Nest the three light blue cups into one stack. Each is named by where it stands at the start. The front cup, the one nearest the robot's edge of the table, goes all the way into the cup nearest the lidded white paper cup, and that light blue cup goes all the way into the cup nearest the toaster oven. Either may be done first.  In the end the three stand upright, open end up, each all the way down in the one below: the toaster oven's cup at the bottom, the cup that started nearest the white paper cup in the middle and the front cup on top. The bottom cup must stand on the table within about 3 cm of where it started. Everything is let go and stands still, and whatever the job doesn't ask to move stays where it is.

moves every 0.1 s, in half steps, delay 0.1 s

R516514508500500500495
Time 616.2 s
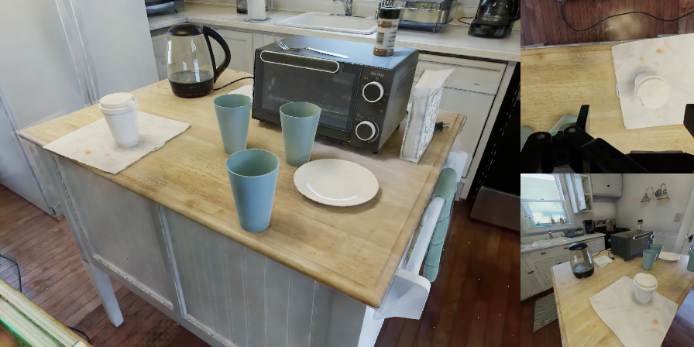C533 R417514423501600497421503561088e372444315

R534528519499500497495
R571558537499500497485
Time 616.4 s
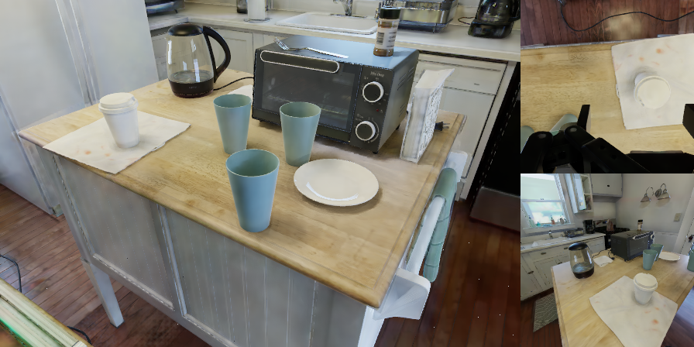C533 R418514424501600497421503561085e372444316

R606582552498500495489
R630600563496500494480
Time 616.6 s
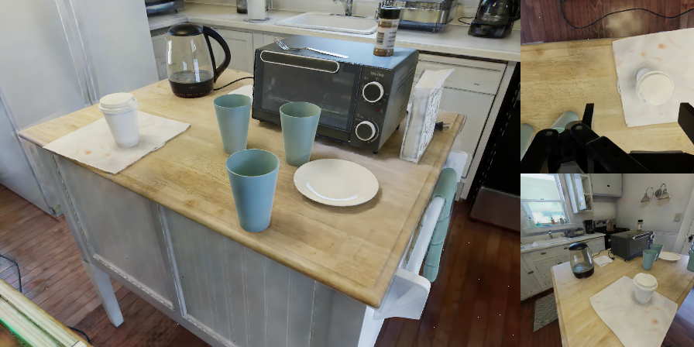C533 R421518426502600498421503562076e374443318

R641608569494498493488
R643606575493498495479
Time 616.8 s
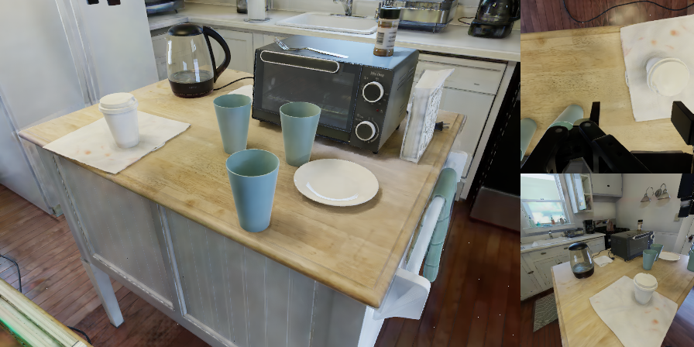C533 R430526430504600497422505562065e378443325

R643600581493496495488
R642596583494496493477
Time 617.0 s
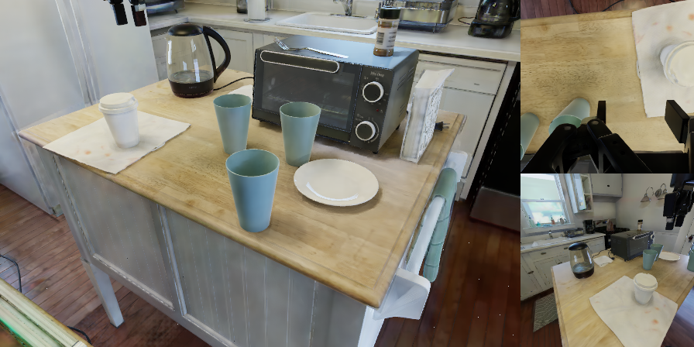C533 R440535435505600496422506562054e384443333

R642598583494496493488
R637606579494496493488
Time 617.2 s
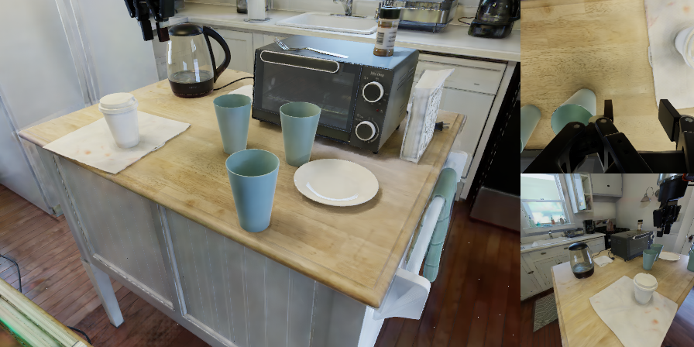C533 R449542440506600495422508562043e390444342

R632616575496498494500
R610612560496498494500
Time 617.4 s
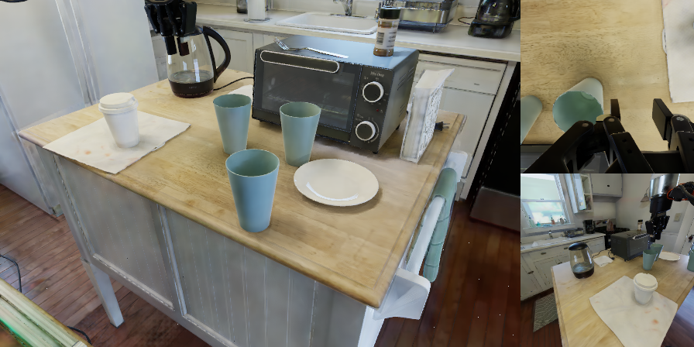C533 R458551444508599494422510562037e397447350

R588606545496498494500
R561578531498496495500
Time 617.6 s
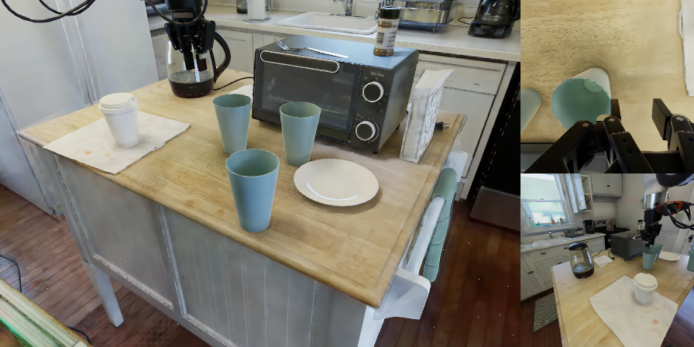C533 R466560448509599493422511562036e402451357

R542554520
R527522514
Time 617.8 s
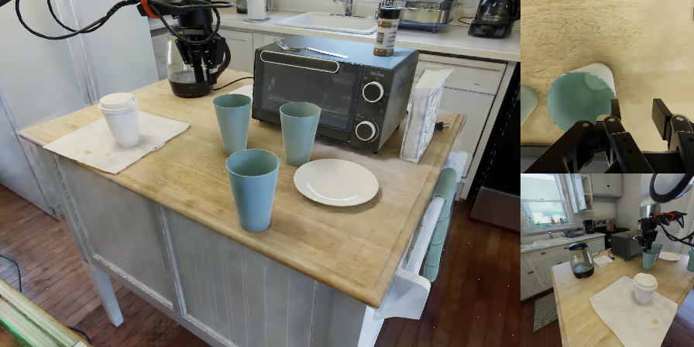C533 R469568450509599492422512561036e406454362

R520502510
R519490507
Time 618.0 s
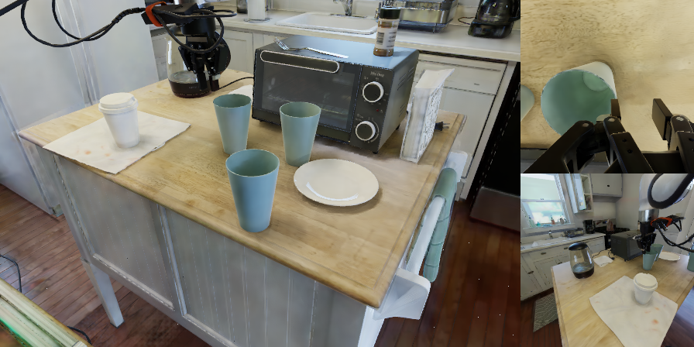C533 R470571450509599492422512561036e407455363

R517488506
R516490504
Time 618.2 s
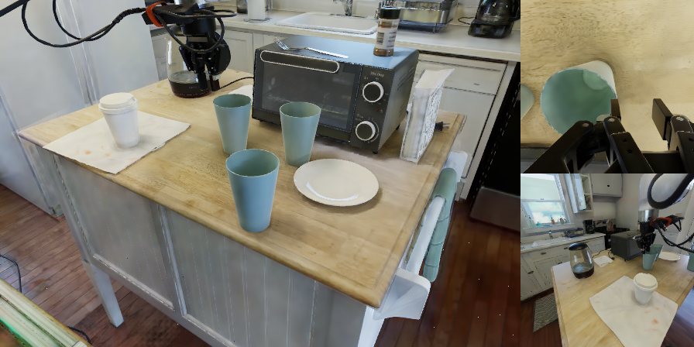C533 R470571451509599492422512561036e407455364

R514492503
R508496501
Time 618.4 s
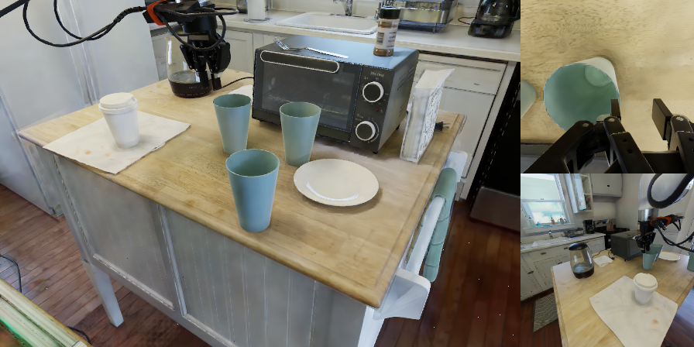C533 R471570451510599492422513561036e407455363

R504500500
hold
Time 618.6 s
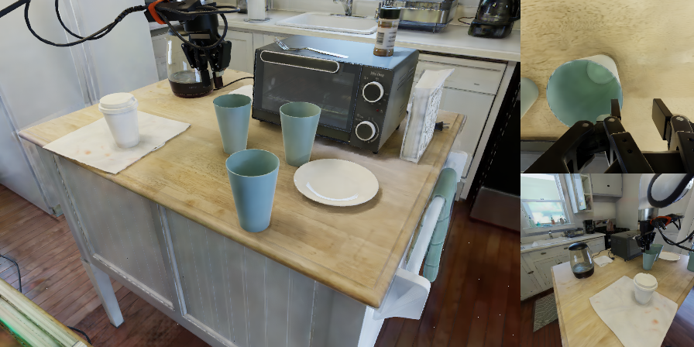C533 R472569451511599493422513561036e408455363

hold
hold
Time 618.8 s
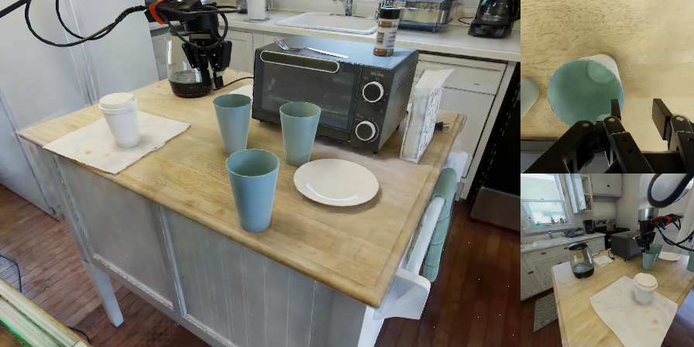C533 R472569451511599492422513561036e408455363

hold
hold
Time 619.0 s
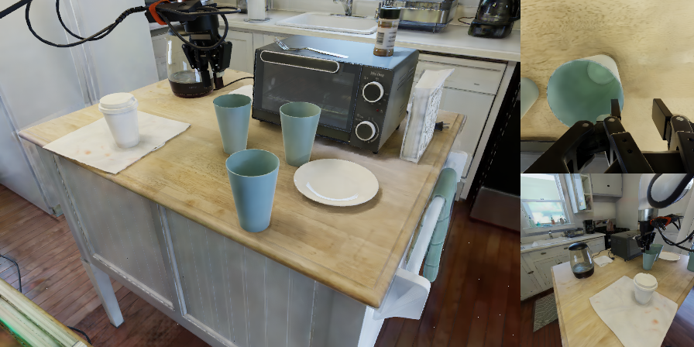C533 R472570451511599492422513561036e408455364

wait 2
R510510495
R524522492
R527538491
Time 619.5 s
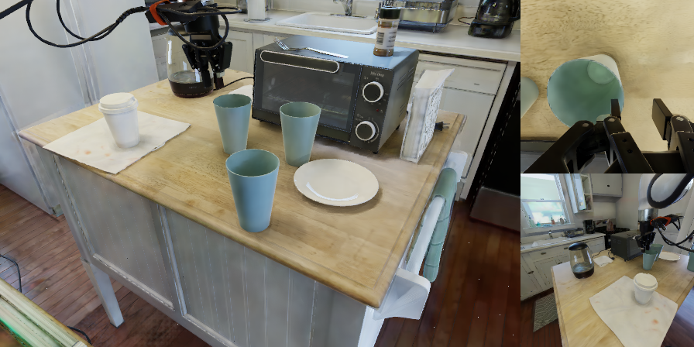C533 R473570451511599492421513560036e408455364

R524550494
R518552498
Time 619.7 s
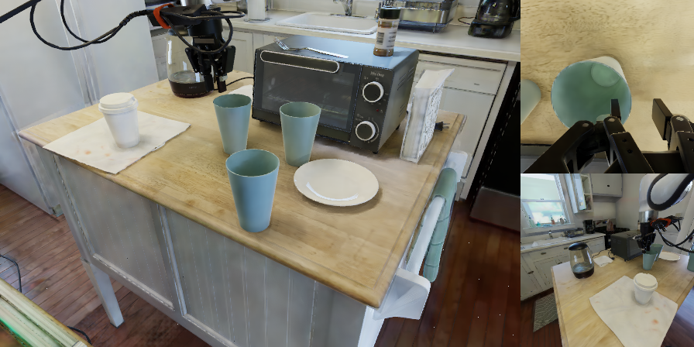C533 R474572449510599491421513560036e409456365

R512550502
R509530505503500499464
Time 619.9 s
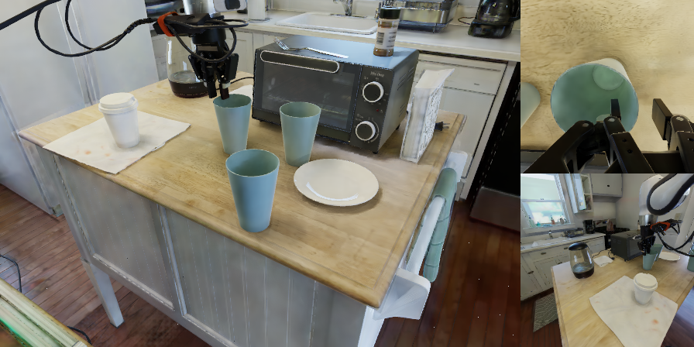C533 R475576449510599491421513560036e411457366

R507512505503500499464
R506500507503500497468
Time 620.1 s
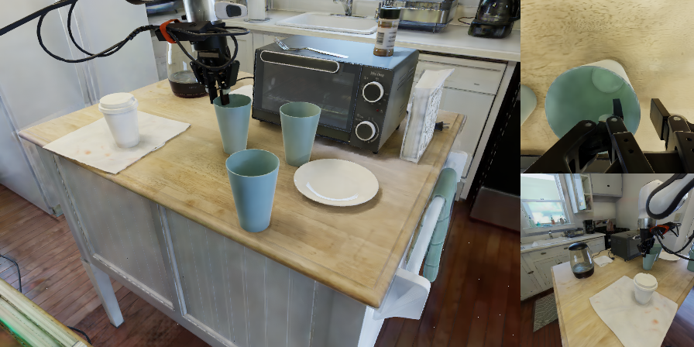C533 R476579449509599490421513560028e412458367

R506496507503500497478
R505498504503500497488
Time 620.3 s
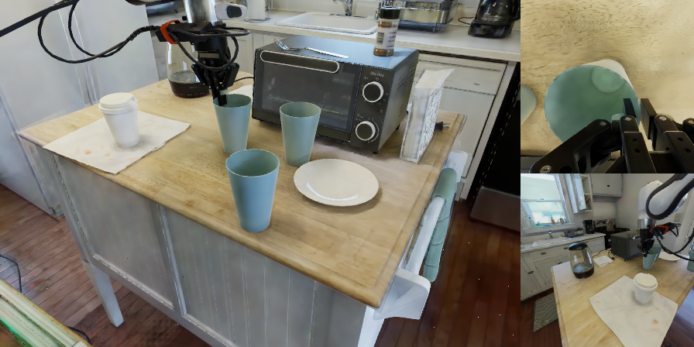C533 R476579449509599490421513560008e412459367

R503500503
hold
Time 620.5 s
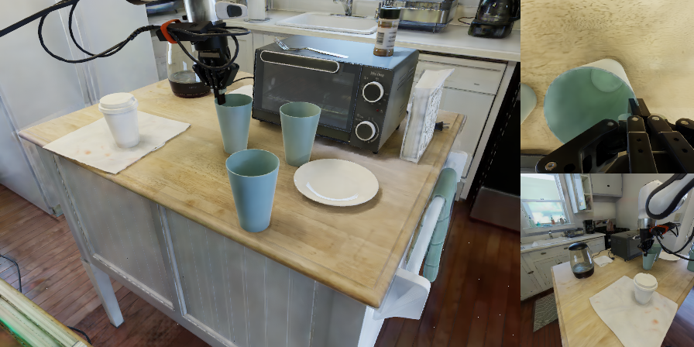C533 R476579449510599491421513560002e412459367

hold
hold
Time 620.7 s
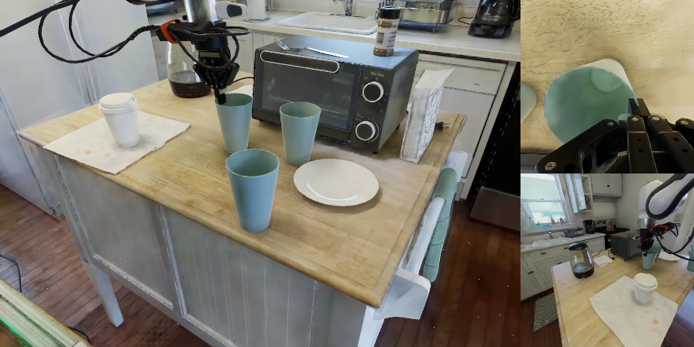C533 R476579450510599491421513560002e412459367

hold
R497502497
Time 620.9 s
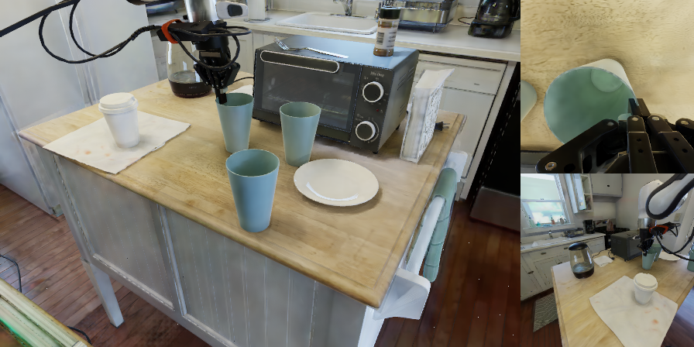C533 R477579450510599492421513560002e412459367

R495502496
R495500496
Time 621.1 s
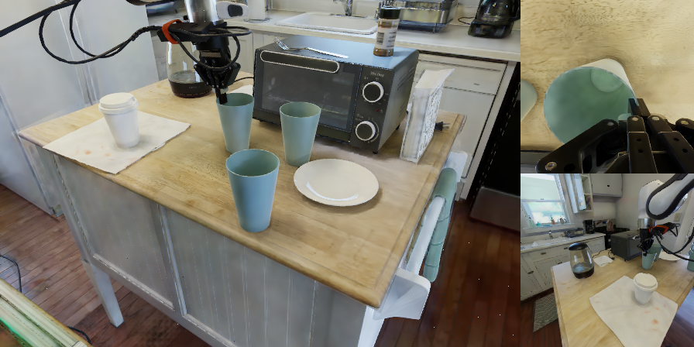C533 R477579450511599492421513560002e412459367

R496484499
R496466499
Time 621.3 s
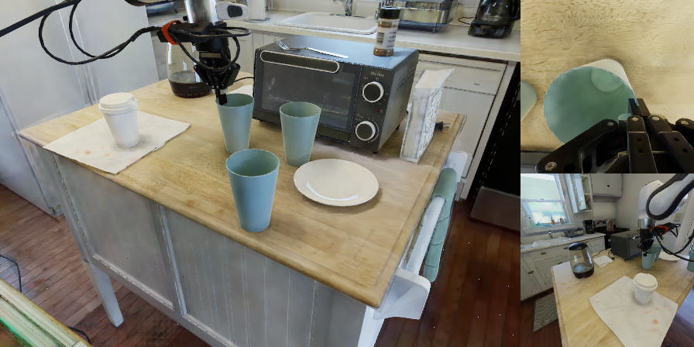C533 R477579450511599492421513560002e412459367

R497432497
R498400495
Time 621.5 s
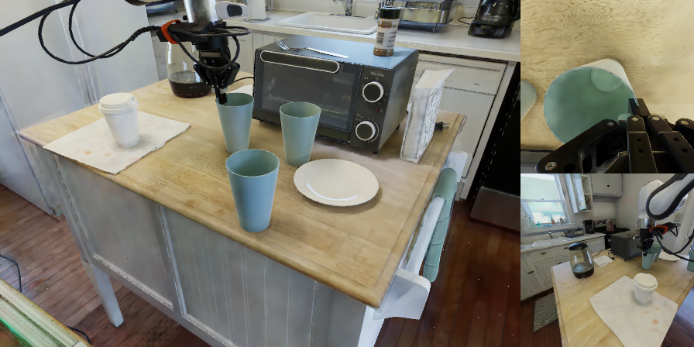C533 R477578450511599492421514560002e411458367

R503360491
R506334489
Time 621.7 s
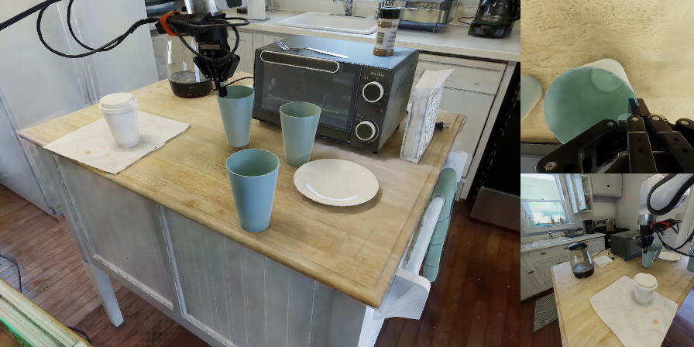C533 R477572450512599492422514561002e410457365

R525324484
R540328479
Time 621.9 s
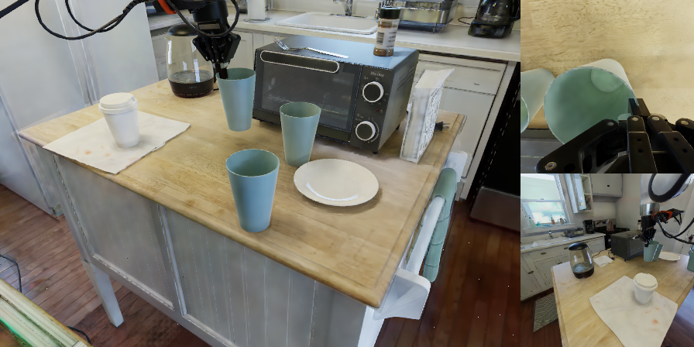C533 R479561449513599492422516561002e408454362

R574362468499500508498
R603396459501500509498
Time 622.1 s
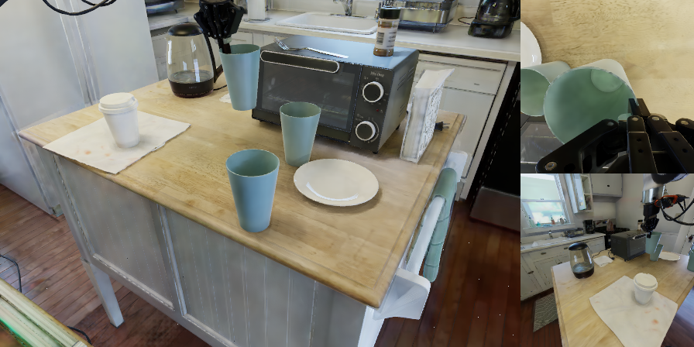C533 R482548447515599492422517561002e406452359

R628442454500500511498
R644476451500500511498
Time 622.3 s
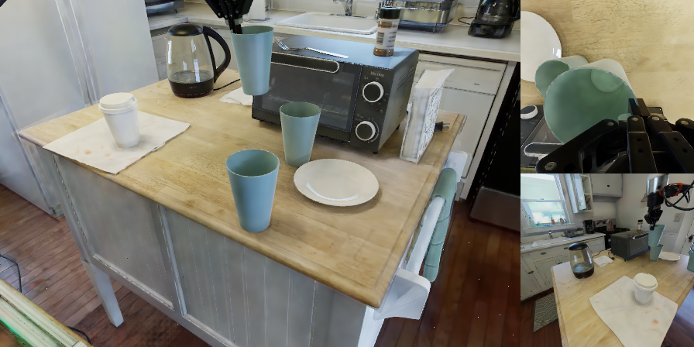C533 R490539443515599492422517561002e407452357

R631504463500500511498
R615520477500498511498
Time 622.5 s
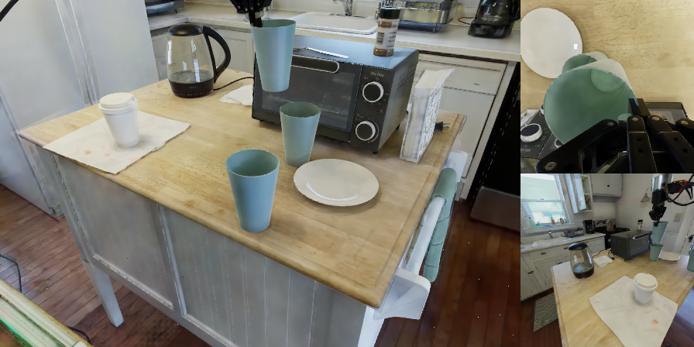C533 R501537438515599491423517561002e411453358

R577526494500498511498
R547524507501498509498
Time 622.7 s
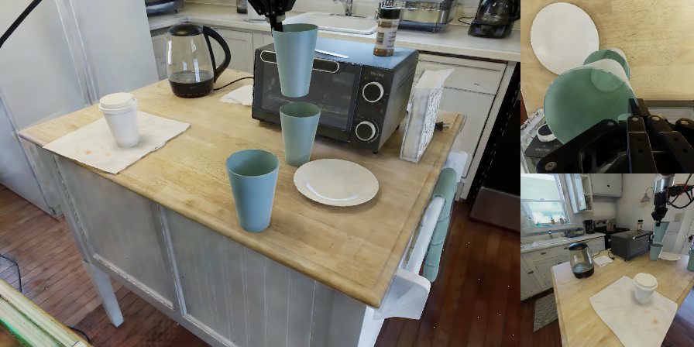C533 R511539434514599491423517561002e415456359

R520514514501498509498
R504502517504498508498
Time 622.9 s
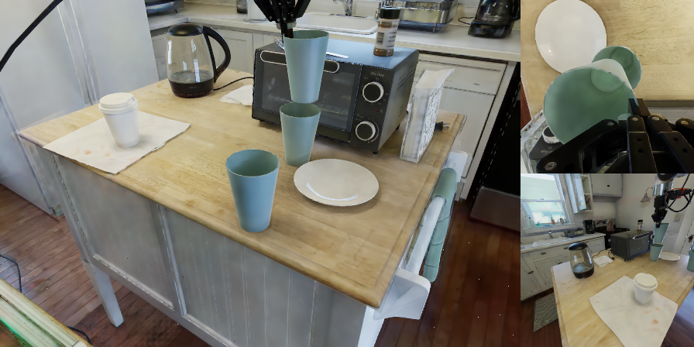C533 R514541434514599490423517561002e418458361

R501494515504498508498
R498490512504498508498
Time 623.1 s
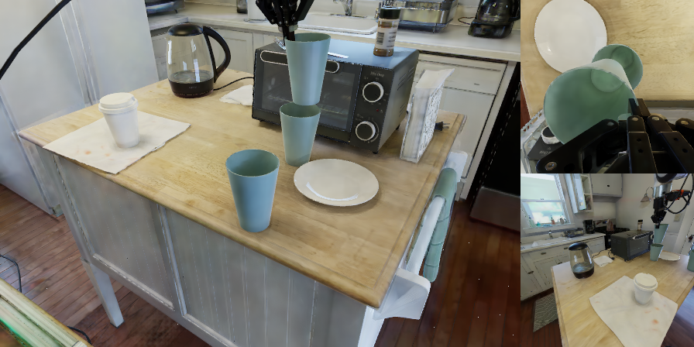C533 R515542434514599490423517561002e418459361

R498492512504498508498
R496494511504498508498
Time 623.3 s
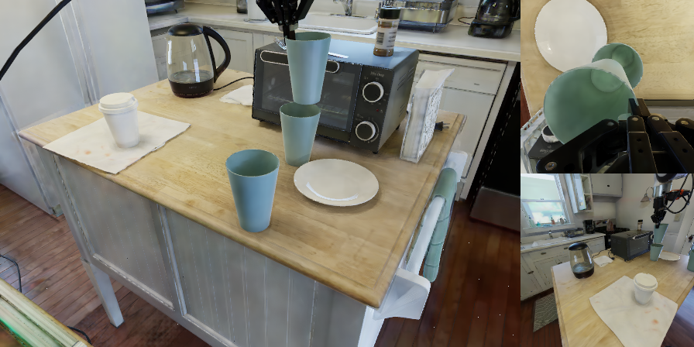C533 R515542434514599490422517561002e418459361

R497496507502500507498
R500498504
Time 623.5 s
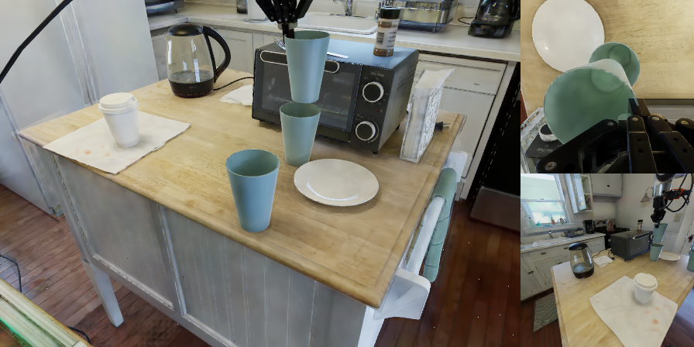C533 R515541435512599491422515561002e419459361

hold
hold
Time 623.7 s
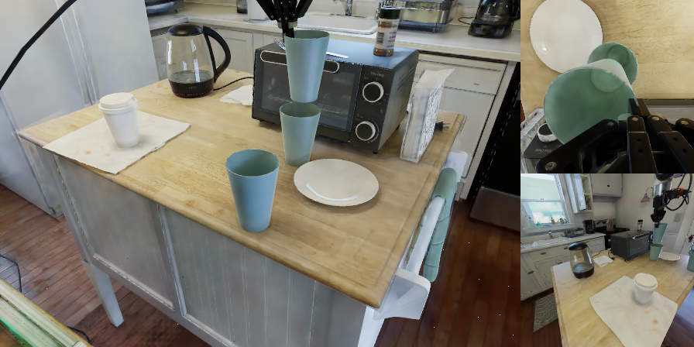C533 R515541435511599491422514561002e419459362

hold
hold
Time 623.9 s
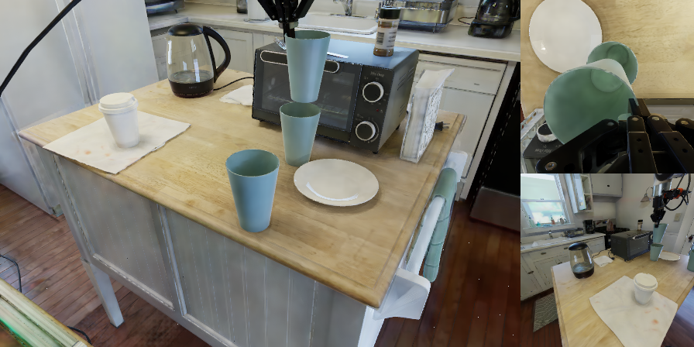C533 R515541435511599491422514561002e420460362

hold
hold
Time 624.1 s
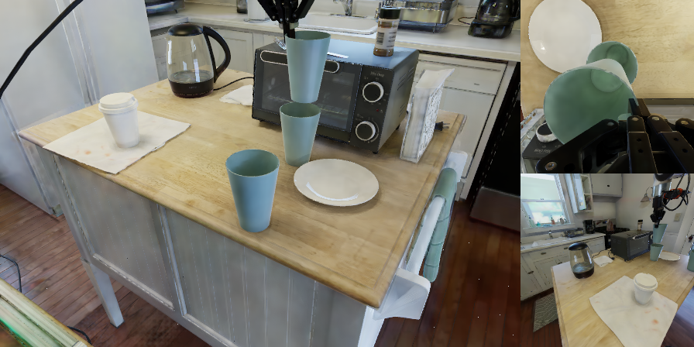C533 R515541436510599491422514561002e420460362

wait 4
R491520495
R486542493
R486578493
R489608494
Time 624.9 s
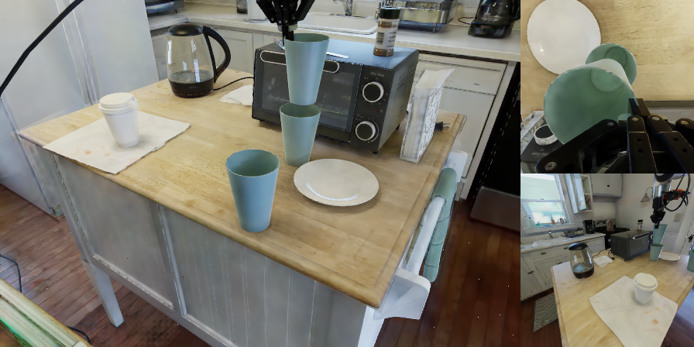C533 R514544435510599491422513561002e420460362

R495628496
R497636497
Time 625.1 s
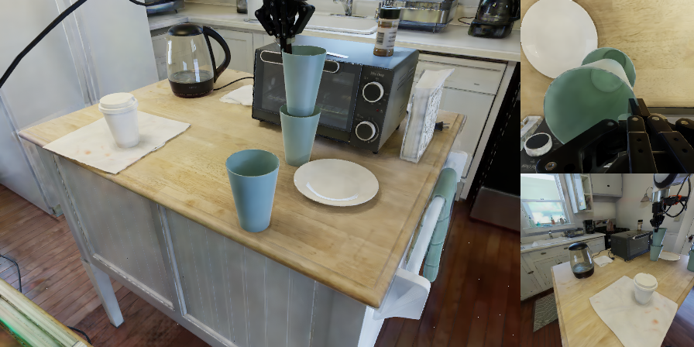C533 R513551435509599491421513560002e421461363

R499620497
R501600498
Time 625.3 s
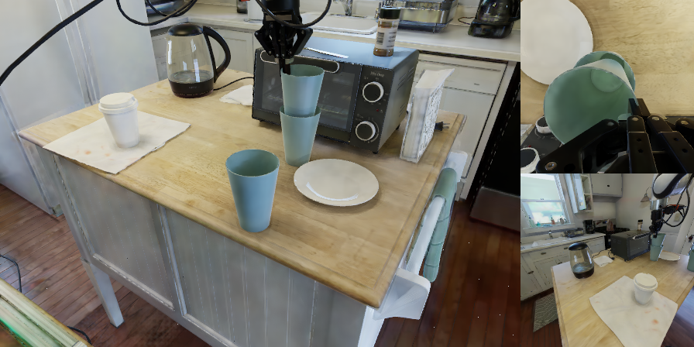C533 R513561435508599491421512560002e422462364

R501568496500502496498
R503546497500502494498
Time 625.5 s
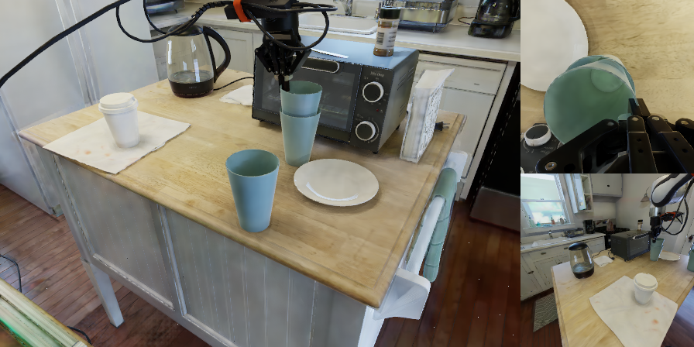C533 R513568435508599491421512560002e423464365

R503524497500504494498
R504512495500504494498
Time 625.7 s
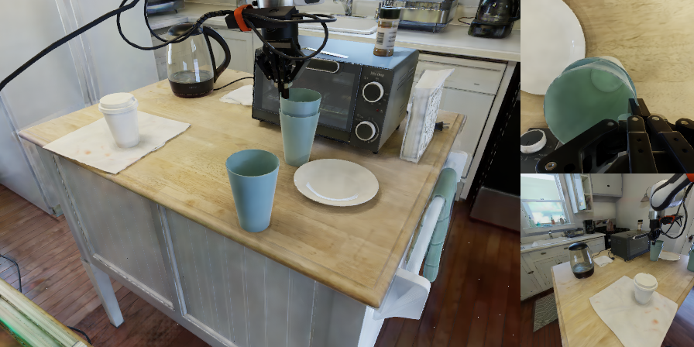C533 R513572435508599491421512560002e424465366

R504506495500502494498
R504506495500502494498
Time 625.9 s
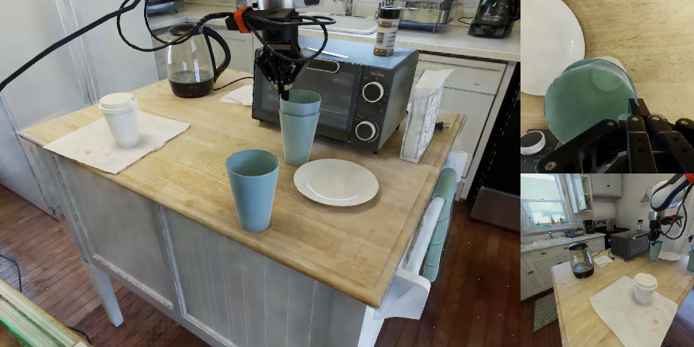C533 R513572435508599491421512560002e424465366

R504506495500502494498
R504506495500502494498
R502504494500502494498
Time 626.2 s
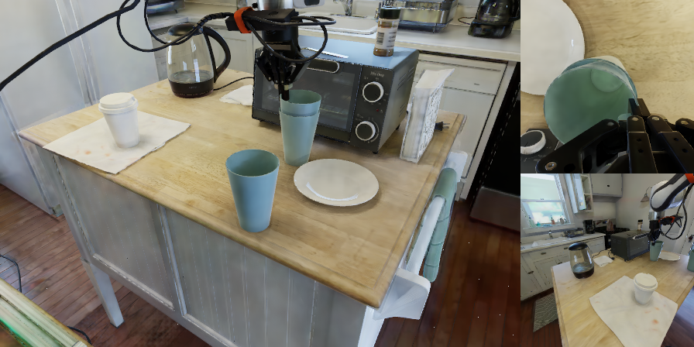C533 R513572435508599491421512560002e424465366

R500502494
R498498493
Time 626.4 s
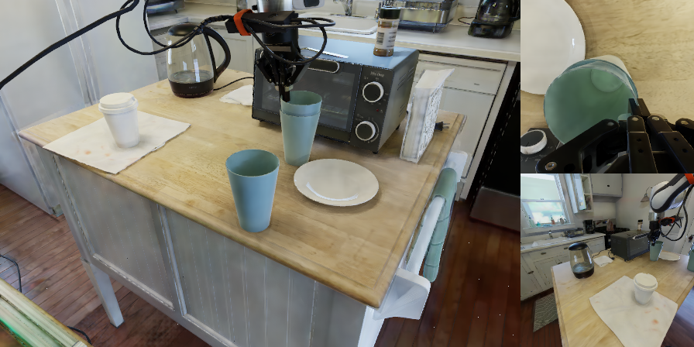C533 R513573435509599491421513561002e424465366

R498496495
R497492497
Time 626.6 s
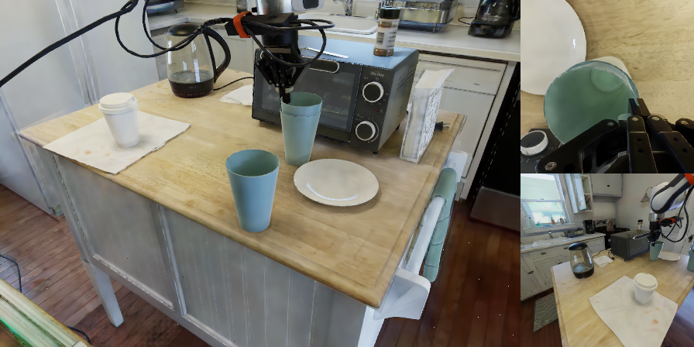C533 R514574435510599491422514561002e424465366

R497494497
R496496499
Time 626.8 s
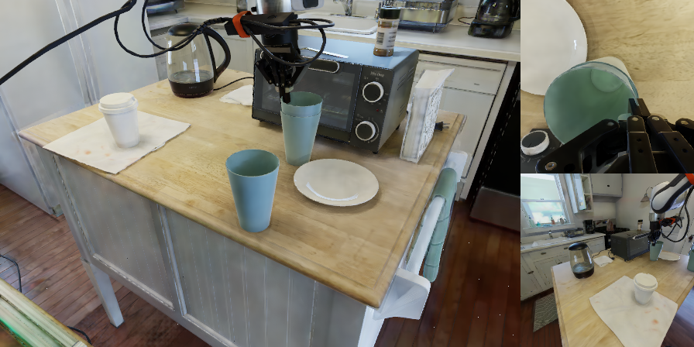C533 R513573435511599491422514561002e424465366

hold
hold
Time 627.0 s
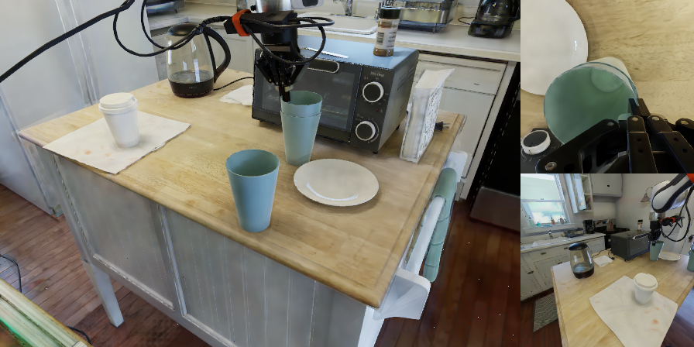C533 R513573434511599491422514561002e424464366

hold
hold
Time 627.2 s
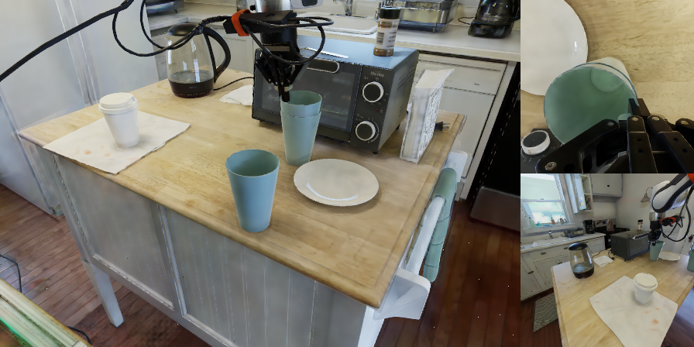C533 R513573434511599491422514561002e423464366

hold
hold
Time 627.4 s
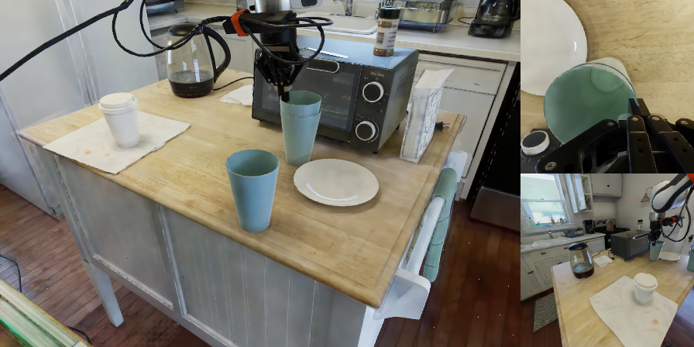C533 R513573434511599491422514561002e423464366

hold
R502502501500500500514
R502502501500500500506
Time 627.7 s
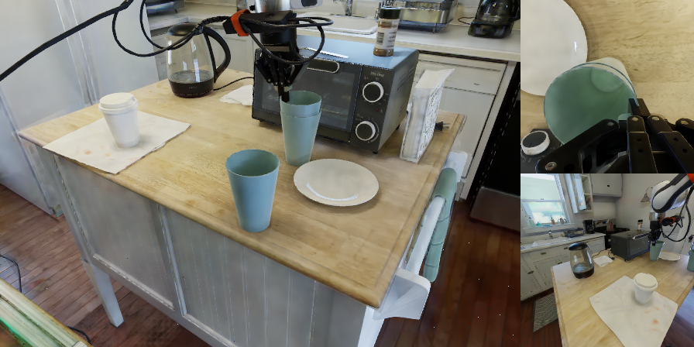C533 R513573434511599491422514561003e423464366

R502502501500500500518
R501500503500500500509
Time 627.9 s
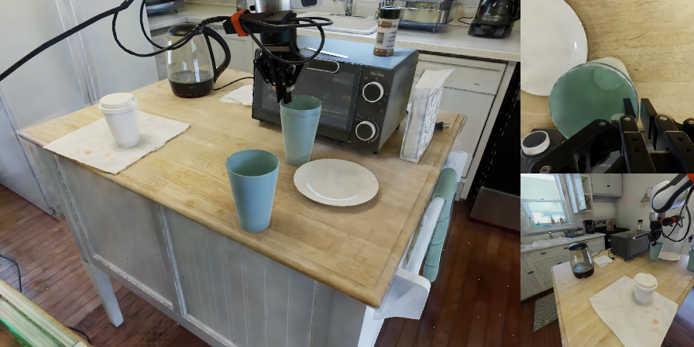C533 R513573434511599491422514561012e423464366

R499476504500500500512
R496454505
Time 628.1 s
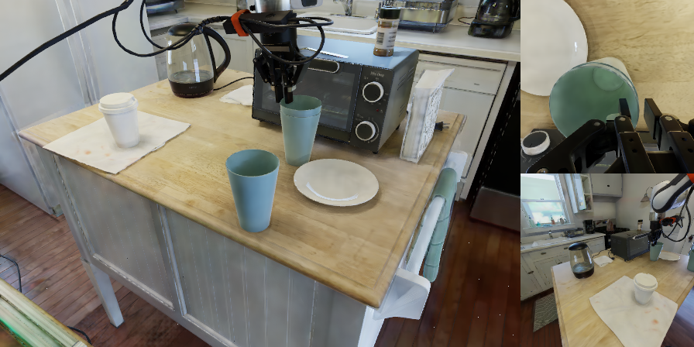C533 R513573434511599491422514561022e423464366

R474426471500500500505
R454404434
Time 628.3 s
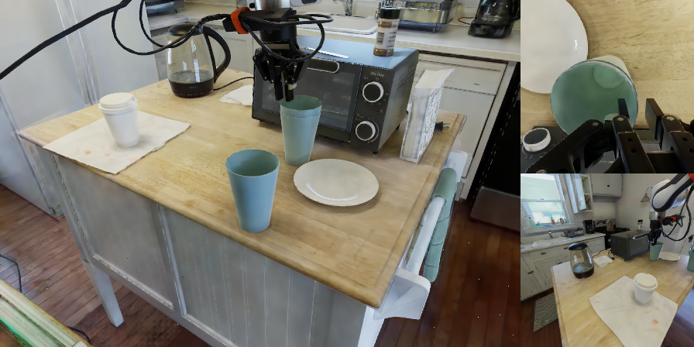C533 R513570435511599491422514561024e423463365

R430426384499500504507
R412454346
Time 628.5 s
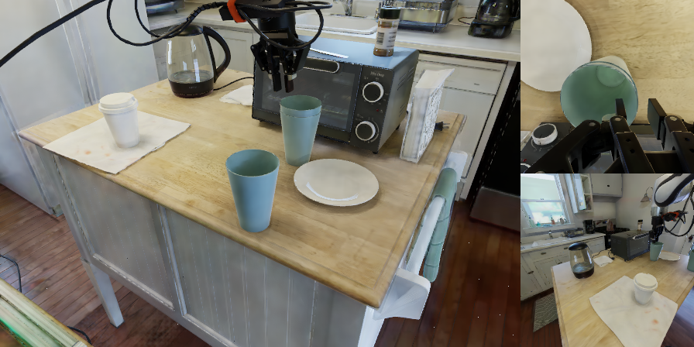C533 R512564432512599492422515561028e420460362

R401482320499496504506
R397500312
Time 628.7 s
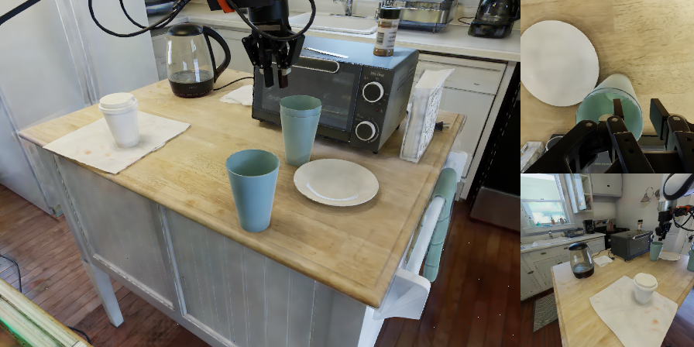C533 R507561422511599490423515562032e414454355

R396506314502494501500
R395508318504494501500
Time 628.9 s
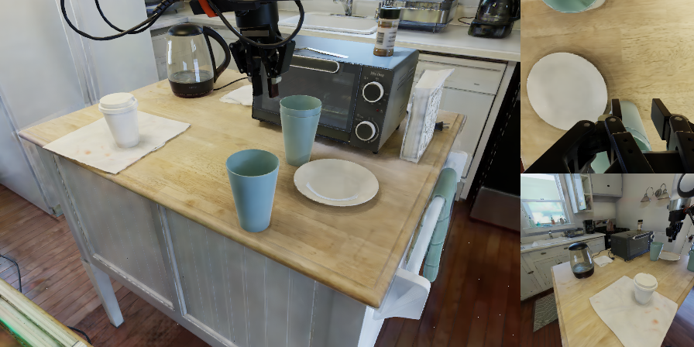C533 R501561408510599490423515563035e408449348

R411520345504494500500
R428530373504492500500
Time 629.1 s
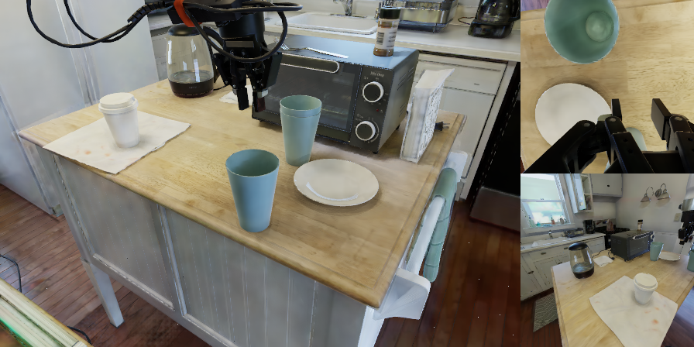C533 R494563395510599490424514563035e401446340

R452536418503492499500
R473538452503492499500
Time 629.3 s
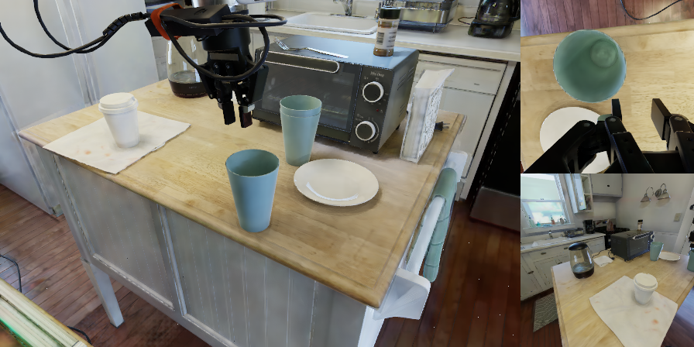C533 R489565386510599490423514563035e396444335

R491524479503494499500
R501510492
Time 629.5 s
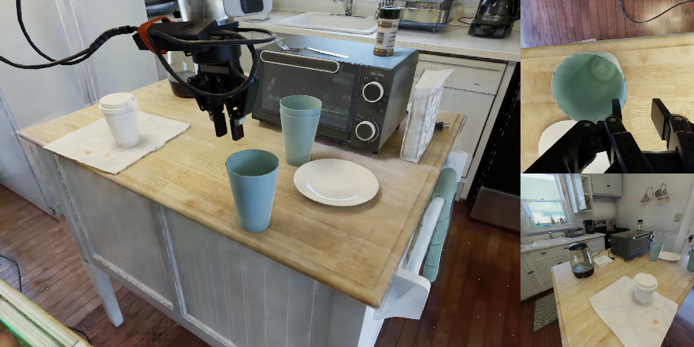C533 R486568382510599491423513562035e394443333

R507500494
R508494495
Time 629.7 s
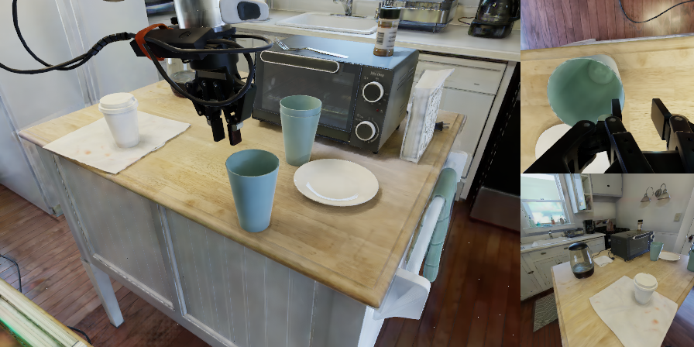C533 R486570382510599491423513562035e394443333

R508494495
R508494495
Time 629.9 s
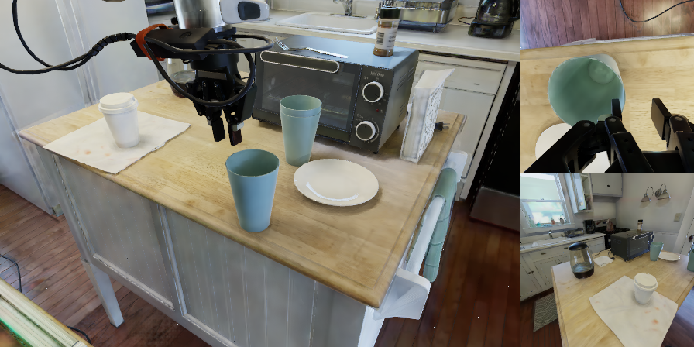C533 R486570382510599492423513562035e394443333

R505496498
R502496501
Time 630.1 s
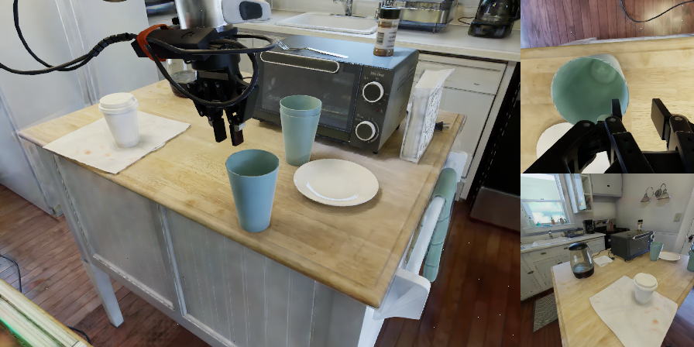C533 R487569381511599492422513561035e394443333

R500496504
R499498504
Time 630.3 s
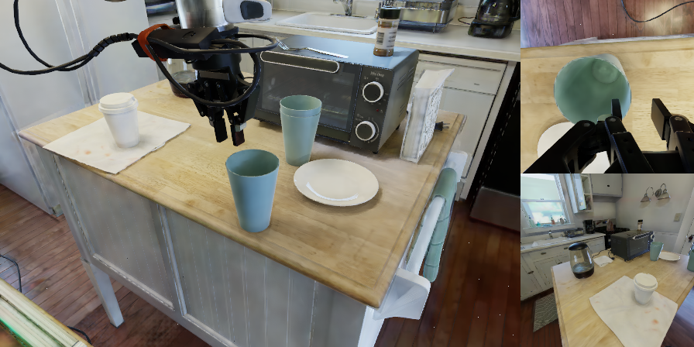C533 R487569381511599492422513561035e394443333

hold
hold
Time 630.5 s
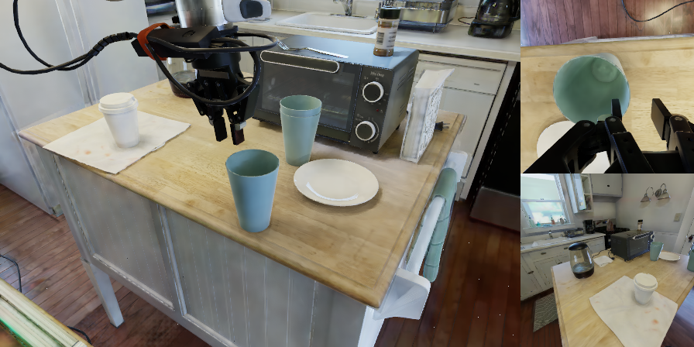C533 R487569381511599492422514560035e394443333

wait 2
R501516496
R502530490
R503546491
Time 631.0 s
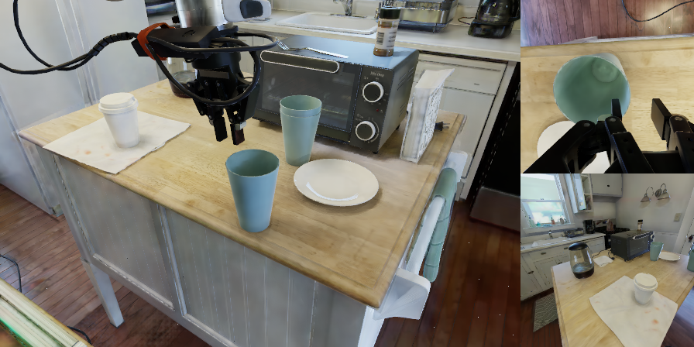C533 R487569381511599492422514561035e394443333

R505558491
R507560494
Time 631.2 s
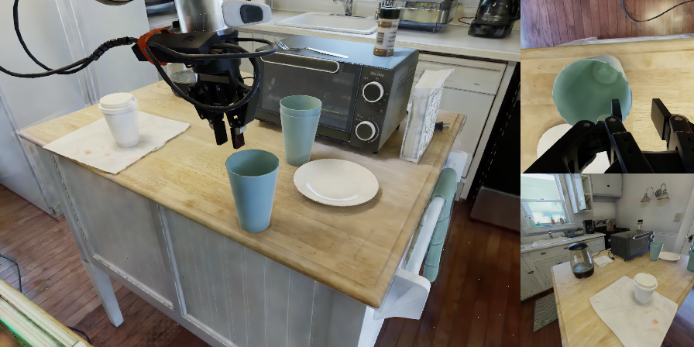C533 R487571380511599492422513561035e395443333

R507558494
R506540496498498499466
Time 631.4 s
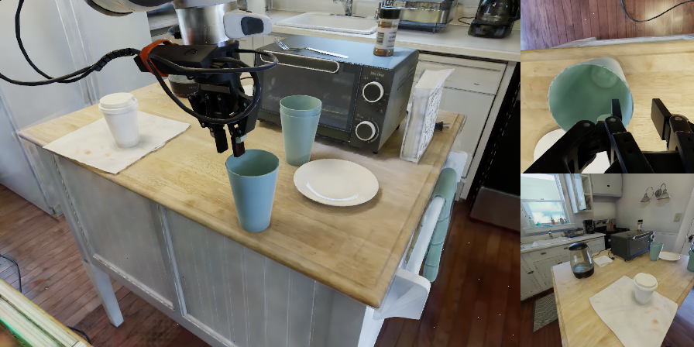C533 R487575380510599492422513561035e397444335

R506524496498500499466
R506512496498500499469
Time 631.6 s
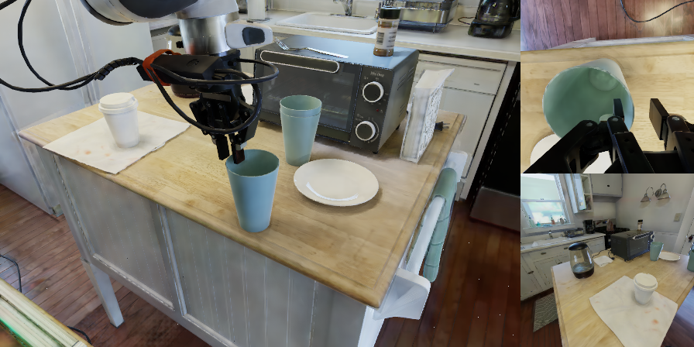C533 R487578380510599492422513561026e399444336

R506506496498500499479
R506506496498500499489
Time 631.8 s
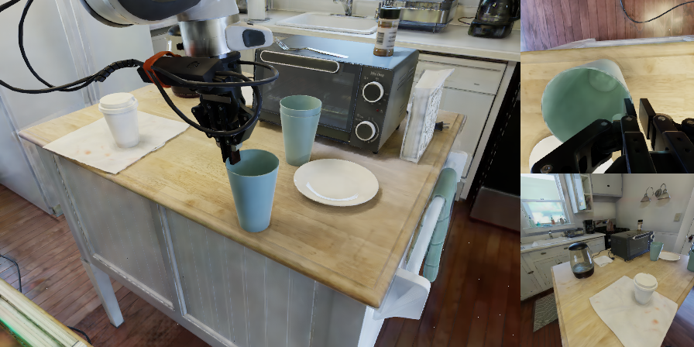C533 R487578380510599492422513561007e399444336

R506506496
R505506498
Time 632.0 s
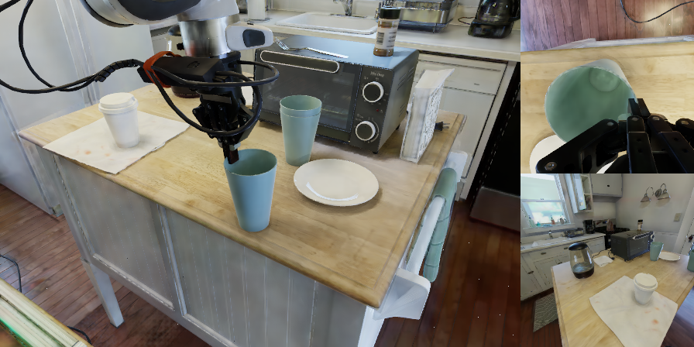C533 R487578380510599492422513561003e399444336

R505506498
R505506498
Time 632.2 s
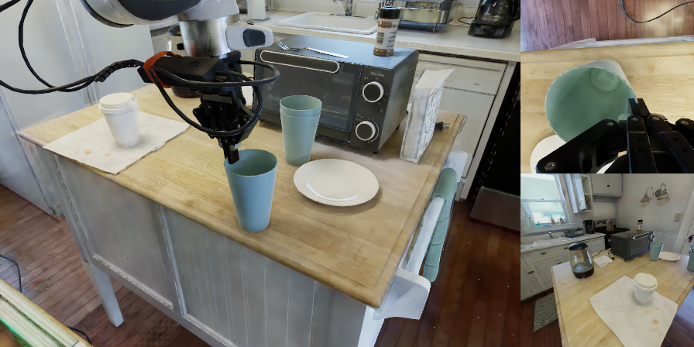C533 R487578380510599492422513561002e399444336

R503508499
R502508501
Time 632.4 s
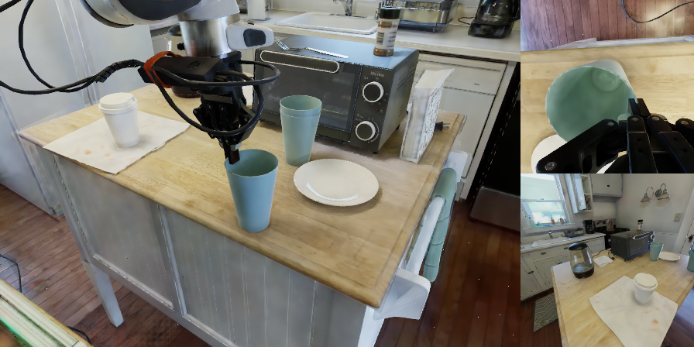C533 R488578380511599492422513561002e399444336

R502508501
R502508501
R502508501
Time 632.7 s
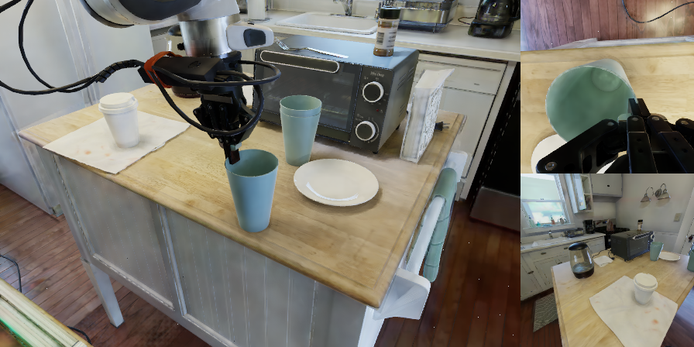C533 R488578380511599492421513560002e399444336

R502508501
R502508501
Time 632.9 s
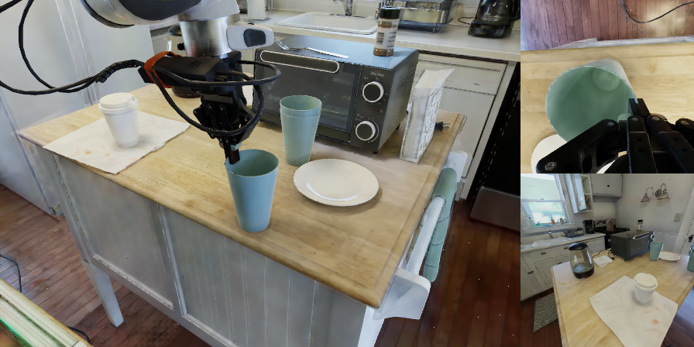C533 R488578380511599492422513560002e399444336

R500490500
R500472500
R500434500
R500396500
R501346509
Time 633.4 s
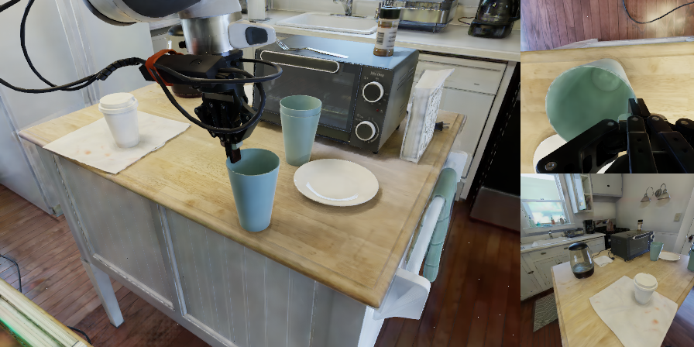C533 R489576379510599491422514561002e398444336

R498308516
R503298544
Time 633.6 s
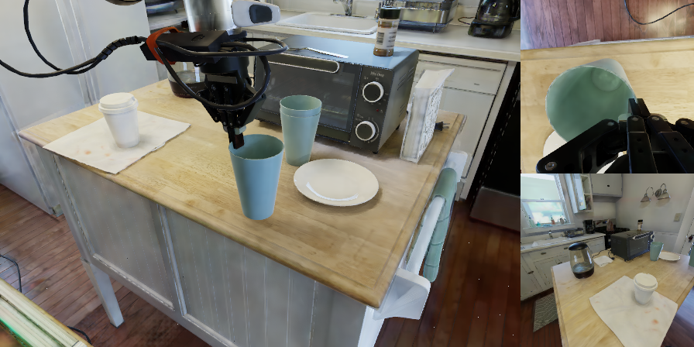C533 R490567380511599490422515561002e395444333

R507302567
R520338606506496502498
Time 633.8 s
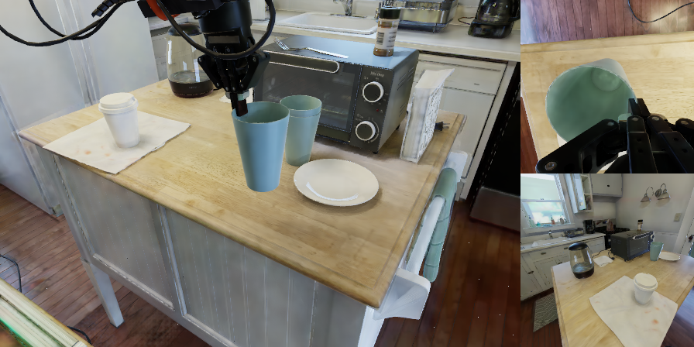C533 R492553381512599489423516562002e391443331

R534374637505496504498
R548422663504498508498
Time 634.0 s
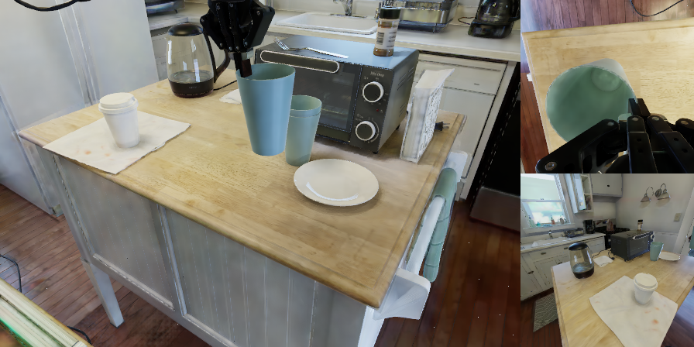C533 R495540388514599490423517561002e390443331

R561458679501500509498
R571486689501502509498
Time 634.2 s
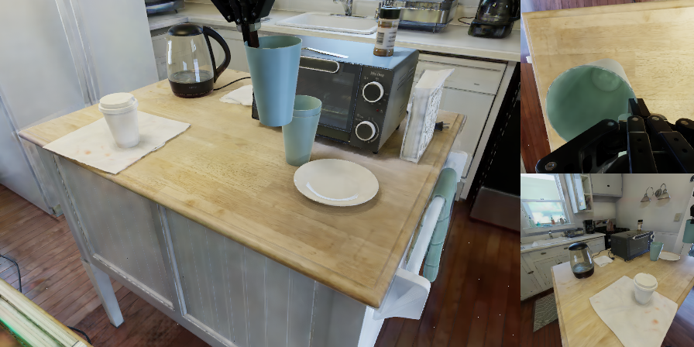C533 R498534398515599491422517560002e394444335

R576498693501502509498
R568502673501504509498
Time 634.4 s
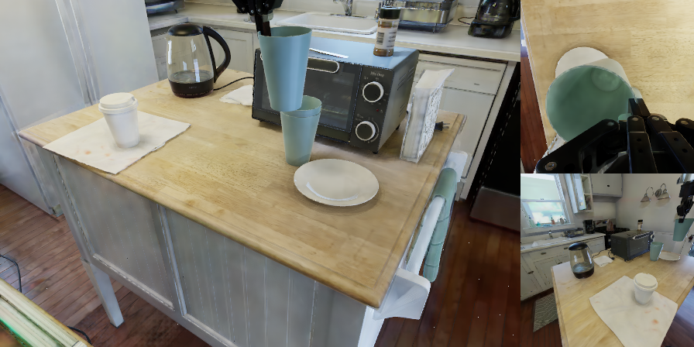C533 R503534411514599491421517559002e402446343

R559502652504504508498
R539502613504504508498
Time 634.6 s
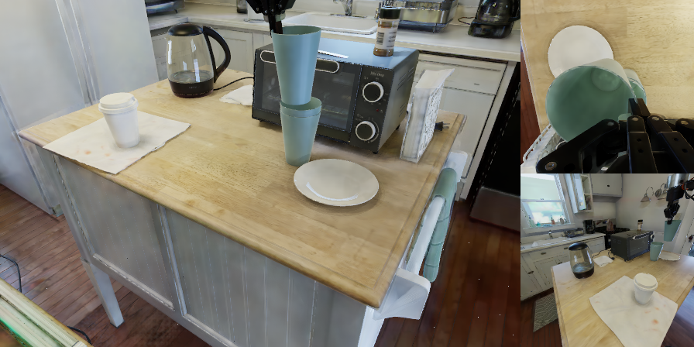C533 R509536422514599490421517559002e410451352

R521500580504504508498
R505490549504504508498
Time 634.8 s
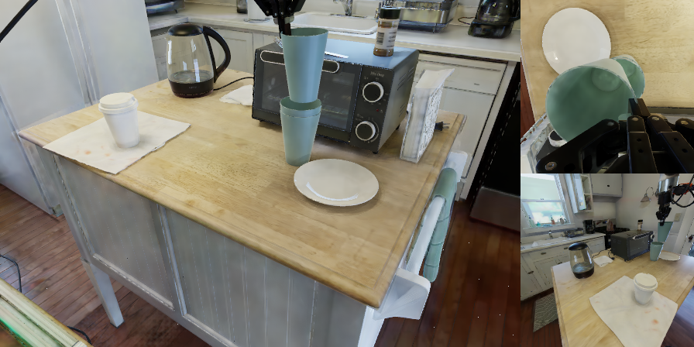C533 R513538430514598490421517559002e415456358

R493480531506502507498
R485474522506502507498
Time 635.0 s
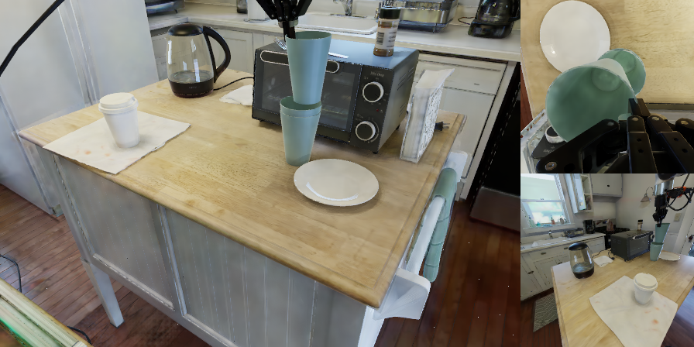C533 R515540432514598489421518559002e418458361

R481470516506502507498
R477472515506502507498
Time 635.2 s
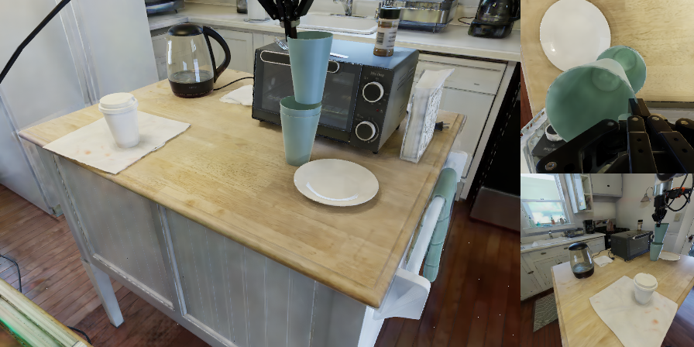C533 R516540433514598489422518559002e418459361

R477474515506502507498
R481478512506502507498
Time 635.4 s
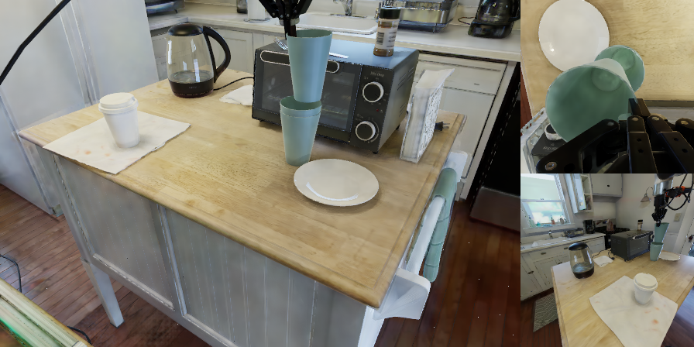C533 R515539434513599490422516560002e418459361

R485484505
R492490499
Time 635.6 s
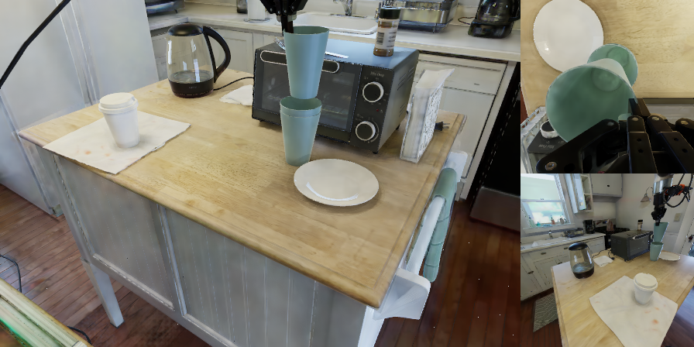C533 R514538435511599491422514560002e418459361

R496496494
R498498495
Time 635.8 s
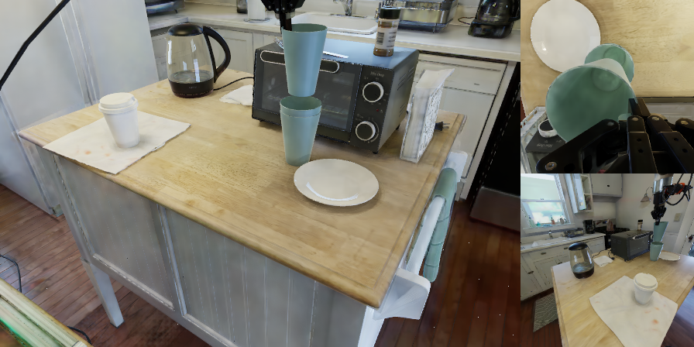C533 R513537435511599492422513561002e418458361

R500500496
R499502497
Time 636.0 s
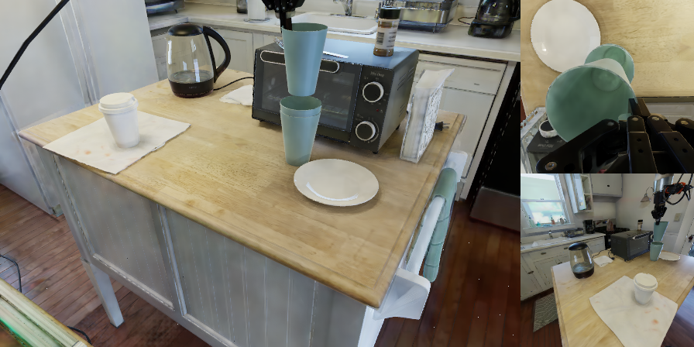C533 R513536435510599492422513561002e418458361

R497502497
R496502499
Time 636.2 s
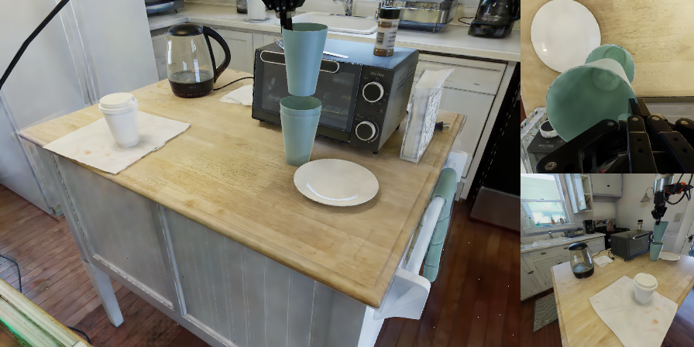C533 R513536435510599492422513561002e418458361

R496502499
R497502497
R499502497
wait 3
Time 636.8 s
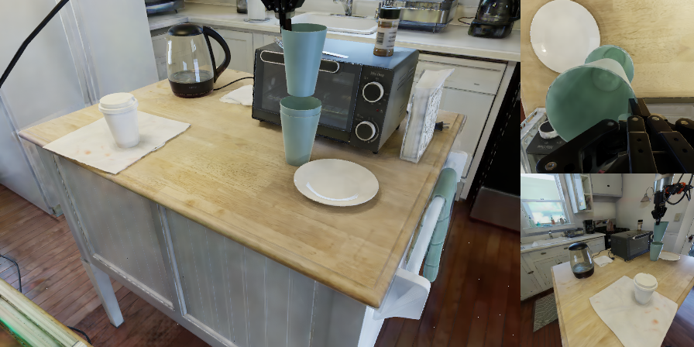C533 R513537435510599492422513561002e418458361

hold
hold
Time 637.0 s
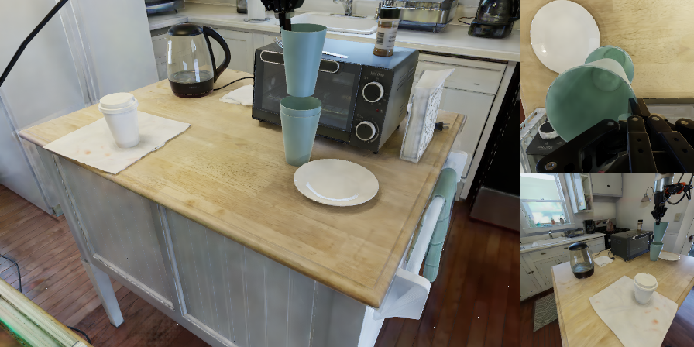C533 R513537435510599492422513561002e418458361

hold
R502524501
R502546501498500499498
R501582503
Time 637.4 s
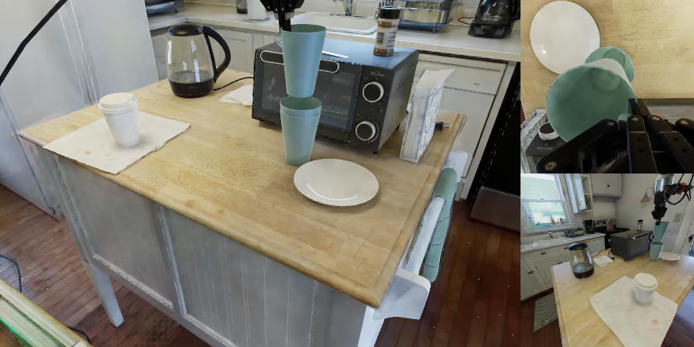C533 R512538435510599491422513561002e418458361

R505608504
R509628505
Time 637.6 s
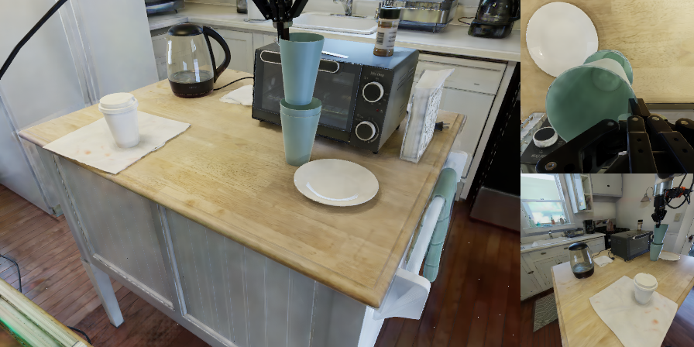C533 R512543434509599491421513560002e418458361

R511636506
R511620504
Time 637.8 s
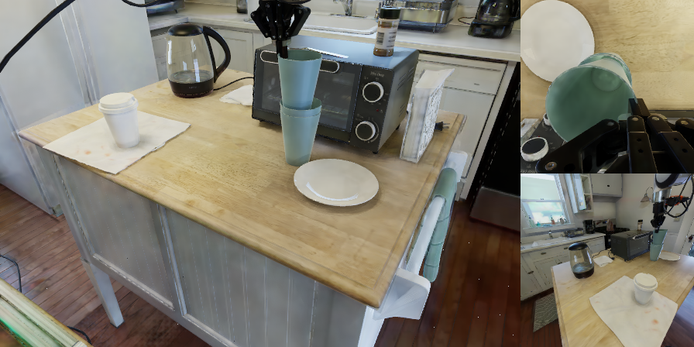C533 R511552434509599491421512560002e419459362

R513600505
R513570505
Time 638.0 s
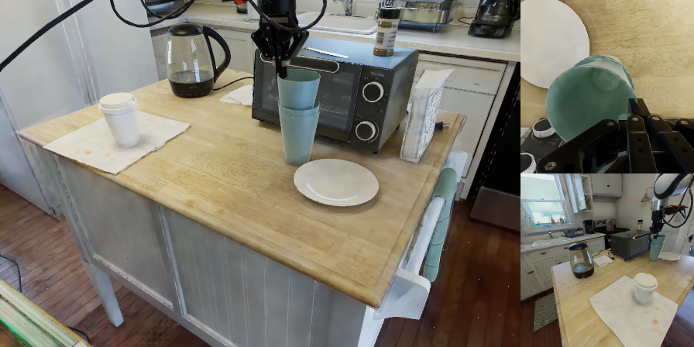C533 R511561434508599491421512560002e421461363

R513548505
R513526505
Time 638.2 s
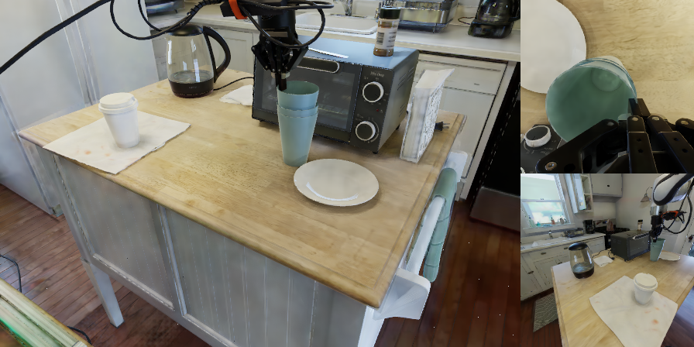C533 R511566434508599492421512560002e422462364

R515514506498502495498
R515508506498502495498
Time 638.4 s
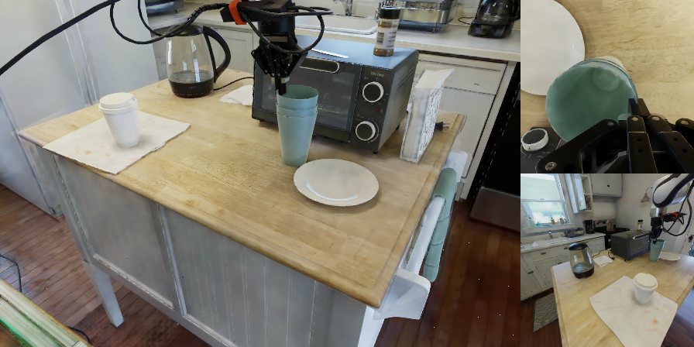C533 R511568434508599492421511560002e422463364

R515506506498502495498
R515506506498502495498
R515506506498502495498
R515506506
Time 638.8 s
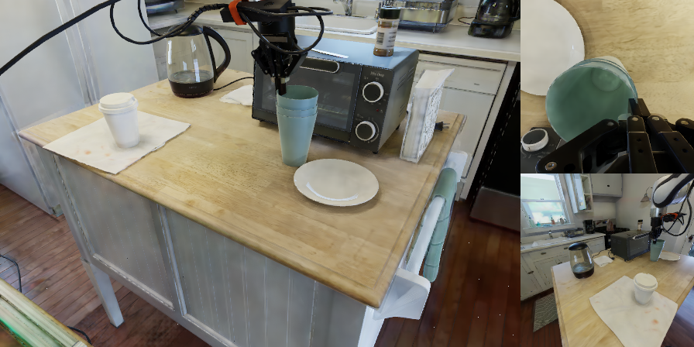C533 R511568434508599492421512560002e422463364

R513506505
R511504506
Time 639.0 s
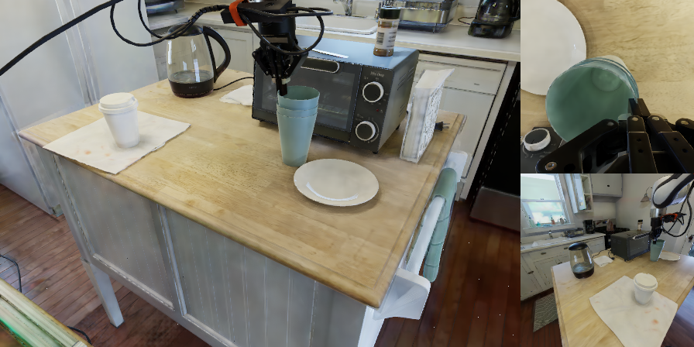C533 R512569434509599491422513561002e422463365

R509500505
R507498505
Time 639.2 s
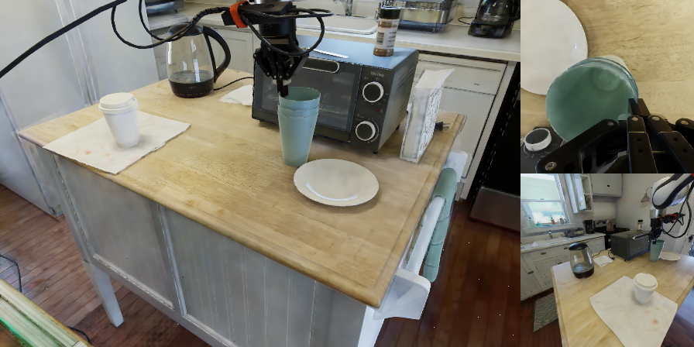C533 R512569434510599491422513561002e423463365

R503498503
hold
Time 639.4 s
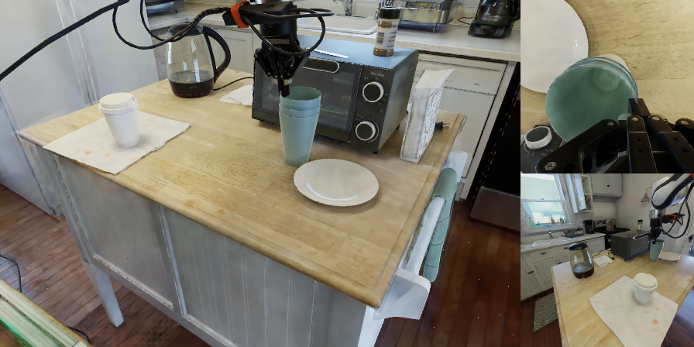C533 R513569435510599491422514561002e423464365

hold
hold
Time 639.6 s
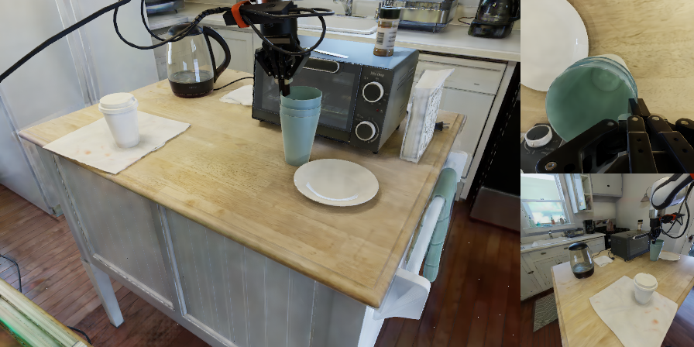C533 R513569435511599491422514561002e423464365

hold
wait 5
R497500497500502500514
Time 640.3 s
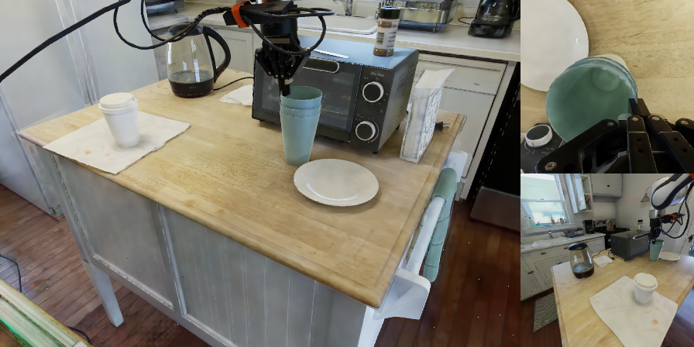C533 R513569435511599491422514561002e423464366

R497500497500502500506
R497500497500500500518
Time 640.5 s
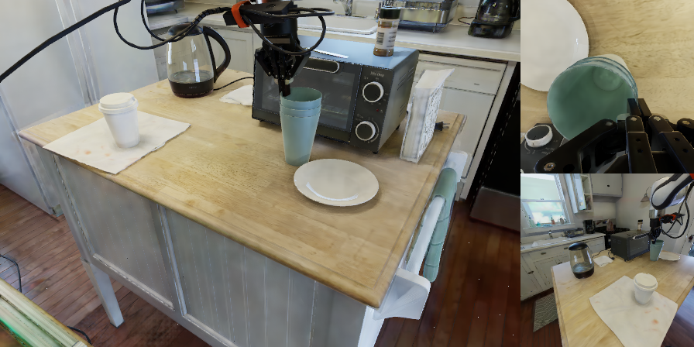C533 R513569435511599491422514561009e423464365

R496500499499500502509
R496480500499500502511
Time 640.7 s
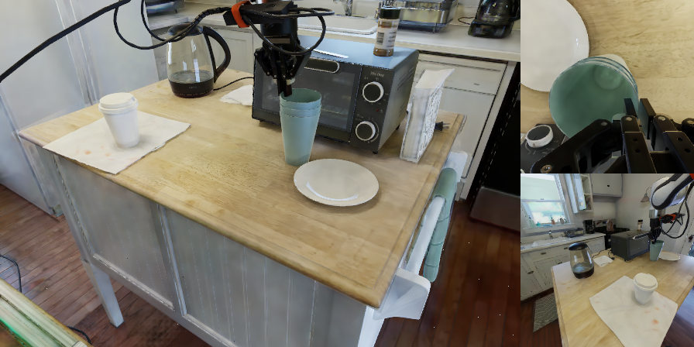C533 R513569435511599491422514561016e423464365

R493460502
R491418507
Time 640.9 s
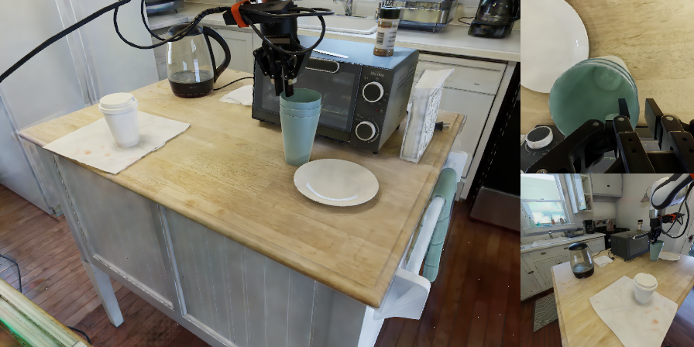C533 R513569435510599490422514561023e423464365

R486384510
R486384510
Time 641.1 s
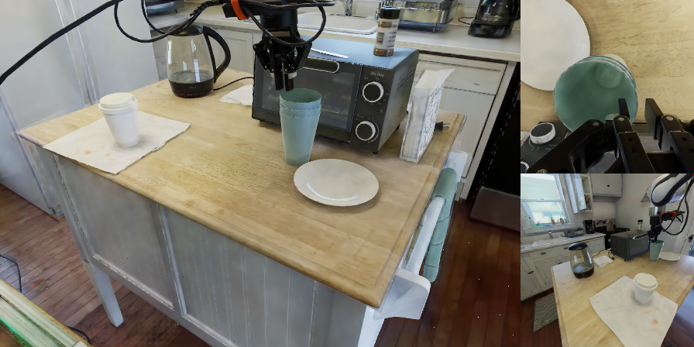C533 R513564435510599490422514561023e422463365

R484400509
R487440506
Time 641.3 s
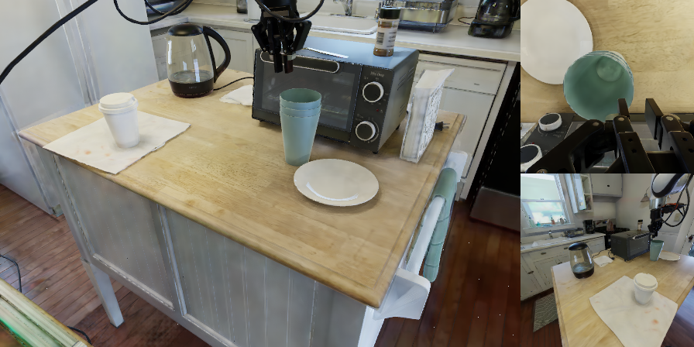C533 R512554436511599490422515561023e420461364

R492474504
R495496502
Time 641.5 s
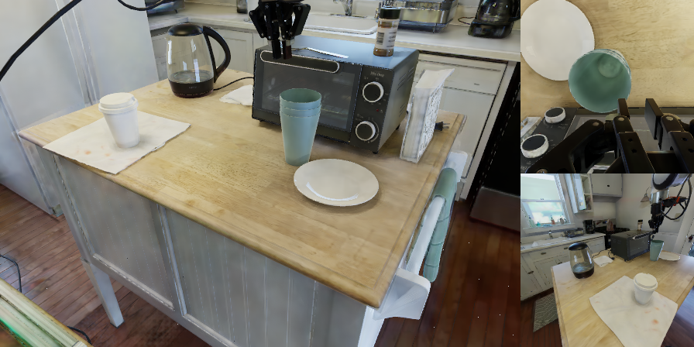C533 R511549436511599490422515561023e419460363

R497504503
R497504503
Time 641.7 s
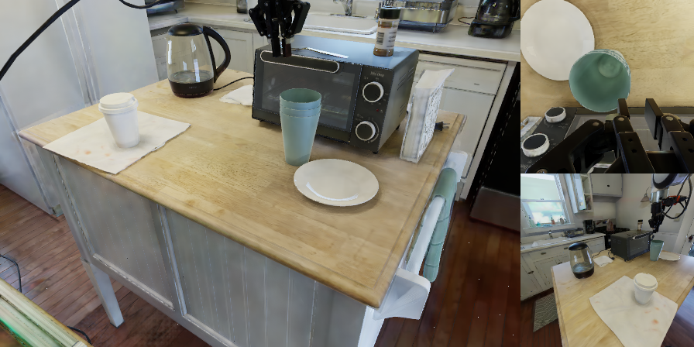C533 R511549436511599489422515561023e419460363

R497504503
R497504503
R497504503
R497502503
R497502503
hold
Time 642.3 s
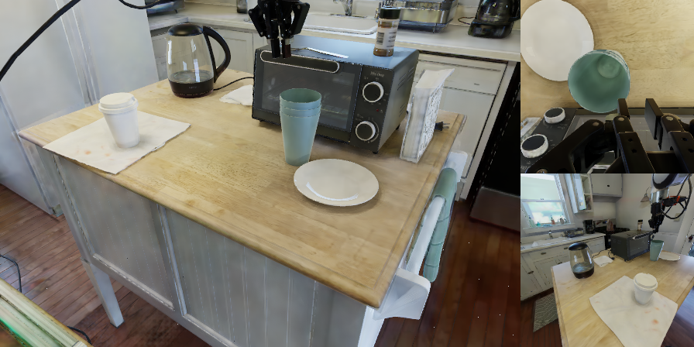C533 R511549436511599490422515561023e419460363

hold
hold
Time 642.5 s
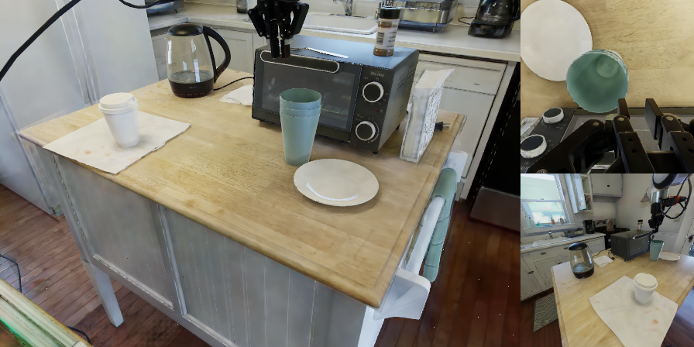C533 R511549437510599490422514561023e419460363

hold
hold
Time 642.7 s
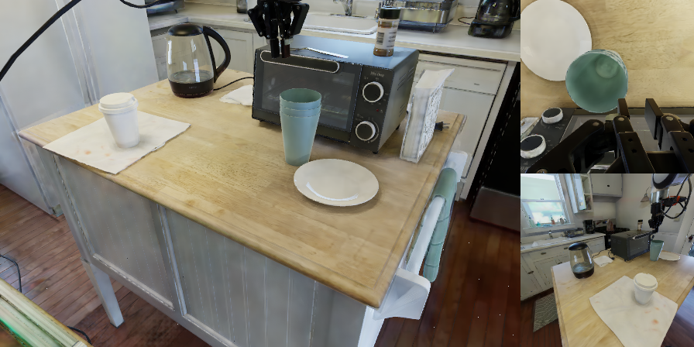C533 R511549437510599490422514561023e419460363

hold
hold
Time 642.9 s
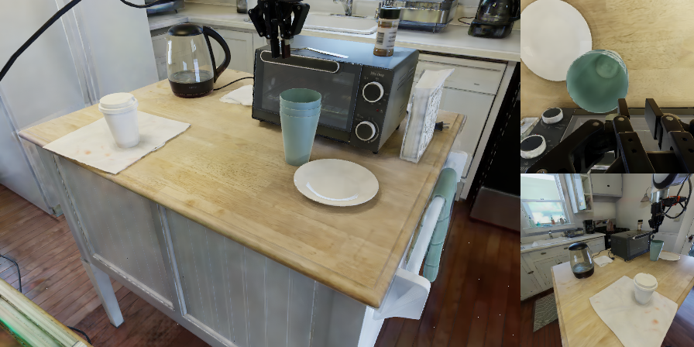C533 R511549437510599490422514561023e419460363

hold
hold
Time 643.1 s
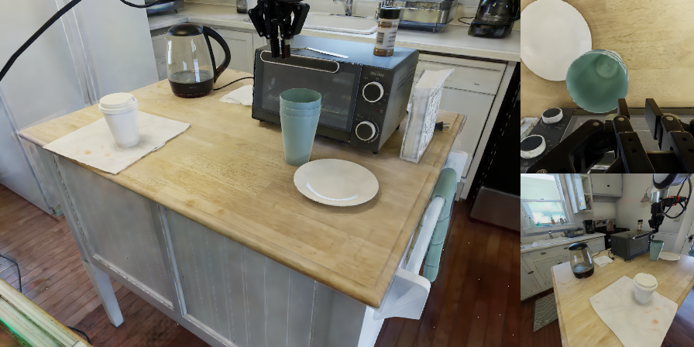C533 R511549437510599490422514561023e419460363

hold
hold
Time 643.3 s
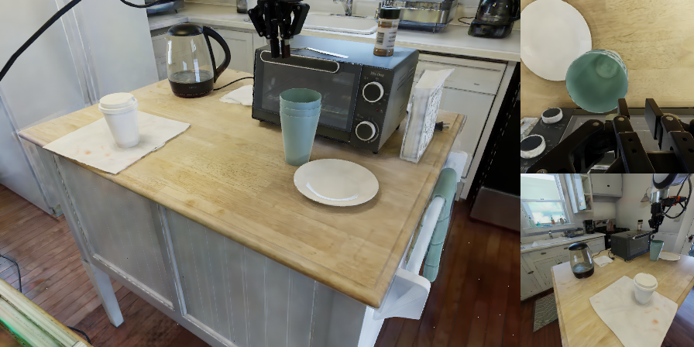C533 R511549437510599490422514561023e419460363

hold
hold
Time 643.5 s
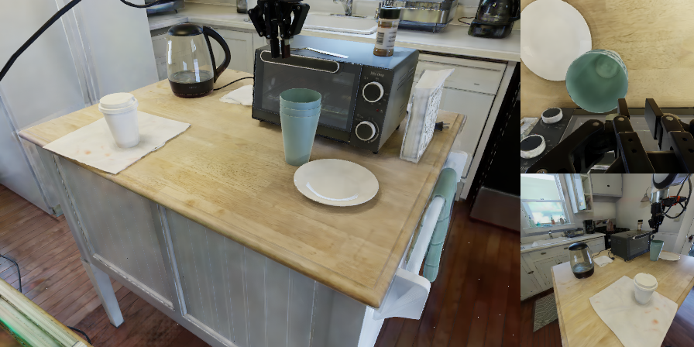C533 R511549437510599490422514561023e419460363

hold
hold
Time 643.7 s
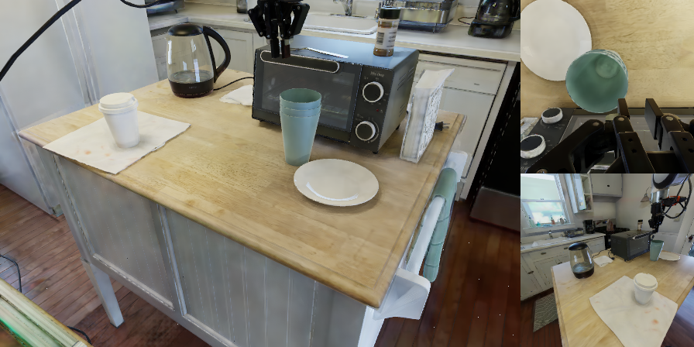C533 R511549437510599490422514561023e419460363

hold
hold
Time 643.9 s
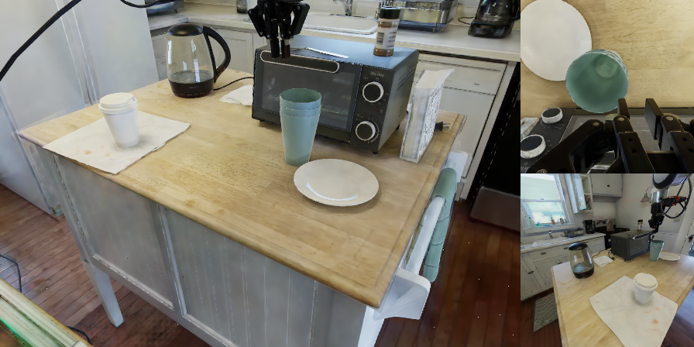C533 R511549437510599490422514561023e419460363

done
